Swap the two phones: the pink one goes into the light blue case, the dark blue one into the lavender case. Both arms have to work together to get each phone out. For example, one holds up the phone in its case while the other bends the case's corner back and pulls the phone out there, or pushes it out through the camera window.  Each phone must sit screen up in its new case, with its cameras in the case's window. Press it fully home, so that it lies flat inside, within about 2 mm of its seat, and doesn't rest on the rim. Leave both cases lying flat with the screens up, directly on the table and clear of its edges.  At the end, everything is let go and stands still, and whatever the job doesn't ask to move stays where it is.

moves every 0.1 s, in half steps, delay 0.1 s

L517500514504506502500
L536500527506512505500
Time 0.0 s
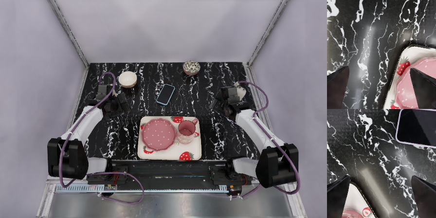C560 R577705369518577561585519451088 L447709366511583555593472523088

L556500547509518507500
L570492566515522509500
L571478585523520508500
L572470593527520508500
L570470593527520508500
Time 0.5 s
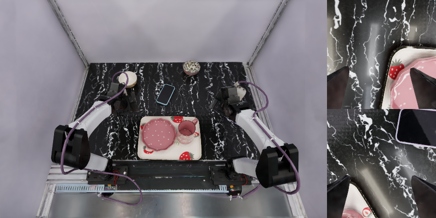C560 R577705369518577561585519451088 L458712371514584553597477511088

L570472591527522510500
L572474589527522510500
L574474589527524508500
L575474587525522508500
L575472587525524508500
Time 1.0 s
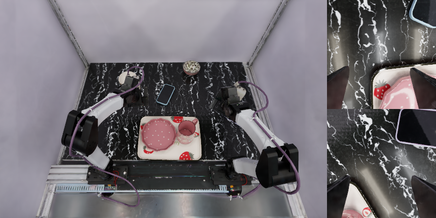C560 R577705369518577561585519451088 L471712383517580558598483495088

L577472587525524508500
L577472585525524508500
L577474583525524508500
L577476581525524508500
L574476577523524508500
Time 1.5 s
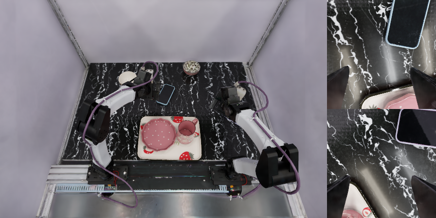C560 R577705369518577561585519451088 L484712395521576561597490479088

L557476563522518506500
L549474555520514504500
L542474548518512504500
L544474550518512502500
L540476546516512501500
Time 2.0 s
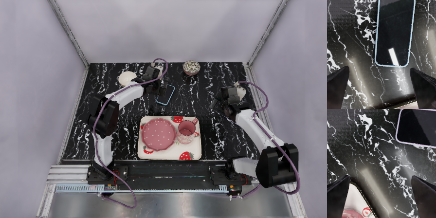C560 R577705369518577561585519451088 L493712403525573564595496468088

L535480537514510501500
L531480535512508501500
L529478533512508501500
L529478531512506501500
L526480526510506501500
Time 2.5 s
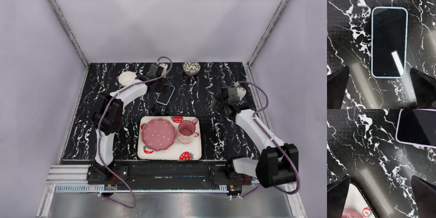C560 R577705369518577561585519451088 L497712407527571565593499463088

L524484524510506501500
L520484520508504499500
L515484515506504499500
L513482515506502499500
L513482515506502499500
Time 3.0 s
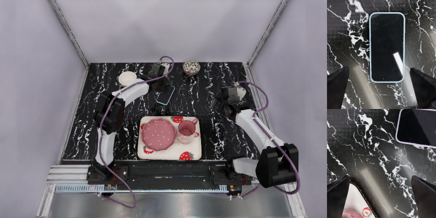C560 R577705369518577561585519451088 L499712409527570566592500461088

L513484513506502499500
L511486511506502499500
L509488509
L507490507
L505492507
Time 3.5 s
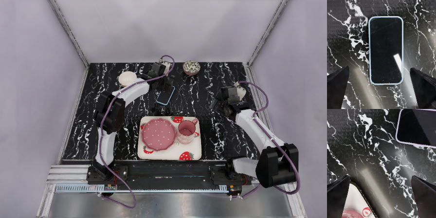C560 R577705369518577561585519451088 L500711410528569566592501460088

L503496506
L502498504
L502498504
L502496504
L502496504
hold
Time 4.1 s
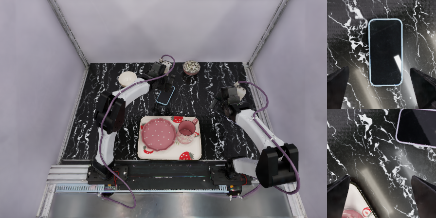C560 R577705369518577561585519451088 L501710410528569567592501460088

hold
hold
hold
L501528488488498505500
L502552478477498510500
L502558474473498512500
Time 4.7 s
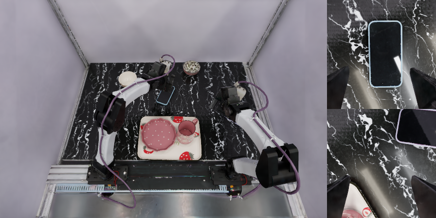C560 R577705369518577561585519451088 L501710411528568567592501460088

L498568460467496513500
L492564455467496513500
L490554457469494511500
L489548461473494510500
L489542463475494508500
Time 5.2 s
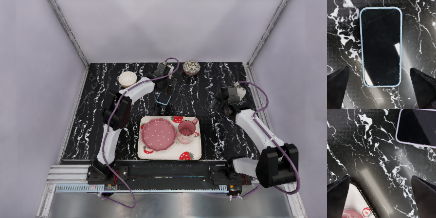C560 R577705369518577561585519451088 L503719409524578558592502460088

L491536469481496506500
L492532473486496505500
L492528477488496503500
L494528479490496503500
L492532479490496503500
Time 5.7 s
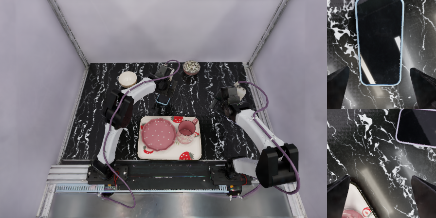C560 R577705369518577561585519451088 L503723407522581554592502461088

L492534481490498503500
L492532481490498501500
L492528481492498501500
L492524481492498501500
L492524479492498501500
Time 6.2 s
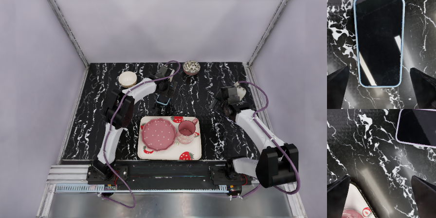C560 R577705369518577561585519451088 L503725407521582554592502461088

L490524479490498501500
L490524479490498501500
L492520481492498501500
L493512487494498501500
L497504492
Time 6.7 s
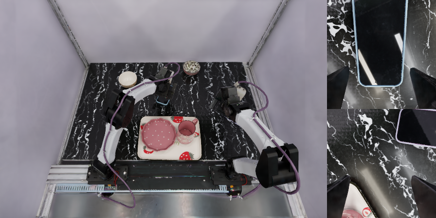C560 R577705369518577561585519451088 L502728405520583552592502461088

L498498496
L498498496
L498500496
hold
hold
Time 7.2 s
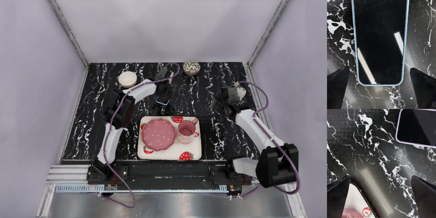C560 R577705369518577561585519451088 L502728405520584551592501462088

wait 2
L500496502
L502496502
L502500502
L502502502
L502508502
L502514502
L502522500
L502526500
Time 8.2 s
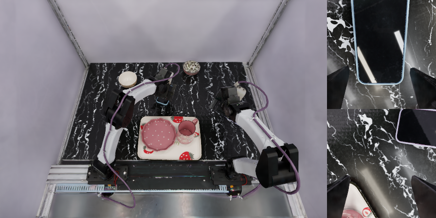C560 R577705369518577561585519451088 L501729404519584550592501462088

L502528502
L503526506
L505522507
L505524507
L503528506
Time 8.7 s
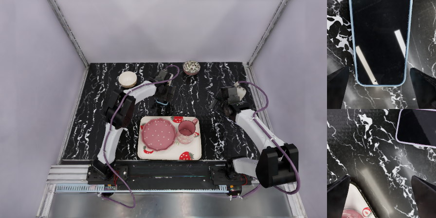C560 R577705369518577561585519451088 L501731403519584550592501462088

L503526506
L503522506
L503518506
L505514507
L504514504
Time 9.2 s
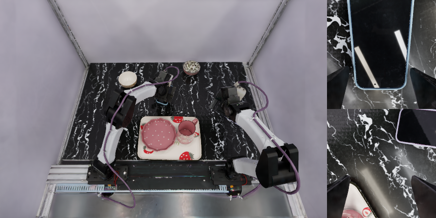C560 R577705369518577561585519451088 L501733403519584550592501462088

L504512504
L502508502
L502504502
L500504500
L500504498
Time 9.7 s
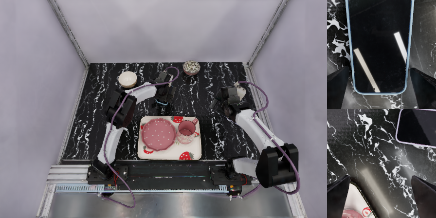C560 R577705369518577561585519451088 L501734404520583551592501462088

L498504498
L498504498
L498504498
L498504498
L498504498
L498504498
L498504498
L498504498
R488494497503498508500 L498504498498500502472
R476490496505498514500 L498504498498500502472
R457478490509496531500 L498504496498500502480
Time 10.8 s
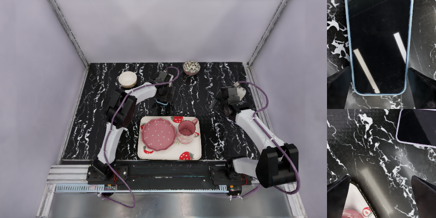C560 R576705369517577561585520451088 L502734404521583552592501462078

R441466487514494543500 L498504496498500502486
R427458484518494552500 L498496496498500502486
R421456485517494556500 L498488496498500502486
R417456487517494558500 L498458496
R413456490519492560500 L498430496
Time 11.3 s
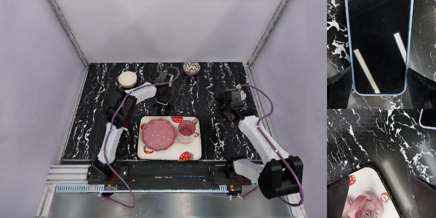C560 R568701365498575566579542456088 L502734404520583552592501462075

R418454493519492558500 L497402492498498498490
R426452497519494554500 L496376496501498492490
R432450502520494548500 L500356500505496486490
R432450502520494548500 L503336494506494474490
R447458505517496536500 L508344501510494473490
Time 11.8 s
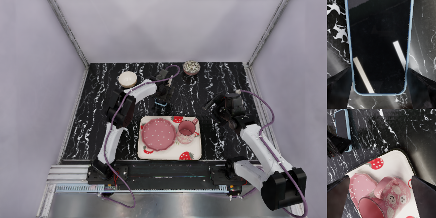C560 R557697362477567571565565461088 L499731400516589543593501462075

R465462509514496525500 L511356511516496473490
R463460509516496527500 L507352507515494467490
R457458504517496530500 L504354500513492465490
R446454499519494540500 L501336486508490457490
R454454502517496532500 L501350492511492463490
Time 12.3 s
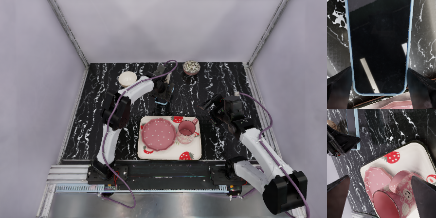C560 R551694361467560573555575464088 L500720396523589540593491465075

R451448504519496538500 L500350480508490459490
R455450504517496534500 L500370478506492460490
R446448499521494540500 L497370464500492456490
R440442497522494546500 L496356459500490452490
R444440499522494544500 L499354464502492454490
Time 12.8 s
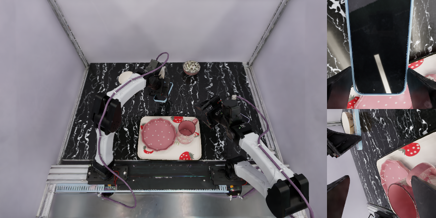C560 R544692359456549575542585469088 L499707391535586537593475472075

R444434499522494546500 L501344462504492450490
R442428501524496548500 L504344458503492448490
R446430499522496546500 L502360456500494452490
R446430497524496548500 L500358452500492450490
R448424499524498550500 L498356450499492448490
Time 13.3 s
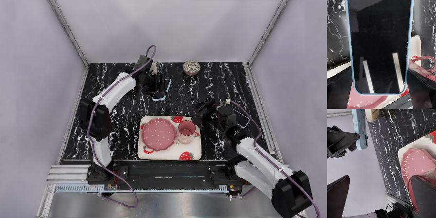C560 R534688357444534575524594475088 L497692384549580535587455481075

R454430502524500546500 L500364450500494452490
R452430502522500548500 L500354450501494448490
R456424502524502550500 L501352448501494446490
R460424502524502548500 L501362448502496450490
R458418500526502550500 L499358446503496448490
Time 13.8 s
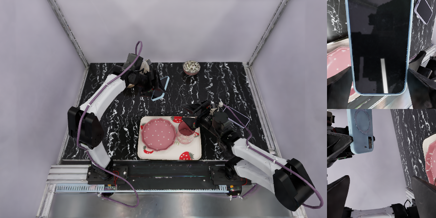C560 R524685355436517575504598481088 L496679377562571533577437492075

R456412500525502554500 L499352442503496446490
R460414498526504550500 L501362446502498450490
R452410502524504548472 L499354446505498448490
R445402505524504548472 L501350444505498446490
R447404509522504544480 L499362446507498448490
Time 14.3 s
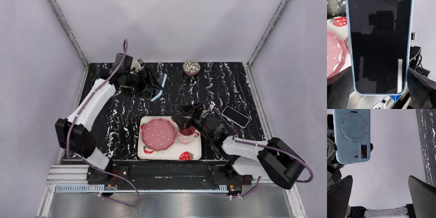C560 R513682354433501574486598486070 L494665369573561532563423504075

R444396517521506538500 L500382458512500459490
R450390522521508534500 L502402472517504469490
R452398522518508528500 L503420484520506476490
R467424515512506521500 L501432488520506480490
R473442514509504517500 L501434488522506482490
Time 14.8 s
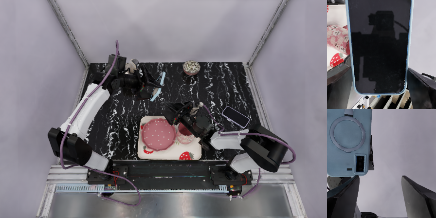C560 R502673356433489574475596492060 L494657365578553532553416510075

R477450512507504513500 L499434488522506484490
R473450512507502513500 L499438488521506486490
R473452510507502513500 L499450490519506488490
R481460506505502510500 L502468496513504493490
R481466506505502508500 L502488502506502497490
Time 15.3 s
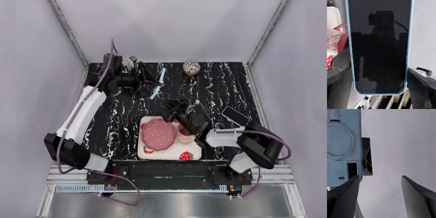C560 R497670358435486574472596494060 L494650363583544534547412502075

R481466506505502508500 L501502506
R477464508505502508500 L501506506
R477466508505502508500 L499506506
R483468507505502508500 L499506506
R490470505503502506500 L499506506
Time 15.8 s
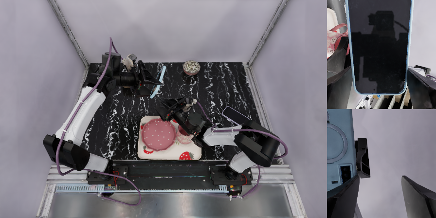C560 R495669358435485574471596494060 L494648362584542534545411500075

R492472503503502506500 L499506506
R494470501505500507500 L499506506
R494468501505500508500 L500506504
R494466501505500508500 L500504504
R494470501505500507500
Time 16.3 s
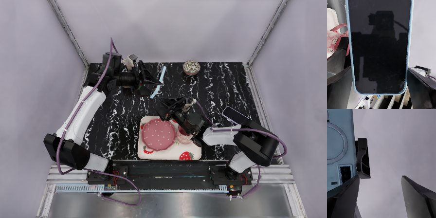C560 R494668359435485575471596494060 L494649363584543534545411500075

R496480500504500504500
R500492500
hold
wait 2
R500494498498500502500
R500490498496498504500
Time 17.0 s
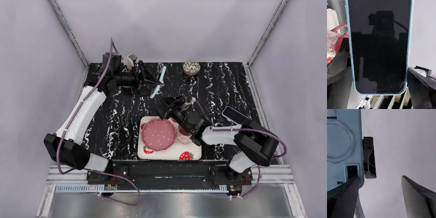C560 R493666359436483574469595495060 L494649363584543534546411500075

R500488496494498503500
R500484496492496505500
R500486496494496503500
R502486496496498504500
R500492496
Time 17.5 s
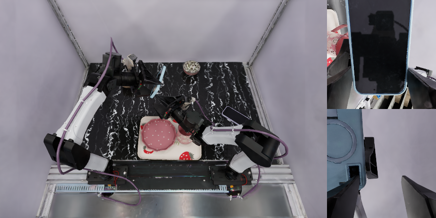C560 R493665359436483575468595494060 L494649363583543535546411500075

R502494496
R500492496
R502492496
R502492496
R502492496
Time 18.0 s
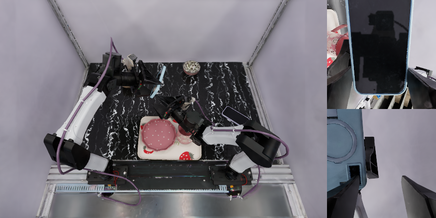C560 R493664359435484575468594493060 L494649363583543535546411500075

hold
hold
hold
hold
hold
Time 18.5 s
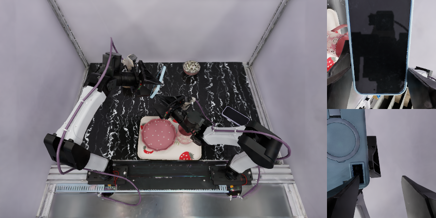C560 R493664358435484574467594492060 L494649363583543534546411501075

hold
R498500502
hold
R494500501
R492502503
R490502503500498500500
R488506505
R483508507
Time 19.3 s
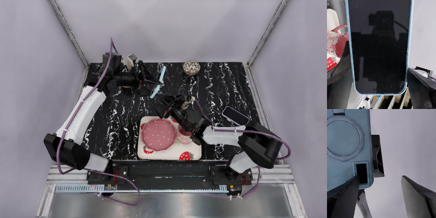C560 R493662358435482574466594493060 L494649363583543535546411501075

R481508510
R477506510
R475504508 L505502494
R475504506 L507500493
R474500504 L507500491
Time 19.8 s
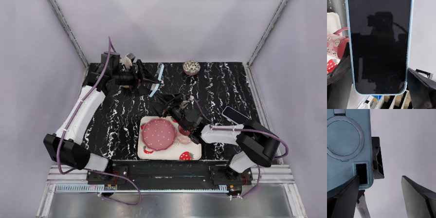C560 R491662360436483575466594493060 L493649365582544537546411501075

R472498504 L509500489
R472496502 L509500487496506498490
R474498500 L511502485496506498490
R482500498 L509504485496506498490
R488502499 L507504489498506500490
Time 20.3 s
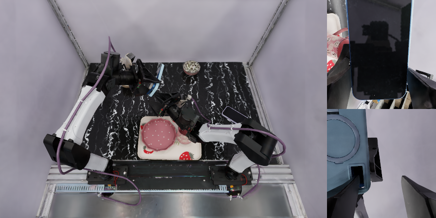C560 R488661361436484575467594492060 L493649365582543537546411501075

R490502499 L503504492
R492504501 L498506496
R492504501 L498506498
R494504501 L498506500
R496502500 L498504500
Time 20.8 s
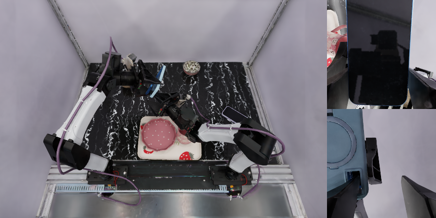C560 R487661361436484575467594492059 L494649363583543535546411501075

L498504502
hold
hold
hold
hold
hold
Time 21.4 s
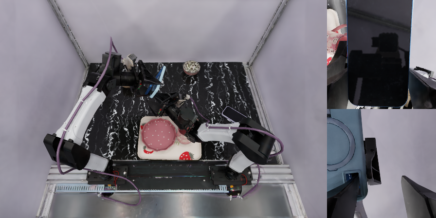C560 R487661361435484575467594492059 L494649363583543535546411500075

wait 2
R510502499
R518506500
R533510495
R545516490
R566522486
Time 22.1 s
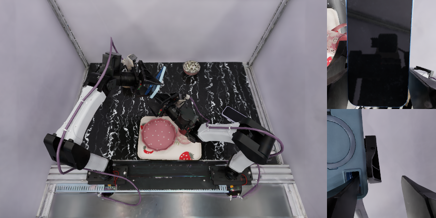C560 R487662360434483573467594492059 L494649363583544534546411501075

R580522483 L500496502
R590522480 L500494500
R594526478 L500494500
R570520482 L500494502
R553518489500498498528 L503512512501496506490
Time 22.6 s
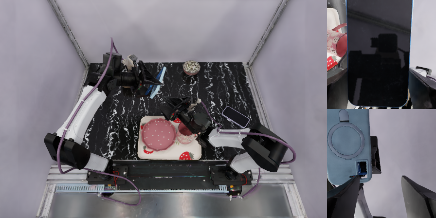C560 R501666357435483574468594493059 L494650363583544534546411501075

R543516496503494490528 L506530525503494512490
R550526502504490480520 L508554541504490520490
R558534503506488472500 L511572555506490527490
R552546499505484466500 L509578561507488531490
R547560494501482462500 L506580565511488533490
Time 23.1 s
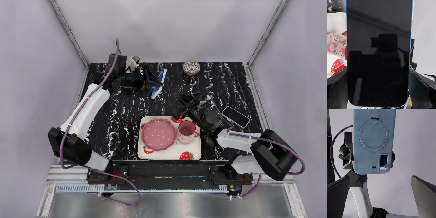C560 R512664359432480571471596499087 L496657367578551535554416504075

R543570492500480458500 L504576565513486533490
R541570492498480458500 L505570563515488533490
R543572490498480458500 L502570564517488534490
R545570490498478460500 L500572564517490536490
R543564490499478462500 L499568562519490536490
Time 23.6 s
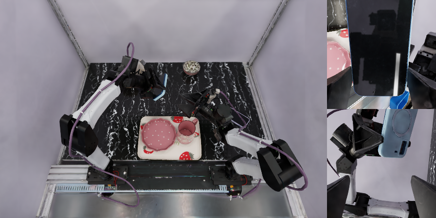C560 R522669361424490564490599505087 L497675376564566539570428506075

R545558492501478462500 L497566562519490538490
R545548490503478462500 L497566562521490538490
R543536492505480466500 L495556558521492536490
R547538490505480464500 L493556558521492538490
R551544490503478462500 L491558557521494540490
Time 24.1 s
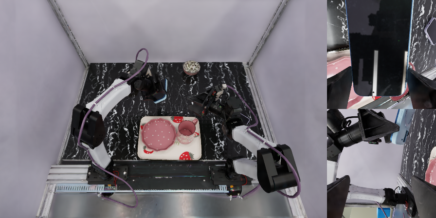C560 R531675363418503557510599510087 L497692382547578542584446506075

R545542490501480466500 L491544553521494534490
R551546490501480464500 L489550553521494538490
R553556489499478462500 L485554553522494542490
R545554488495482469500 L488540549521494536490
R551558486495480467500 L486546547521496540490
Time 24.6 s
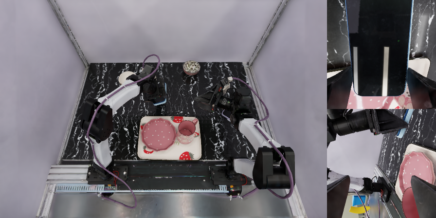C560 R542677365415515550530593522087 L496707387529584545594466504075

R556562481495478463500 L482548547522496544490
R570562484498476458500 L477556550524498550490
R576564483500476456500 L476566548523498554490
R571566470498472456500 L476566542520498544490
R570566462496470457500 L479558538519496532490
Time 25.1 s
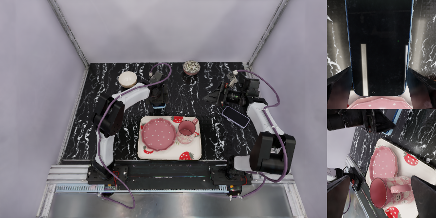C560 R555683370417532545549580534087 L495723390509587548599490500075

R570562460498472456500 L483526537518494520490
R574560460498474454500 L483508529517492514490
R574558460498474454500 L484498519513494511490
R575556464498474452500 L483498513509494511490
R577554465496474451500 L483500509507494511490
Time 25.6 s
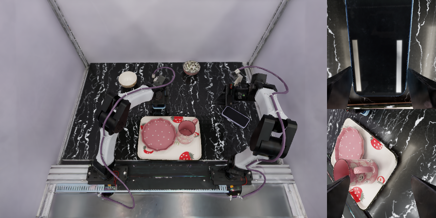C560 R569691372422551538563560549087 L495728393504585553600496499075

R577552465496476451500 L483500507507494511490
R579550467496476453500 L483500507505494508490
R579548469496476453500 L488500505505496507490
R581548469496476453500 L492500503504496504490
R581548469496478453500 L496500502
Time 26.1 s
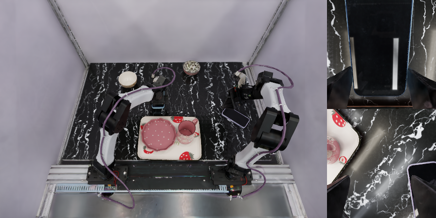C560 R583698374435568534570534563087 L493729394499584555600500501075

R557536465493484467500
R553534467491486469500
R549530470492486473500
R548530474492488473500
R537524473492492481500
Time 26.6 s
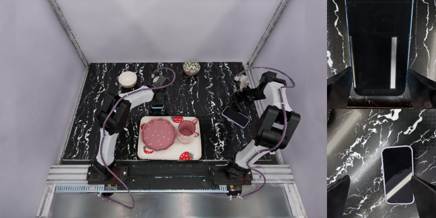C560 R594703374448579533568515572087 L492729394498583555600502501075

R532522475491494483500
R528522474489494485500
R526522474489494485500
R525522472489496487500
R523520472489498489500
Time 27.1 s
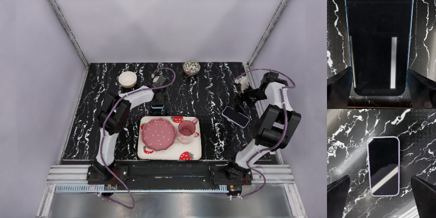C560 R600706375455583534565504576087 L492729394498583555600502501075

R521520472487498491500
R519522470487498491500
R515522467487498493500
R509520467486500495500
R505520464484502499500
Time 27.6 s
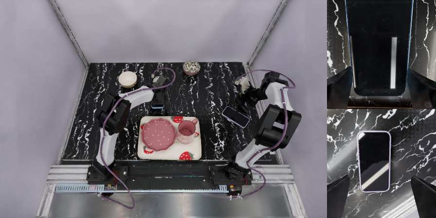C560 R604706376460585535562497578087 L492729394498583555600501501075

R501520462482502500500
R498520460482504502500
R498520460482504502500
R496520459482504504500
R495518461482504504500
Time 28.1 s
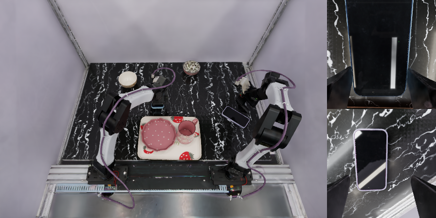C560 R605707376461585535562495578087 L492729394498583555600501502075

R493516465484502505500
R492510475488502503500
R491508483492502503500
R495504492
hold
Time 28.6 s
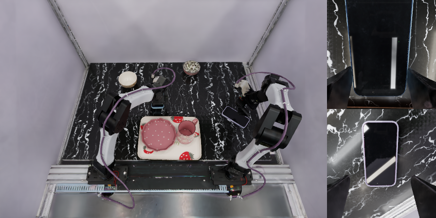C560 R604709372461587530563502578087 L493729394498583555600501502075

hold
R500498504
R500498504
R500498504
R500498504
R500498504
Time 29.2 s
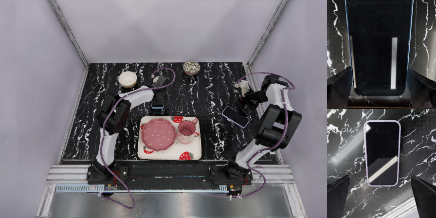C560 R604709371460587529563503577087 L493729394498583555600501501075

R500498504
R500498504
R500498504
R500498504
R500498504
R500498504
R502498504
R512524495497498494500 L498504502
R525552486493498489500 L498508502
R527558484491498487500 L498510502
R534570479489498485500 L496516502
R540564483492498481500 L496522500
R539560485494496481500 L494526499
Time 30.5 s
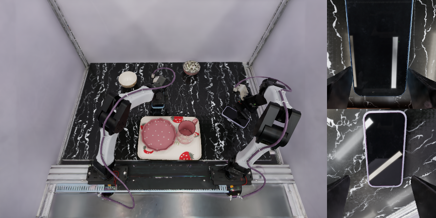C560 R606717369463590524564505577087 L493729394499583556600500501075

R535550487495496484500 L494526499
R529540492497496486500 L494528499
R520534496499496490500 L494532499
R514532497501496492500 L494534499
R510532497501496494500 L494536499
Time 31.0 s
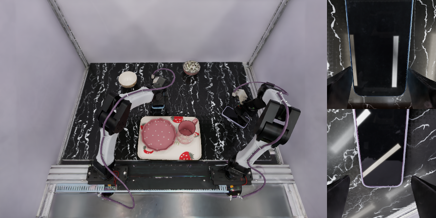C560 R610724367468592522564504577087 L493730395500582557600500501075

R510526497501496494500 L492536497496500504490
R510518499501496494500 L492532497496500504490
R510512499 L492528497496500504490
R508510495 L492526497
R507508493 L492524497496500504490
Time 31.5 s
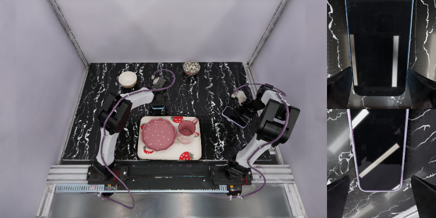C560 R610727368469592523564503577087 L493732395500582557600500501075

R507508493 L492522495496500504514
R505508492 L494516495496500504514
R504504496 L496506498498502502512
R504504496 L494506495
L495506493
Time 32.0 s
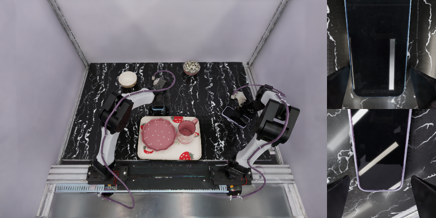C560 R611728367470593521562502578087 L493734395499582557600500501087

L495506493
L495506493
L495506493
L495506493
L496500496
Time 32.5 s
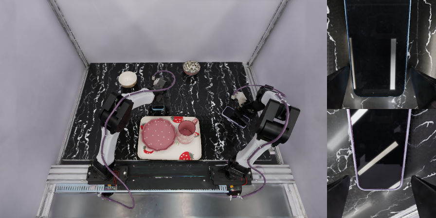C560 R611728367471593521562502578087 L493734395499582557600500501087

L496494498
L500488502
L501482506
L501482506
L503484508
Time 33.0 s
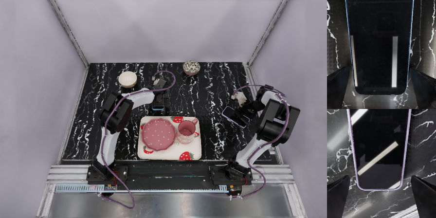C560 R611728367471593521562502578087 L493734394498584555600502500087

L503486508
L503486510
L505486510
L505486512
L503488510
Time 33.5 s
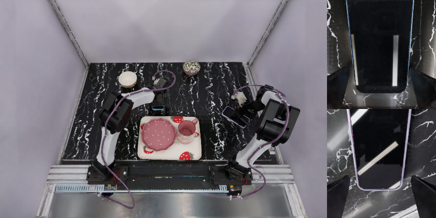C560 R611728367471593521562502578087 L493733394498584554600502500087

L501492506
L500496504
hold
hold
hold
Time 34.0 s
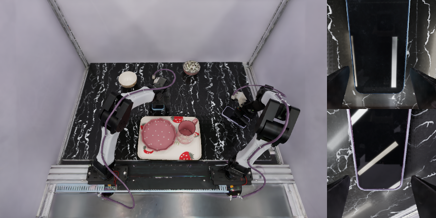C560 R611728367471593521562502578087 L493732395499583555600501501087

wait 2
R498502502
R498506500
R498512500
R498518500
R498522500
R498522500
R500520500
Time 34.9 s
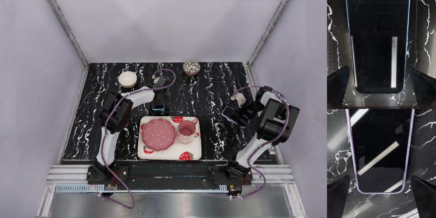C560 R611731367470593521562502578087 L493732395499583555600501501087

R500518500
R500514502
R500514502
R500516502
R498514500
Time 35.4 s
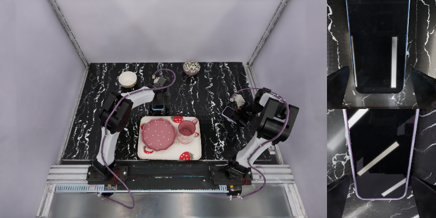C560 R611734366470593521562502578087 L493732395499583555600501501087

R498510500
R498508500
R498508500
R498508500
R498508500
R498508500
R498508500
R498508500
R498508500500500500472 L500488500
R500508500500500500472 L500476498
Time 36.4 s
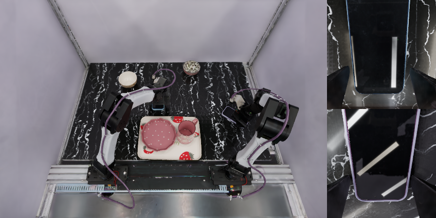C560 R611734367471593521562502578083 L493732395499583555600501501087

R498508498500500502481 L500446500
R496506496498502502486 L500418500
R496506496498500502485 L500416502
R496500496498500502485 L501402494505498492500
R496496496 L499390486505498486500
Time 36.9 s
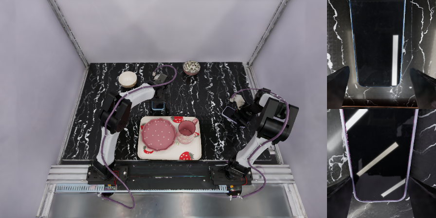C560 R611735367471593522562501578075 L494726396498584554600502501087

R496492496 L499378484506496482500
R496464496 L506378476509494469500
R496438496 L509388469510492455500
R494410499500502502490 L508414459508490451500
R491382507 L510436457506490450500
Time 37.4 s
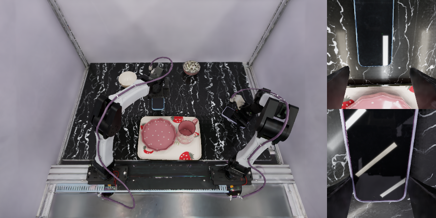C560 R610734366470593519562504578075 L493710392507583555599490502087

R491370515506504501490 L517450469506492452500
R472370522508510505490 L522454474508494453500
R448382523505516510490 L522452476510492451500
R432398520503518516490 L522446478512492453500
R419402525504522520490 L524440480514492451500
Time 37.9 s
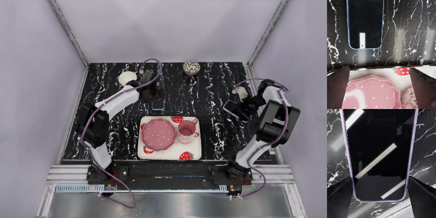C560 R608719369469593520565505576075 L493705384522580556595468507087

R415400531506526525490 L526436480515492449500
R417400533508528525490 L522442480512494451500
R413394532510528525490 L522442478512494451500
R411394528508528527490 L522440480513494449500
R414394524508528527490 L522442478512494451500
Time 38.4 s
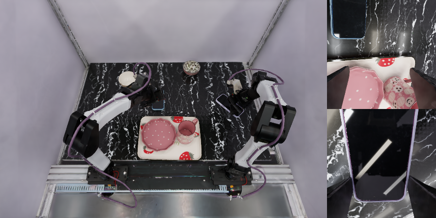C560 R595711372463591520573515566075 L495699379537572559585448510087

R410392522508526529490 L522440478513494449500
R408390518505526531490 L522438478515494449500
R408392516506524529490 L520440478514494451500
R407388512505522531490 L520436476515494449500
R405386508505522531490 L522434476515496449500
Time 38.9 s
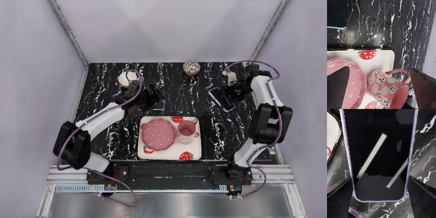C560 R581702376456587522579527555075 L496694373549560563570429513087

R407386504503520532490 L522436474513496449500
R408384500503520532490 L520436474513496449500
R406382494501520534490 L521434472513496449500
R411384490501518532490 L521436470514498451500
R409380486501516532490 L521432468515498449500
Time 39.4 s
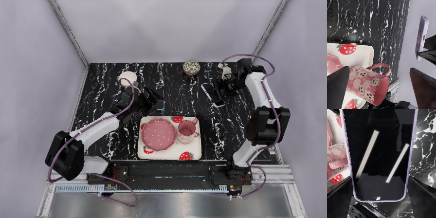C560 R567692376448582522581540543075 L497689369558546567551415514087

R407376482499516534490 L521432466515498449500
R411380480499514534490 L521434464514498451500
R412378474497514534490 L519432464515498449500
R412376468495514534490 L515430465515496449500
R415376466495512534490 L513432467514496451500
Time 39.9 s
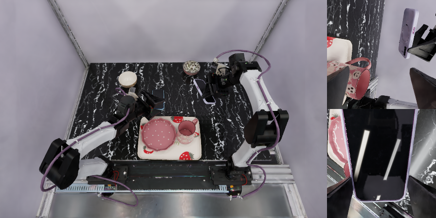C560 R553682374440577521579553531075 L499684363565530570529405514087

R415374460495510536490 L511430467515494449500
R418372455493510536490 L509428467517494449500
R422374453493510536490 L505430468517492449500
R424372449493508536490 L503428468517492449500
R425370443491506535490 L501424468515490447500
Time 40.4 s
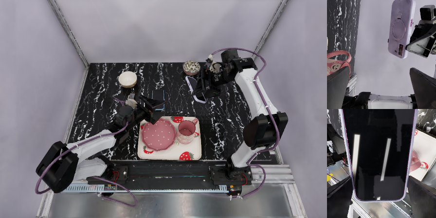C560 R540672370432572517574565518075 L501679357568514572508401512087

R429372444491506533490 L499426466515492447500
R427372439489506535490 L497424466515490447500
R429372436489506535490 L495426465515490447500
R434372434489504535490 L495430467513490449500
R452388448497502530490 L512428473511490447500
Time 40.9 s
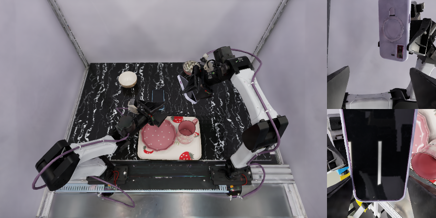C560 R528661363425566512566575504075 L503672351566495575484402507087

R471404461504500524490 L530420477511490445500
R486422473508500521490 L545418488510492455500
R492428477513498517490 L542410502509492463500
R492430477515496517490 L531400511511492467500
R494432479517496518490 L513420507510492475500
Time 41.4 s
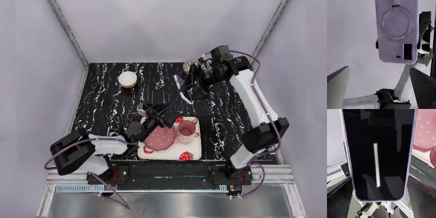C560 R524656360423563510563578497075 L513665349562483576467406505087

R494438479515496515490 L516450503505496484500
R495454484513496511490 L518466498503498488500
R496476496507498507490 L520464500503500488500
R495500506 L520468498503502490500
R497512512 L512474495503502492500
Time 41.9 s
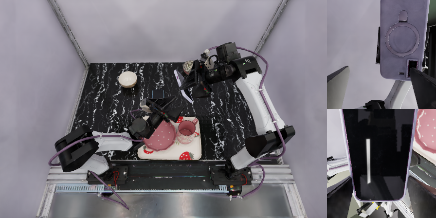C560 R523646356418555513556583504075 L516659352558477578461408502087

R497514512 L512476495503502492500
R497514512 L515480493503502494500
R497514510 L519482494
R499514508 L519480494
R499514506 L515482493
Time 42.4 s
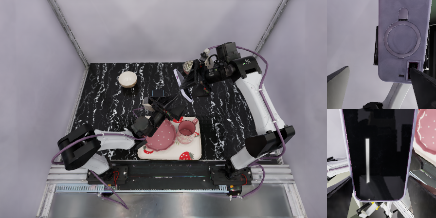C560 R523646357417555513556583505075 L519656353558476578460408501087

R502512504 L509486493
R502510502 L505488492
R502508500 L503490490
R502506500 L503490490
L503488490
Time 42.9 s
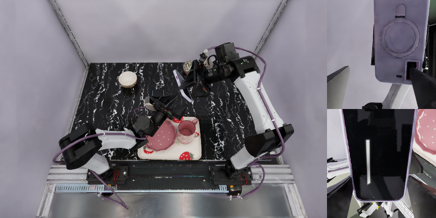C560 R523648357418555512556583503075 L520656353558476578460408501087

L503488492
L501488494
L498490498
L498492498
L498492498
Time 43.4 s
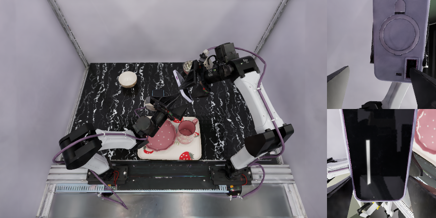C560 R523648357418555512556583503075 L521655352558475578459409502087

L498492498
L498492498
L498494498
L498494500
hold
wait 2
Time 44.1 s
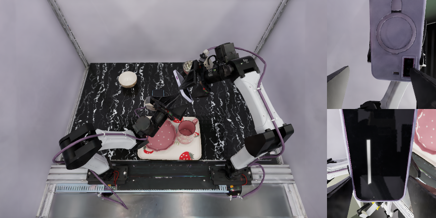C560 R523648357418556513557582503075 L520655352558474577458409501087

hold
L502500500
L504500498
L508502499500498502500
L510504499
L508506499
L506512501
L506514503
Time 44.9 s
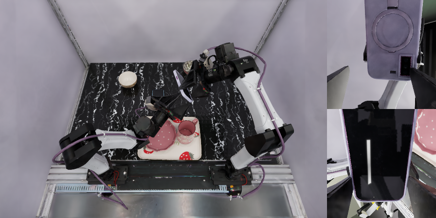C560 R523648357418556513557582503075 L521653351557473577457410500087

L506514503
L506514503
L506514503
L504510500
L502508500
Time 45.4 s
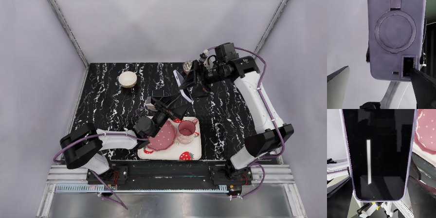C560 R523648357418556513557582503075 L522654352557474578458409500087

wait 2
L502502500
L502502502500498500500
L506500503500496500500
L508498503500494502500
L512492503
L516488505500494500500
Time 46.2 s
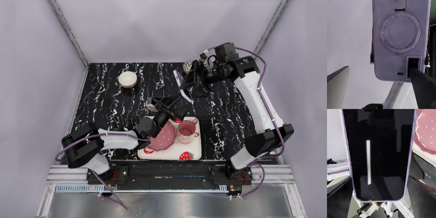C560 R523648357418556513557582503075 L522655352556475579459409500087

L520486506
L522484506
R496500496 L524484504
R496500496 L522488504
L520494504
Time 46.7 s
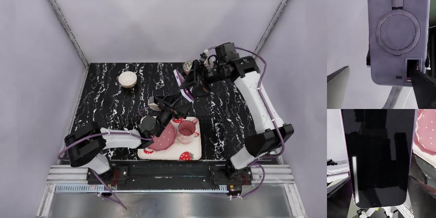C560 R523648358418556513557582503075 L525653353553474581458409499087

L520498504
L516498501
L512498499
L510498497
L510498497
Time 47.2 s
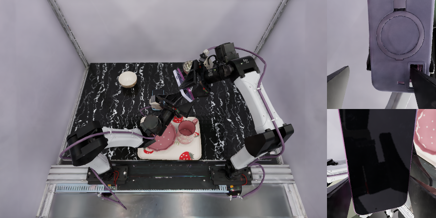C560 R523648358418556513556583503075 L527652354553475581459409499087

L510498495
L510498495
L508498495
L507496493
L507496493
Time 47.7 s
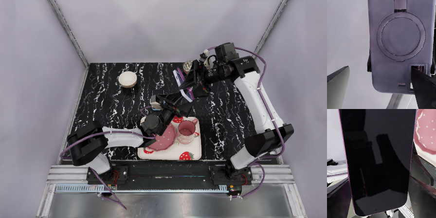C560 R523648358418556513556583503075 L527653355552476582459409499087

L499500492
L491504493
L477510488
L465516483
L444526477
L422530475
L404530473
R502496504 L398534475
R502496504 L415520486503496494500
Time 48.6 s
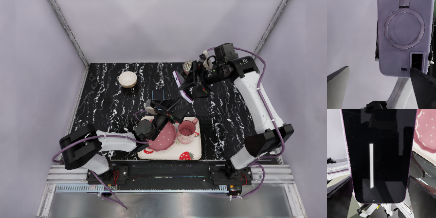C560 R523648357418556512557582503075 L520659349557478579463407501088

R501516514503502494490 L436510502502496498500
R500536524503504486490 L453506514501496506500
R501562538504508476490 L456520526498496518500
R501588552507510468490 L457540530495496530500
R501602558507512462490 L461556533493498536500
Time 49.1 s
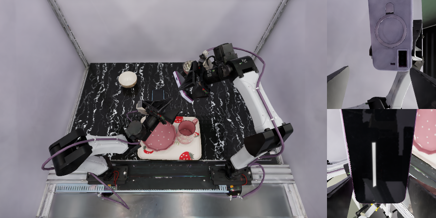C560 R523651359421560514561579502075 L512659350557478579465406499088

R503608562508512461490 L465566533492500541500
R504604565512512459490 L467568533490500543500
R506600565513512461490 L469564531492500541500
R506600565514512459490 L469554529492500539500
R508600565514512459490 L471546532495500538500
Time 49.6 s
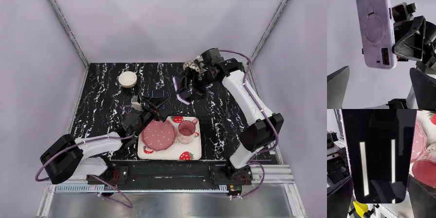C560 R522669366436575518576565499075 L507668356560495580488401503088

R508600565514512459490 L469542531497500538500
R510602565512514459490 L467540533497500538500
R512602565512514457490 L465542533497498538500
R512598565514514459490 L463542531497498538500
R512598563514514457490 L463542531497498538500
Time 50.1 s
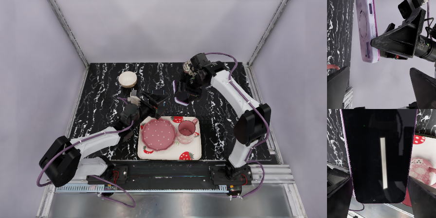C560 R522686375454586523588547497075 L504674363561511579510401506088

R512598563514516457490 L463544533497498538500
R514596564512516457490 L463546535497498538500
R514594564512518457490 L463552537494498540500
R516590566514518457490 L463558537494496542500
R516580568518518459490 L463558537494496542500
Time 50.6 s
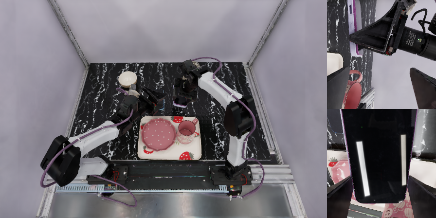C560 R522705382475594525596527494075 L501680368558525577531405507088

R514572571520518460490 L461556537494496540500
R514568573522518460490 L457554536494496540500
R514566573520518460490 L457552536496496540500
R517568558517516467490 L454556542496496546500
R518566544516512473490 L450562546495496552500
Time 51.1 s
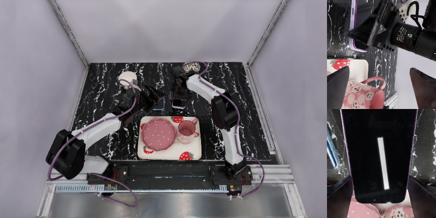C560 R521722391495596529599508490075 L497687374552540576552415509088

R519542530514510481490 L443566553495494556500
R520522524514508483490 L437570553495492558500
R519512516509508485490 L433572554495492560500
R521510510507508485490 L431572554495492562500
R521512508507508485490 L429570554494492564500
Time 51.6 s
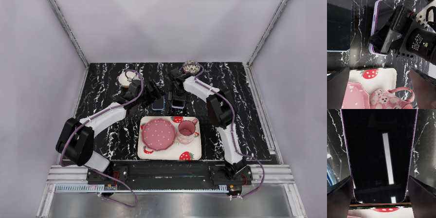C560 R521727395499595532599505488075 L494696383540556573575435508088

R522512506505508484490 L427568554496490564500
R520512506505506486490 L427566552496490564500
R518510504503504488490 L425566550496490564500
R514506501503504492490 L426562548497490562500
R510500501 L428554542497490556500
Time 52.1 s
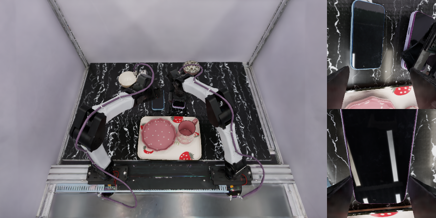C560 R523729395505594534599500486075 L489707393521568571593463508088

R504498500 L433544534498490550500
L442530521499490536500
R498496500 L446524517501490530500
R498496500 L450522516502490528500
R498496500 L454520520502490526500
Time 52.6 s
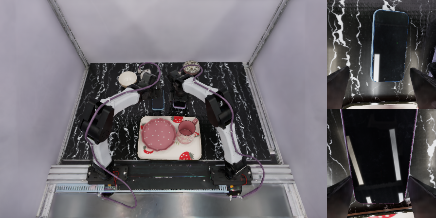C560 R524729395507593535599498485075 L484714397506572569598484507088

R498496500 L456522520500490524500
R498496500 L454520516500490524500
R498496500 L457520514500490524500
R498496500 L455520514500488524500
R498496500 L459516510500488518500
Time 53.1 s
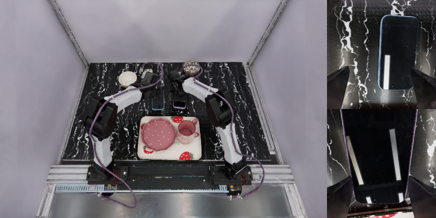C560 R524729395507593535599498485075 L482716400500572569600494506088

R498496500 L461512507501488514500
R498496500 L464508503501488512500
R498496500 L466506503503488510500
R498496500 L468506503503488508500
R498496500 L468506503501488508500
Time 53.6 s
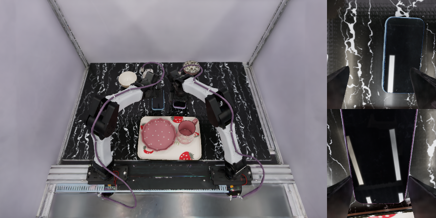C560 R524729395507593535599498485075 L481717401497572569600498507088

R498496500 L472508502501490506500
R498496500 L476508500499492506500
L480510498500494504500
L486510497
L492510495
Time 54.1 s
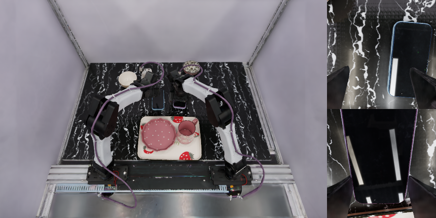C560 R524729395507593535599498485075 L478717402491571570599502511088

L500506496
hold
hold
hold
hold
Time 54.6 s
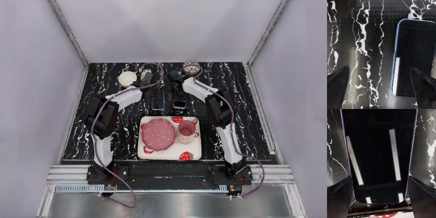C560 R524729395507593535599498485075 L477718401490572569599503511088

L504498502
L504498502
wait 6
R500504500
R500508500
R500518500
R500528500
R500530498
R498530500
R498528502
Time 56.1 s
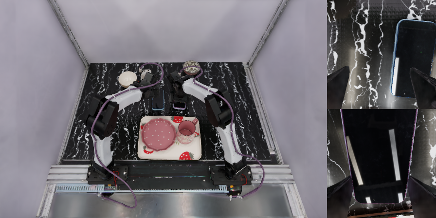C560 R524731395507593535599499485075 L477718402491572569599502511088

R498528502
R498526500
R500526498
R500522498
R500522498
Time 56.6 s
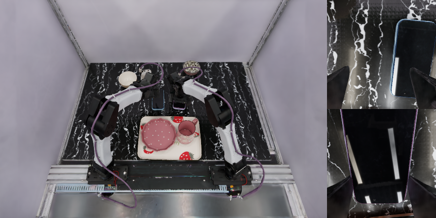C560 R524732396506593536599500485075 L477718402491572569599502511088

R502522496496498498514
R502522496496498498513
R502522496496500498512
R505522492
R507522491494500497500
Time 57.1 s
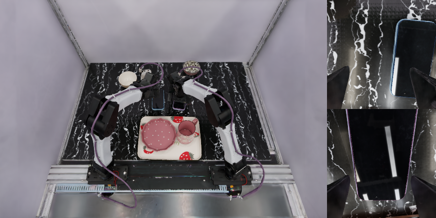C560 R523732396505593538599501485087 L477718402491572569599502511088

R507522491494500495500
R505520490494498495500
R505516494
R503512494
R502502498
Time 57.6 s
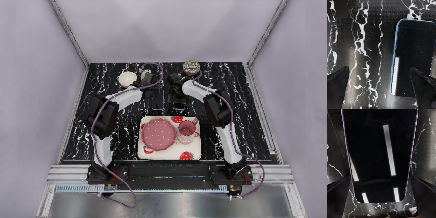C560 R524734396506593536599500485087 L477718402491572569599502511088

R500496500
R500484502
R500472504
R500456504
R500442504
R500436502
R502432500
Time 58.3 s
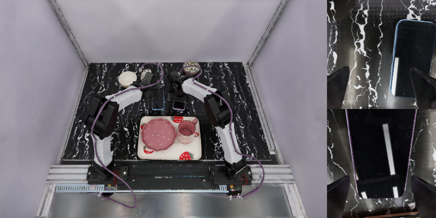C560 R523731396506593535599499485087 L478718402491572569599502511088

R504442504506500499500
R503454510514500499500
R508462523528500496500
R509460537541500494500
R507450553555500495500
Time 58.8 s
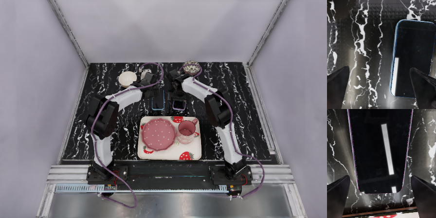C560 R524730396508593536599497485087 L478718402491572569599502511088

R504436571564502498500
R502442572560502499500
R498450570554502501500
R497454560544502502500
R498460544534502501500
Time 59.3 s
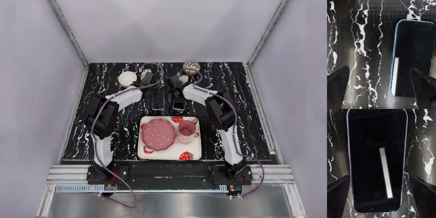C560 R525731401511582556599496486087 L478718402491572569599502511088

R497460536526504502500
R497462530522504504500
R498464524518504504500
R500470520516502501500
R502472518514502501500
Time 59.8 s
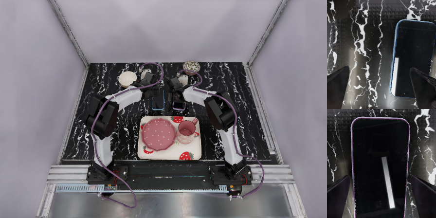C560 R525732404510578561599498486087 L478718402491572569599502511088

R502474518514502501500
R503476516512504499500
R503474516512504499500
R503474516512504499500
R503474516510504501500
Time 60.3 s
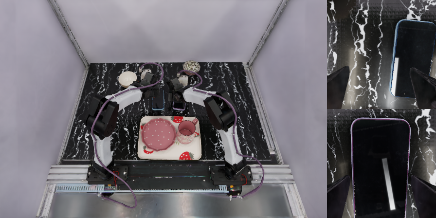C560 R525733404510577562599498486087 L478718402491572569599502511088

R503474514510502501500
R503474514510502499500
R503476512510502499500
R503476512508502499500
R501478508508502501500
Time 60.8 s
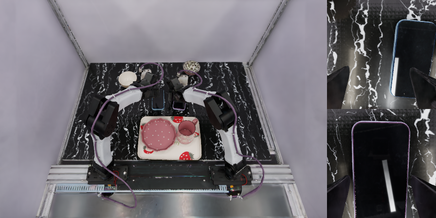C560 R525732405511576564599498486087 L478718402491572569599502511088

R499480506
R499482506
R498484504
R498486502
R498492500
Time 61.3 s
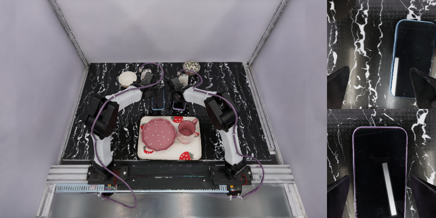C560 R525730406511574566599499485087 L478718402491572569599502511088

hold
R500504498
R500506498
R500504498
R500504498
R500504498
R500504498
R500504498
R500504498
R500504498
hold
R500502500498500500473
R500502500498500500473
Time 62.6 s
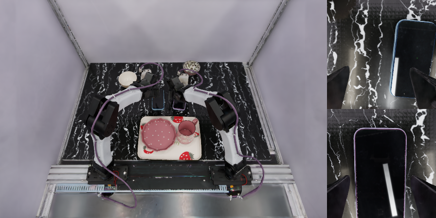C560 R525729406511574566599499485083 L478718402491572569599502511088

R498502500498500500480
R498502500498500500489
R498502500498500500489
R498502500498500500489
hold
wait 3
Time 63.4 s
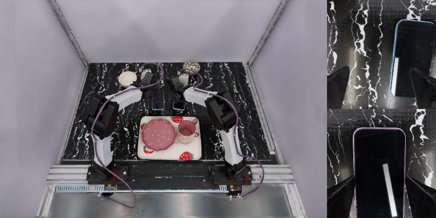C560 R525729406511574566599498485071 L478718402491572569599502511088

hold
R498502502
R496502504
R496502504
R496502504
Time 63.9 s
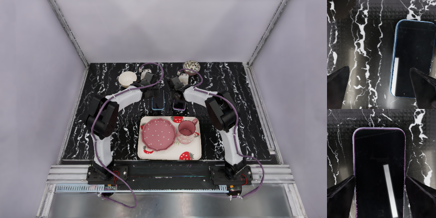C560 R525729405512575565599498485071 L478718402491572569599502511088

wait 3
R498494502
R498488502
R498474502
R498462502
R506438503
R514418503502504502490
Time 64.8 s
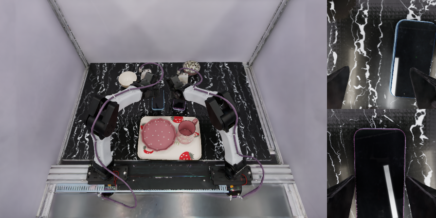C560 R525728406511575565599498485071 L478718402491572569599502511088

R546422504504510502490
R576426505504518502490
R590434504506520503490
R610444506506526503490 L524502504500506500500
R616458500504526500490 L547502510500510500500
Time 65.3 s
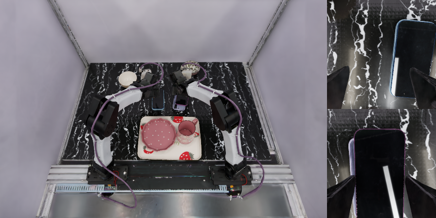C560 R531721408514575564598498480071 L478718402491572569599502511088

R609466496502524500490 L561502513500512500500
R607466495502524500490 L574504508498514500500
R609462496504526500490 L576506503496516502500
R603460497506524501490 L568506502496514502500
R607462495506524501490 L542508498494510503500
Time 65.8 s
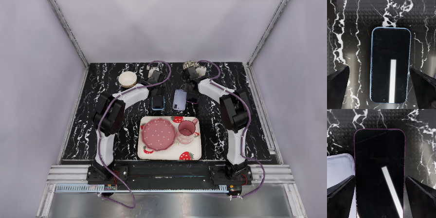C560 R549719409523576561594498467071 L489718406496570571600500505088

R605462495504524498490 L519510490494506503500
R599466495504524498490 L501508486494504503500
R575468493504518498490 L499508488494504503500
R565468490504516498490 L499508488494504503500
R559466489504514498490 L499506488496504502500
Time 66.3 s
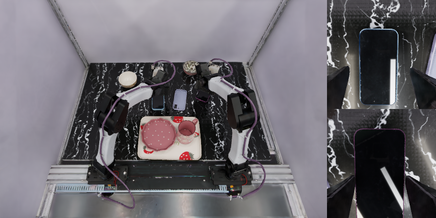C560 R564717411530576558590498456071 L493718407498570571600501502088

R557466489506514499490 L499506490
R559466489506514499490 L499504494
R553466489506512499490 L499504494
R545468488504510498490 L499502494
R541470488504510498490 L498502496
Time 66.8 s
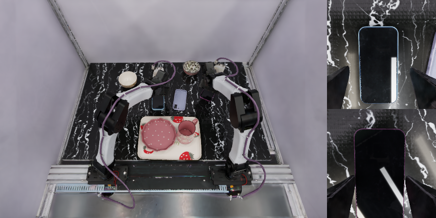C560 R571716412533576556587498451071 L493718406499571570600501501088

R539472487504508498490 L498502496
R539470487504508498490
R537470487504508498490
R531470487504508498490 L500496500
R525470486504506498490 L500494500
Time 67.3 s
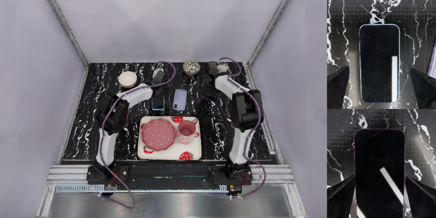C560 R574716412535576555586498448071 L493720405498572569600502501088

R521470488504504498490 L500494500
R521470488506504499490 L502494502
R521468490506504499490 L502492502
R521468490506504499490 L502490502
R519470492506504499490 L502490502
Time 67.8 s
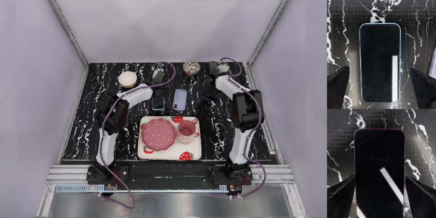C560 R575715411535576555585498448071 L493720405498572569600502501088

R515482493 L502492502
R508498495 L502492502
R504510496 L502492502
R502512498 L502492502
R502508498 L502492502
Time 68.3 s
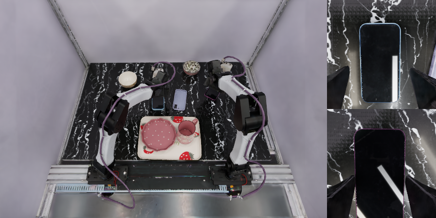C560 R577711410535574557585500447071 L493720405498572569600502501088

R502506500 L502494502
R502506500 L502496502
R500506500
R500506502
R500506502
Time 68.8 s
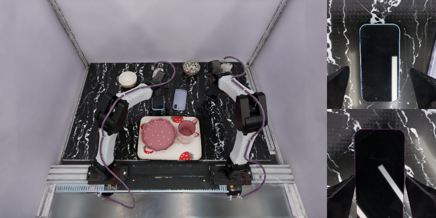C560 R577711410536574556584500446071 L493719405498572570600501501088

R498506502
R498506502
R498506502
R498506502
R498506502
R498504502
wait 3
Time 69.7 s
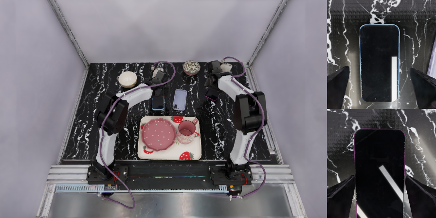C560 R578712410537575556584499446071 L493719405499572570600501501088

hold
L500508502
L500516500
L498530500
L496542498498498502500
L495550493
L495552493496498504500
L495556493496498504500
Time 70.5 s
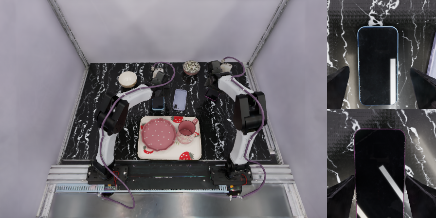C560 R578712410537575556584499446071 L494720406500570571600500501088

L493560493493498505500
L493558493493498505500
L493558493492498505500
L491562491492498505500
L491564491491498507500
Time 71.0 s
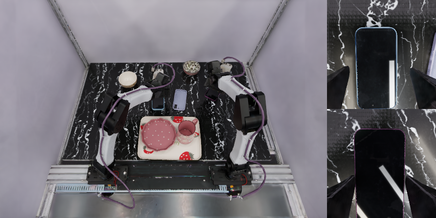C560 R578712410537575556584499446071 L494721406501569572600499500088

L491564489491498507500
L491560489491498507500
L489554489491498507500
L489550491491498507500
L489550491491496507500
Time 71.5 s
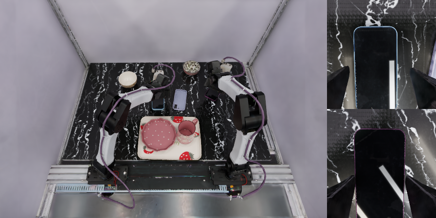C560 R578712410537575556584499446071 L494723406501569572600499500088

L489550491491496507500
L489546491492498505500
L491528491494498503500
L494508497
L500494502
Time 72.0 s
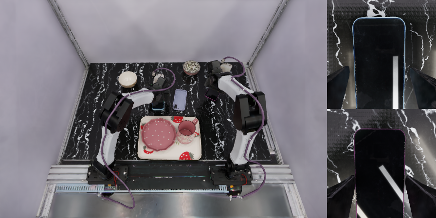C560 R578712410537575556584499446071 L493730404498572569600502501088

L500492504
L500492504
L500494504
L500494502
L500494502
L502494502
L502494502
L502494502
L502494502
L502494502
L502494502
L500494502
L502494502
L502494502
L502494502
L500494502
hold
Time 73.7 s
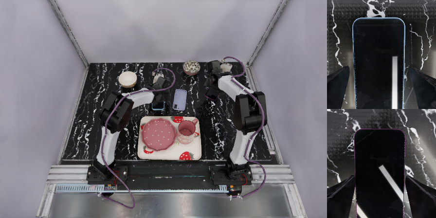C560 R577712410537574556584499446071 L493730405498572569600502501088

hold
hold
L500498500500500500473
L500498500500500500473
L500498500500500500480
L502498500500500500490
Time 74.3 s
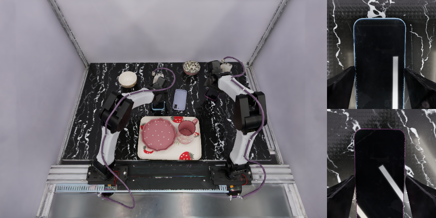C560 R577712410537574556584499446071 L493730405498572569600502501071

L502498500500500500490
L502498500500500500490
hold
hold
hold
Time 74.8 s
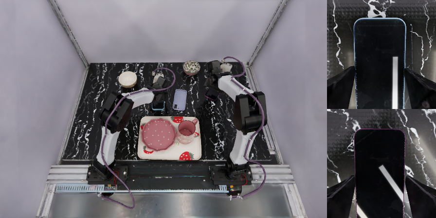C560 R577712410537574556584499446071 L493730405497572569600502501071

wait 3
L500494502
L500486502
L500474502
L502460500
L502436500
L500416500
L522400500504504496490
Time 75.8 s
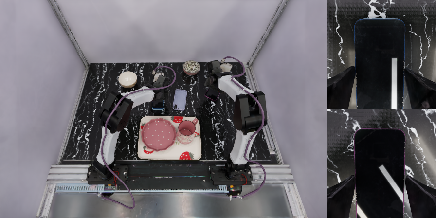C560 R577712410537574556584499446071 L493727405497573568600503501071

L544394498504510496490
L571420492504516496490
L588454482500520500490
L586490477496522504490
L582526479493522505490
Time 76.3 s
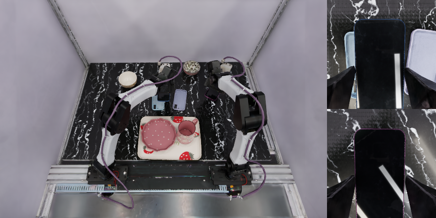C560 R577712410537574556584499446071 L504709406504569572600499495071

L574554484491520507490
L564568484489520509490
L545554488491516507490
L531550491493512505490
L518546496496508504490
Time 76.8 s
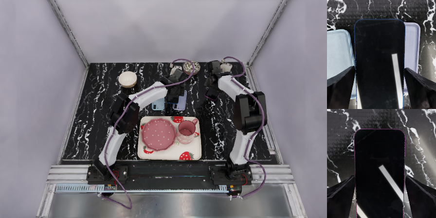C560 R577712410537574556584499446071 L517714404509571570599501486071

L514548499498506502490
L514554499498506502490
L516550501
L514548499
L518548496498506502490
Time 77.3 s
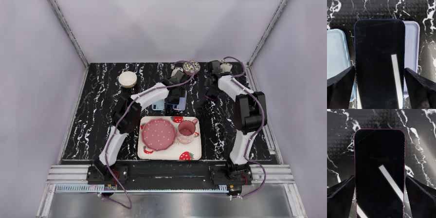C560 R577712410537574556584499446071 L518717404509571569599501486071

L521548494498506504490
L523548492498506504490
L525544494
L520532498
L516520503
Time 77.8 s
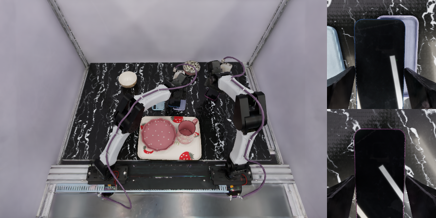C560 R577712410537574556584499446071 L520722402509573568599502484071

L513512507
L511512507
L511512507
L509516507
L510514505
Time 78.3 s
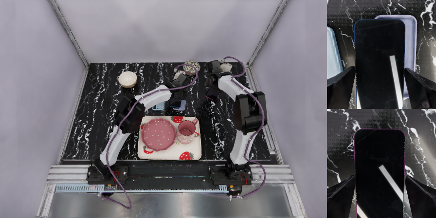C560 R577712410537574556584499446071 L521722402510573568599502484071

L508510503
L506502503
L504496502
L500494502
L498496502
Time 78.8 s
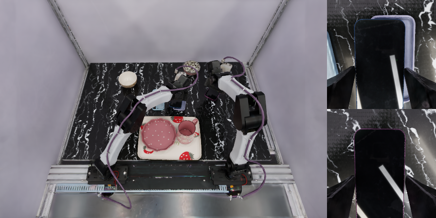C560 R577712410537574556584499446071 L522724403510572568599502483071

L496498500
L496498500
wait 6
L502500500
L508500501
L518502504
L524504506
L522512502498498502490
L515528493494498503490
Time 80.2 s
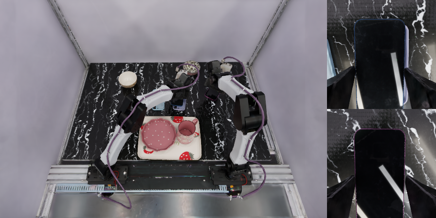C560 R577712410537574556584499446071 L525722405512570571599500483071

L509534489492498505490
L507534491492498505490
L505530492494496503490
L505528492494496503490
L503528490494496501490
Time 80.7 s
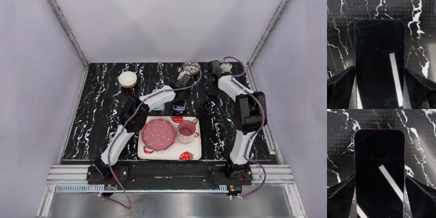C560 R577712410537574556584499446071 L527724405511571570598502483071

L503530490494498501490
L501526490494498501490
L501526490
L501526490494498501490
L501526490
L501526490
L501524490
L501522492
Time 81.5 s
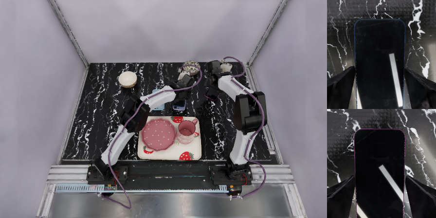C560 R577712410537574556584499446071 L527725405511571570599502483071

L501514492
L500504496
L500496498
L500494500
L502494500
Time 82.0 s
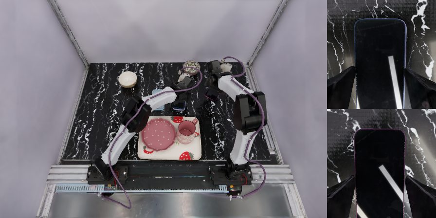C560 R577712410537574556584499446071 L527729404509573568599503484071

L502494500
L502494502
L502494500
L502494500
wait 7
L498486502
L496476502
L486472503
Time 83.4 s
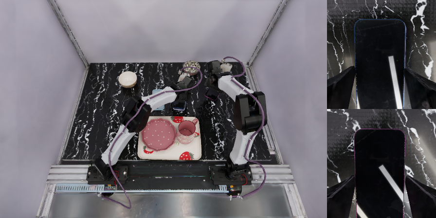C560 R577712410537574556584499446071 L527728404509573568599502484071

L478468504
L480468504
L488470501
L496474502
L502482502
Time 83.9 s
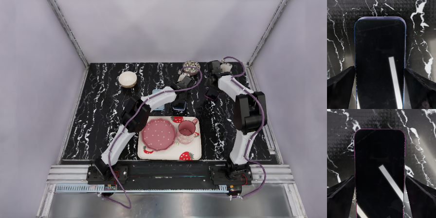C560 R577712410537574556584499446071 L527728403510573567599502483071

L506486503
L506488505
L503492506
L502500504
L500508502
L500512502
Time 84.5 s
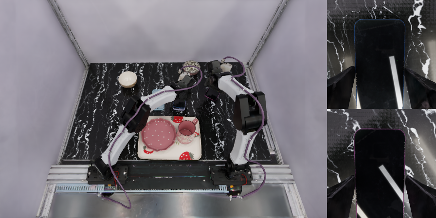C560 R577712410537574556584499446071 L527726404510573568599501483071

L500512502
L500512502
L500512502
L500512502
L500512502
L500512502
L498512502
L496514502
L494514499
L494514499
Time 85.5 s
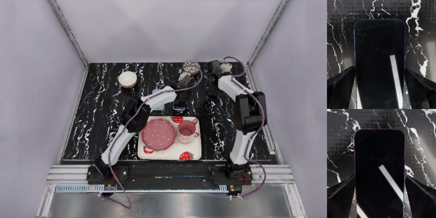C560 R577712410537574556584499446071 L528726404511572568599501483071

L494508497
L496504500
hold
hold
hold
L500498500500500500514
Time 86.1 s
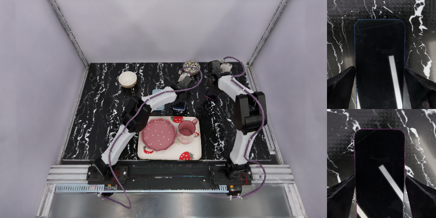C560 R577712410537574556584499446071 L528728404510573568599502484071

L500498500500500500511
L500498500500500500509
hold
hold
hold
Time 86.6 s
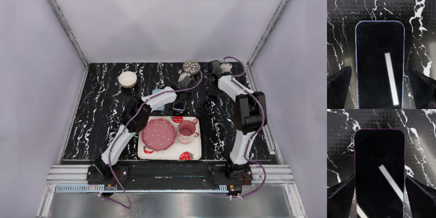C560 R577712410537574556584499446071 L528728404510572569599502484082

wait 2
L500494498
L500490498
L500490498
L500490498
L500494496500500500462
L500500496500500500462
L499508494500500498474
L499518492
L497526490
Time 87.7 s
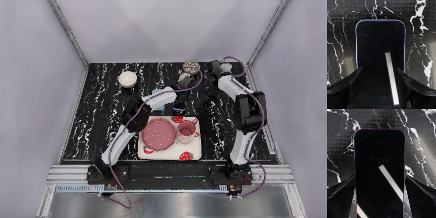C560 R577712410537574556584499446071 L527729404509573568599503484044

L499522490
L495528486
L491534483
L490542481
L488548479
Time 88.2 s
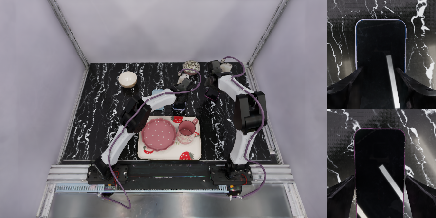C560 R577712410537574556584499446071 L527730404510570571599501485044

L486554477494502503500
L484562473492502505500
L483564470492502505500
L483566470489502507500
L481568470485502507500
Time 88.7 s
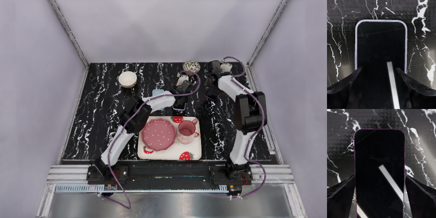C560 R577712410537574556584499446071 L527731404511566574599500486044

L481574468483502507500
L479580466483504507500
L479582462481504506500
L479582462479504508500
L481582460479506510500
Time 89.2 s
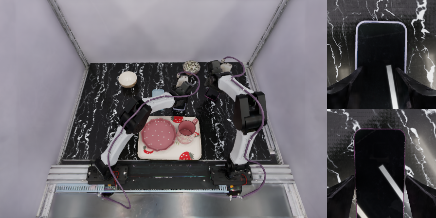C560 R577712410537574556584499446071 L527731404511564576599499486044

L481582460477506510500
L481584462477506510500
L479584462477504510500
L481582460477506510500
L481582460477506510500
L479584462477504510500
L481572466477504510500
L480560472477504510500
L486538481477504510500
L491516487477504510500
L493492491479504508500
L492468497483502507500
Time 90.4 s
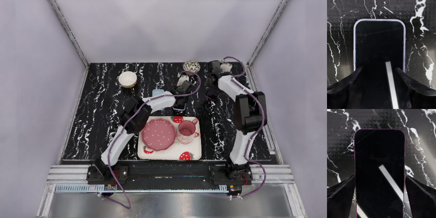C560 R577712410537574556584499446071 L528730404511567573599500485044

L482446494490500505500
L473432492492498503500
L443444491492492503500
L418438497494486501500
L415426507498484496500
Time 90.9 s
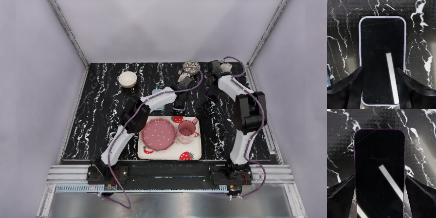C560 R577712410537574556584499446071 L525725402508572569599504485044

R484502499500496500490 L405434512501480494500
R468504497500492500490 L402450513500480496500
R456506496500490500490 L401468509500480498500
R430510494500484500490 L399472511500478498500
R415512490498482500490 L398468513502478496500
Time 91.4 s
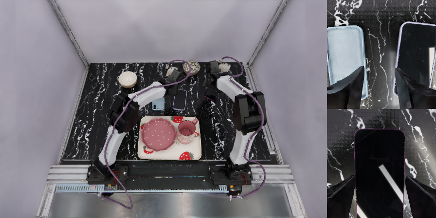C560 R574712410535574557586499449071 L508718405500573568600504496044

R409516490498480500490 L402460517505476494500
R407520490498480500490 L402456519507476495500
R409524490498480498490 L404456522508476495500
R410526492498482498490 L402462519507478495500
R408524496498482500490 L400464519506476497500
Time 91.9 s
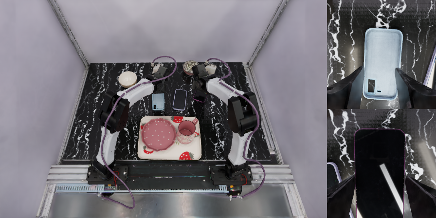C560 R556713408526575561592499462071 L490715407491574567600504509044

R408520498500482500490 L400464519506476497500
R410514500502482500490 L404462518508478497500
R410514498500482500490 L402464513506478497500
R408516498500482500490 L400464513506478497500
R408516498500482500490 L400464515506478497500
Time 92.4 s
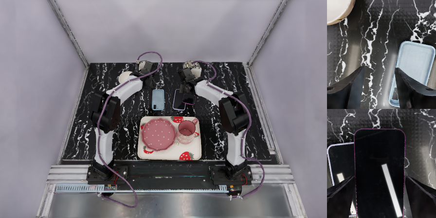C560 R538716406518575564597499475071 L473712411482573566597503522044

R408520494498482498490 L399468511506478499500
R406520492498480498490 L399470509504478498500
R408520492498480498490 L403470507504480498500
R411522488496480498490 L401470507504480500500
R411522486496480496490 L401468505502480500500
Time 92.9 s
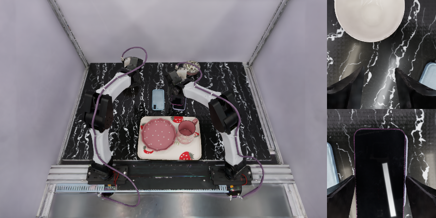C560 R520718406508574567599500488071 L454709415473572564593502536044

R417524487494480495490 L407468504502482500500
R441524485494484495490 L432468502502488500500
R453524484493486493490 L460468500504494500540
R463524487493488493490 L486466501504498498540
R461522491492488495490 L496466502506502499532
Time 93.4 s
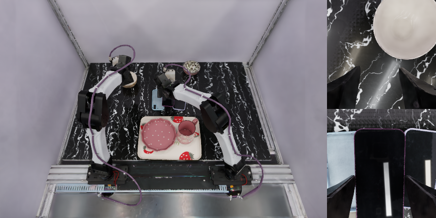C560 R506719405502573568600500497071 L441709416467573560589503546069

R461522487492488495490 L496466502506502499505
R465524483492488495490 L496468502
R473522484492490495490 L496468502
R477524486492492495490 L498470502
R479524488492494495490 L498478502
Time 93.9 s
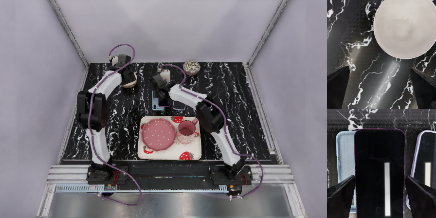C560 R500720405500573569600500501071 L441707416467572561589502546087

R483522488492494495490 L498490500
R483524486492496495490
R483524486492496495490 L498506498
R487522489492496497490 L500506498
R491520487492496497490 L500506498
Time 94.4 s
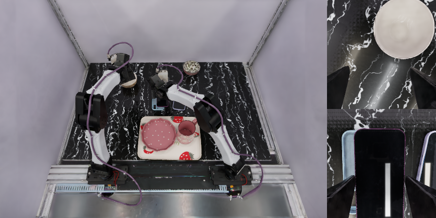C560 R497721405499573568600499503071 L440704417468571562589501545087

R497518488492498495490 L500506500
R497518488492498497490 L500504500
R495518488494498497490 L500504500
R497518488494498497490 L500504500
R497518488494498497490
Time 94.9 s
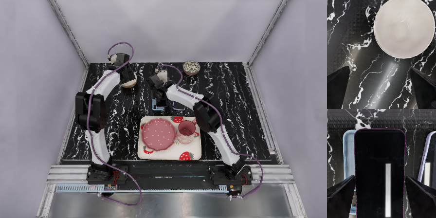C560 R497722405499573568600499503071 L440704416468572562589501545087

R497514490494498497490
R499510492
R498502498
R498496502
R498494502
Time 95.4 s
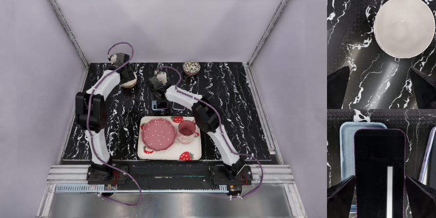C560 R496724403500575566600497504071 L440704416468572562589501545087

R498494502
R500496502
R500494502
R500496502 L500504500
R500496502 L500504500
R500496502 L500504500
R500496502 L500504500
R500496502 L500504500
R500496502 L500504500
R500496502 L500504500
R500496502 L500504500
R500496502
L500504500
R494498503 L500504500
R489498507 L500504500
R481502510
R477512508
R486528501494502495490
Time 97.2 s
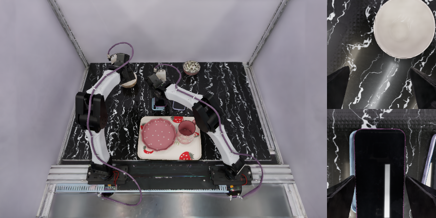C560 R494720406497573568600500504071 L440705416468572562589501545087

R491538493493502491490
R493538491493502491490
R492532495495502492490
R496530496495502493490
R501532494497502494490
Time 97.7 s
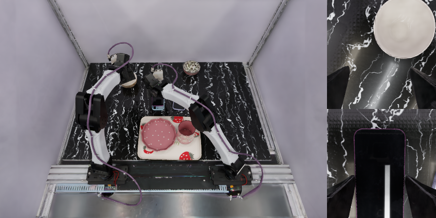C560 R490722407497574567600501503071 L440705416468572562589501545087

R507534493497502492490
R507536493497502492490
R507536493497500492490
R507534493497500492490
R507530495497500494490
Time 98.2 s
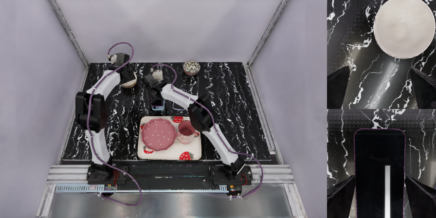C560 R489724407498574567600501503071 L440705416468572562589501545087

R507528495497502494490
R507528495497500494490
R507528495497500494490
R507524495499500494490
R505518494
R504510496
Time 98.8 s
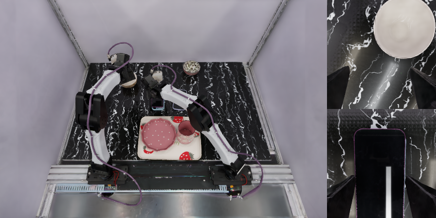C560 R489726407498575566600500503071 L440705416468572562589501545087

R504508498
R506506501
R506504503
R504500502
R502496504
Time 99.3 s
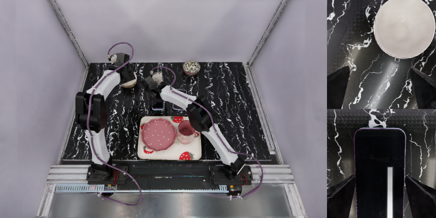C560 R490728406500576565600498503071 L440705416468572562589501545087

R500496504
hold
hold
hold
R500498500500500500514
R500498500500500500510
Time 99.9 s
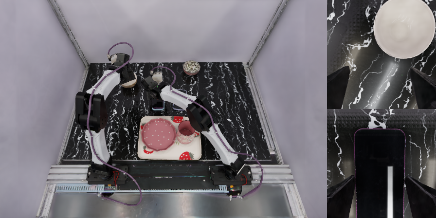C560 R490727406500575566600498503071 L440705416468572562589501545087

R500498500500500500509
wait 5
R500494498
R502490498
R500490498
R500490498
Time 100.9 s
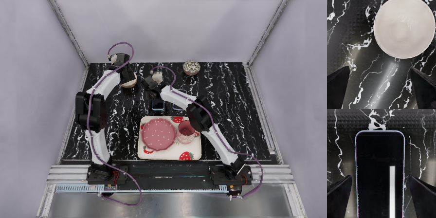C560 R490727406500575567600498502081 L440705416468572562589501545087

R500496496498500500462
R501502494498500500462
R503512490500500502473
R503522486
R503528484
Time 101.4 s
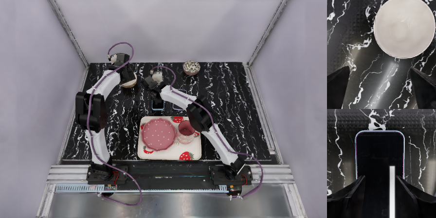C560 R490728406500575566600498502043 L440705416468572562589501545087

R501520484
R504526482
R506534478
R508540477
R510548475492498499500
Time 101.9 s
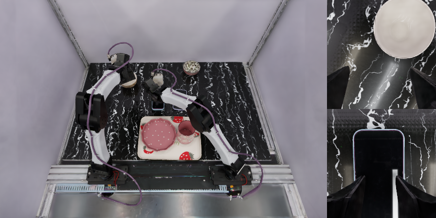C560 R490729406499572570600499502043 L440705416468572562589501545087

R512554473490498497500
R513562471488498497500
R515568469486498495500
R517572467486498495500
R515568469486498497500
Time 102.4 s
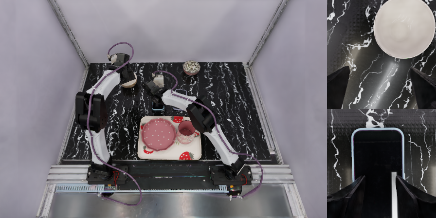C560 R491730406499570572600501501043 L440705416468572562589501545087

R515572467484498495500
R517578465482496494500
R517582463480496494500
R519582464480496494500
R519582462479496492500
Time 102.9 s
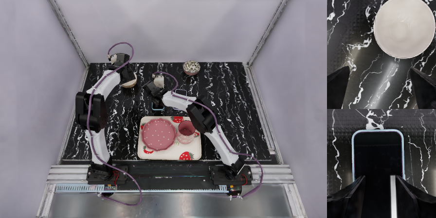C560 R491730406499567574600502500043 L440705416468572562589501545087

R517580461477496492500
R517580461477496492500
R517582461477496492500
R517582461477496492500
R517582461477496492500
R517580461477496492500
R517570465477496492500
R519558472477496492500
R514536479477496492500
R507514485477496492500
R505492488477496492500
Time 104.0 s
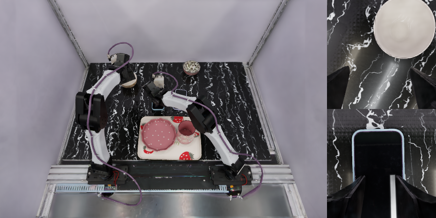C560 R491730406499568573600501501043 L440705416468572562589501545087

R505468492482498494500
R513446489486498497500
R521438486488500497500
R549444486488506497500
R571434492492510501500
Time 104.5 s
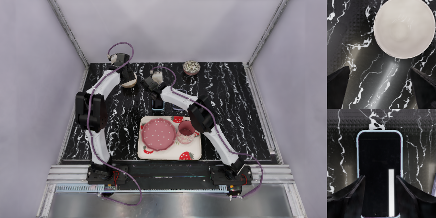C560 R491724405501573569600497502043 L440705416468572562589501545087

R572430500495512506500
R584432505499516508500
R588446508499518508500
R590466504497518506500
R592472508497520506500
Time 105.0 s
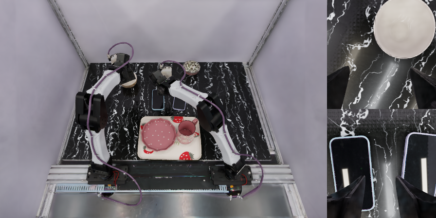C560 R505716406507574567600496494043 L440705416468572562589501545087

R591468512499522508500
R589462514501522508500
R589458512503522508500
R591458512503522508500
R589462510503522508500
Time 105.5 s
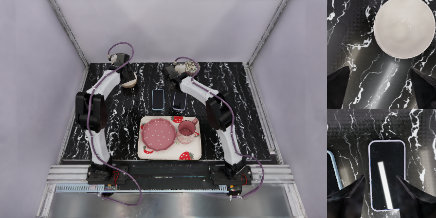C560 R523714410516575564598495481043 L440705416468572562589501545087

R591462512503522508500
R593464510503522506500
R589466510503520506500
R592466508501520506500
R590466508501520506500
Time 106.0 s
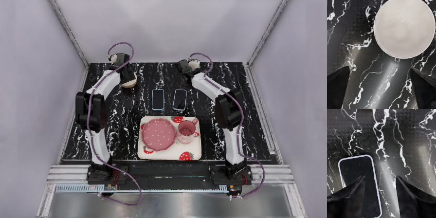C560 R540710413524574562595496468043 L440705416468572562589501545087

R586468506501520506500
R562474497500514504500
R551476494500512504500
R541478492500508504500
R543476494500508504500
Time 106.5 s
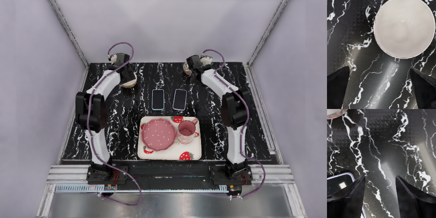C560 R554707417530574560591497459043 L440705417468572562589501545087

R543474494502508504500
R541476494500508504500
R531476491500506504500
R525478490500504504500
R523478492500504504500
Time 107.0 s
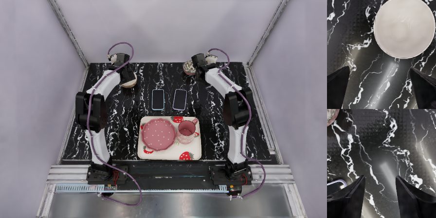C560 R560707418533574559589497454043 L440705417468572562589501545087

R523476494501504506500
R523474494501504506500
R517474493501504506540
R509474493501502506540
R503474492501500506533
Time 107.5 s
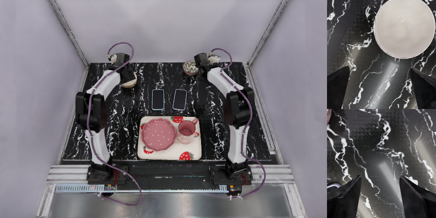C560 R563707418535574557588496452068 L440705417468572562589501545087

R501472492503500506506
R501472494503500506500
R501472494503500506500
R501476494
R500484496
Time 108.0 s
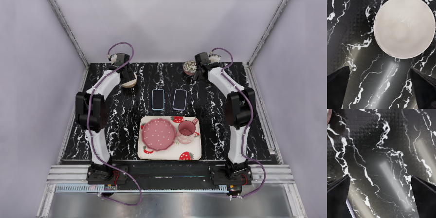C560 R563705417534574558588497452087 L440705416468572562589501545087

R500496498
R500506498
R500508500
R500508500
R500508502
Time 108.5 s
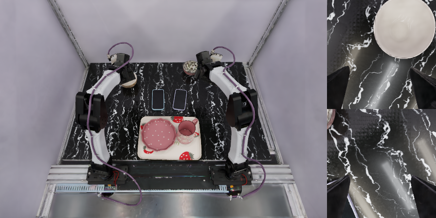C560 R564703417532574558588499452087 L440705416468572562589501545087

R500506502
R500506502
R500506500
R500506502
R500506500
R500506500
R500506500
R500506500
R500506500
R500506500
R500506500
R500506500
R500506500
R500506500
R500504500
R500504500
R500504500
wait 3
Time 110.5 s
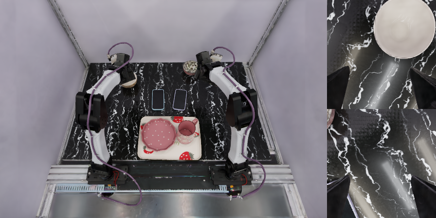C560 R564703417532575558588499452087 L440705416468572562589501545087

hold
hold
hold
hold
hold
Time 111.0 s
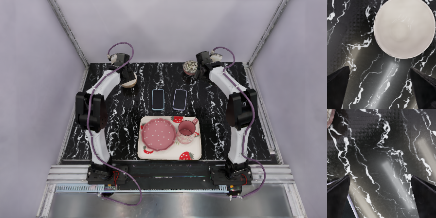C560 R564703417532575558588499452087 L440705416468572562589501545087

hold
hold
hold
hold
hold
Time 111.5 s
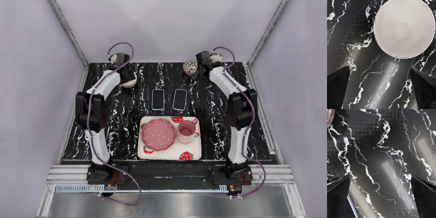C560 R564703417532575558588499452087 L440705416468572562589501545087

done
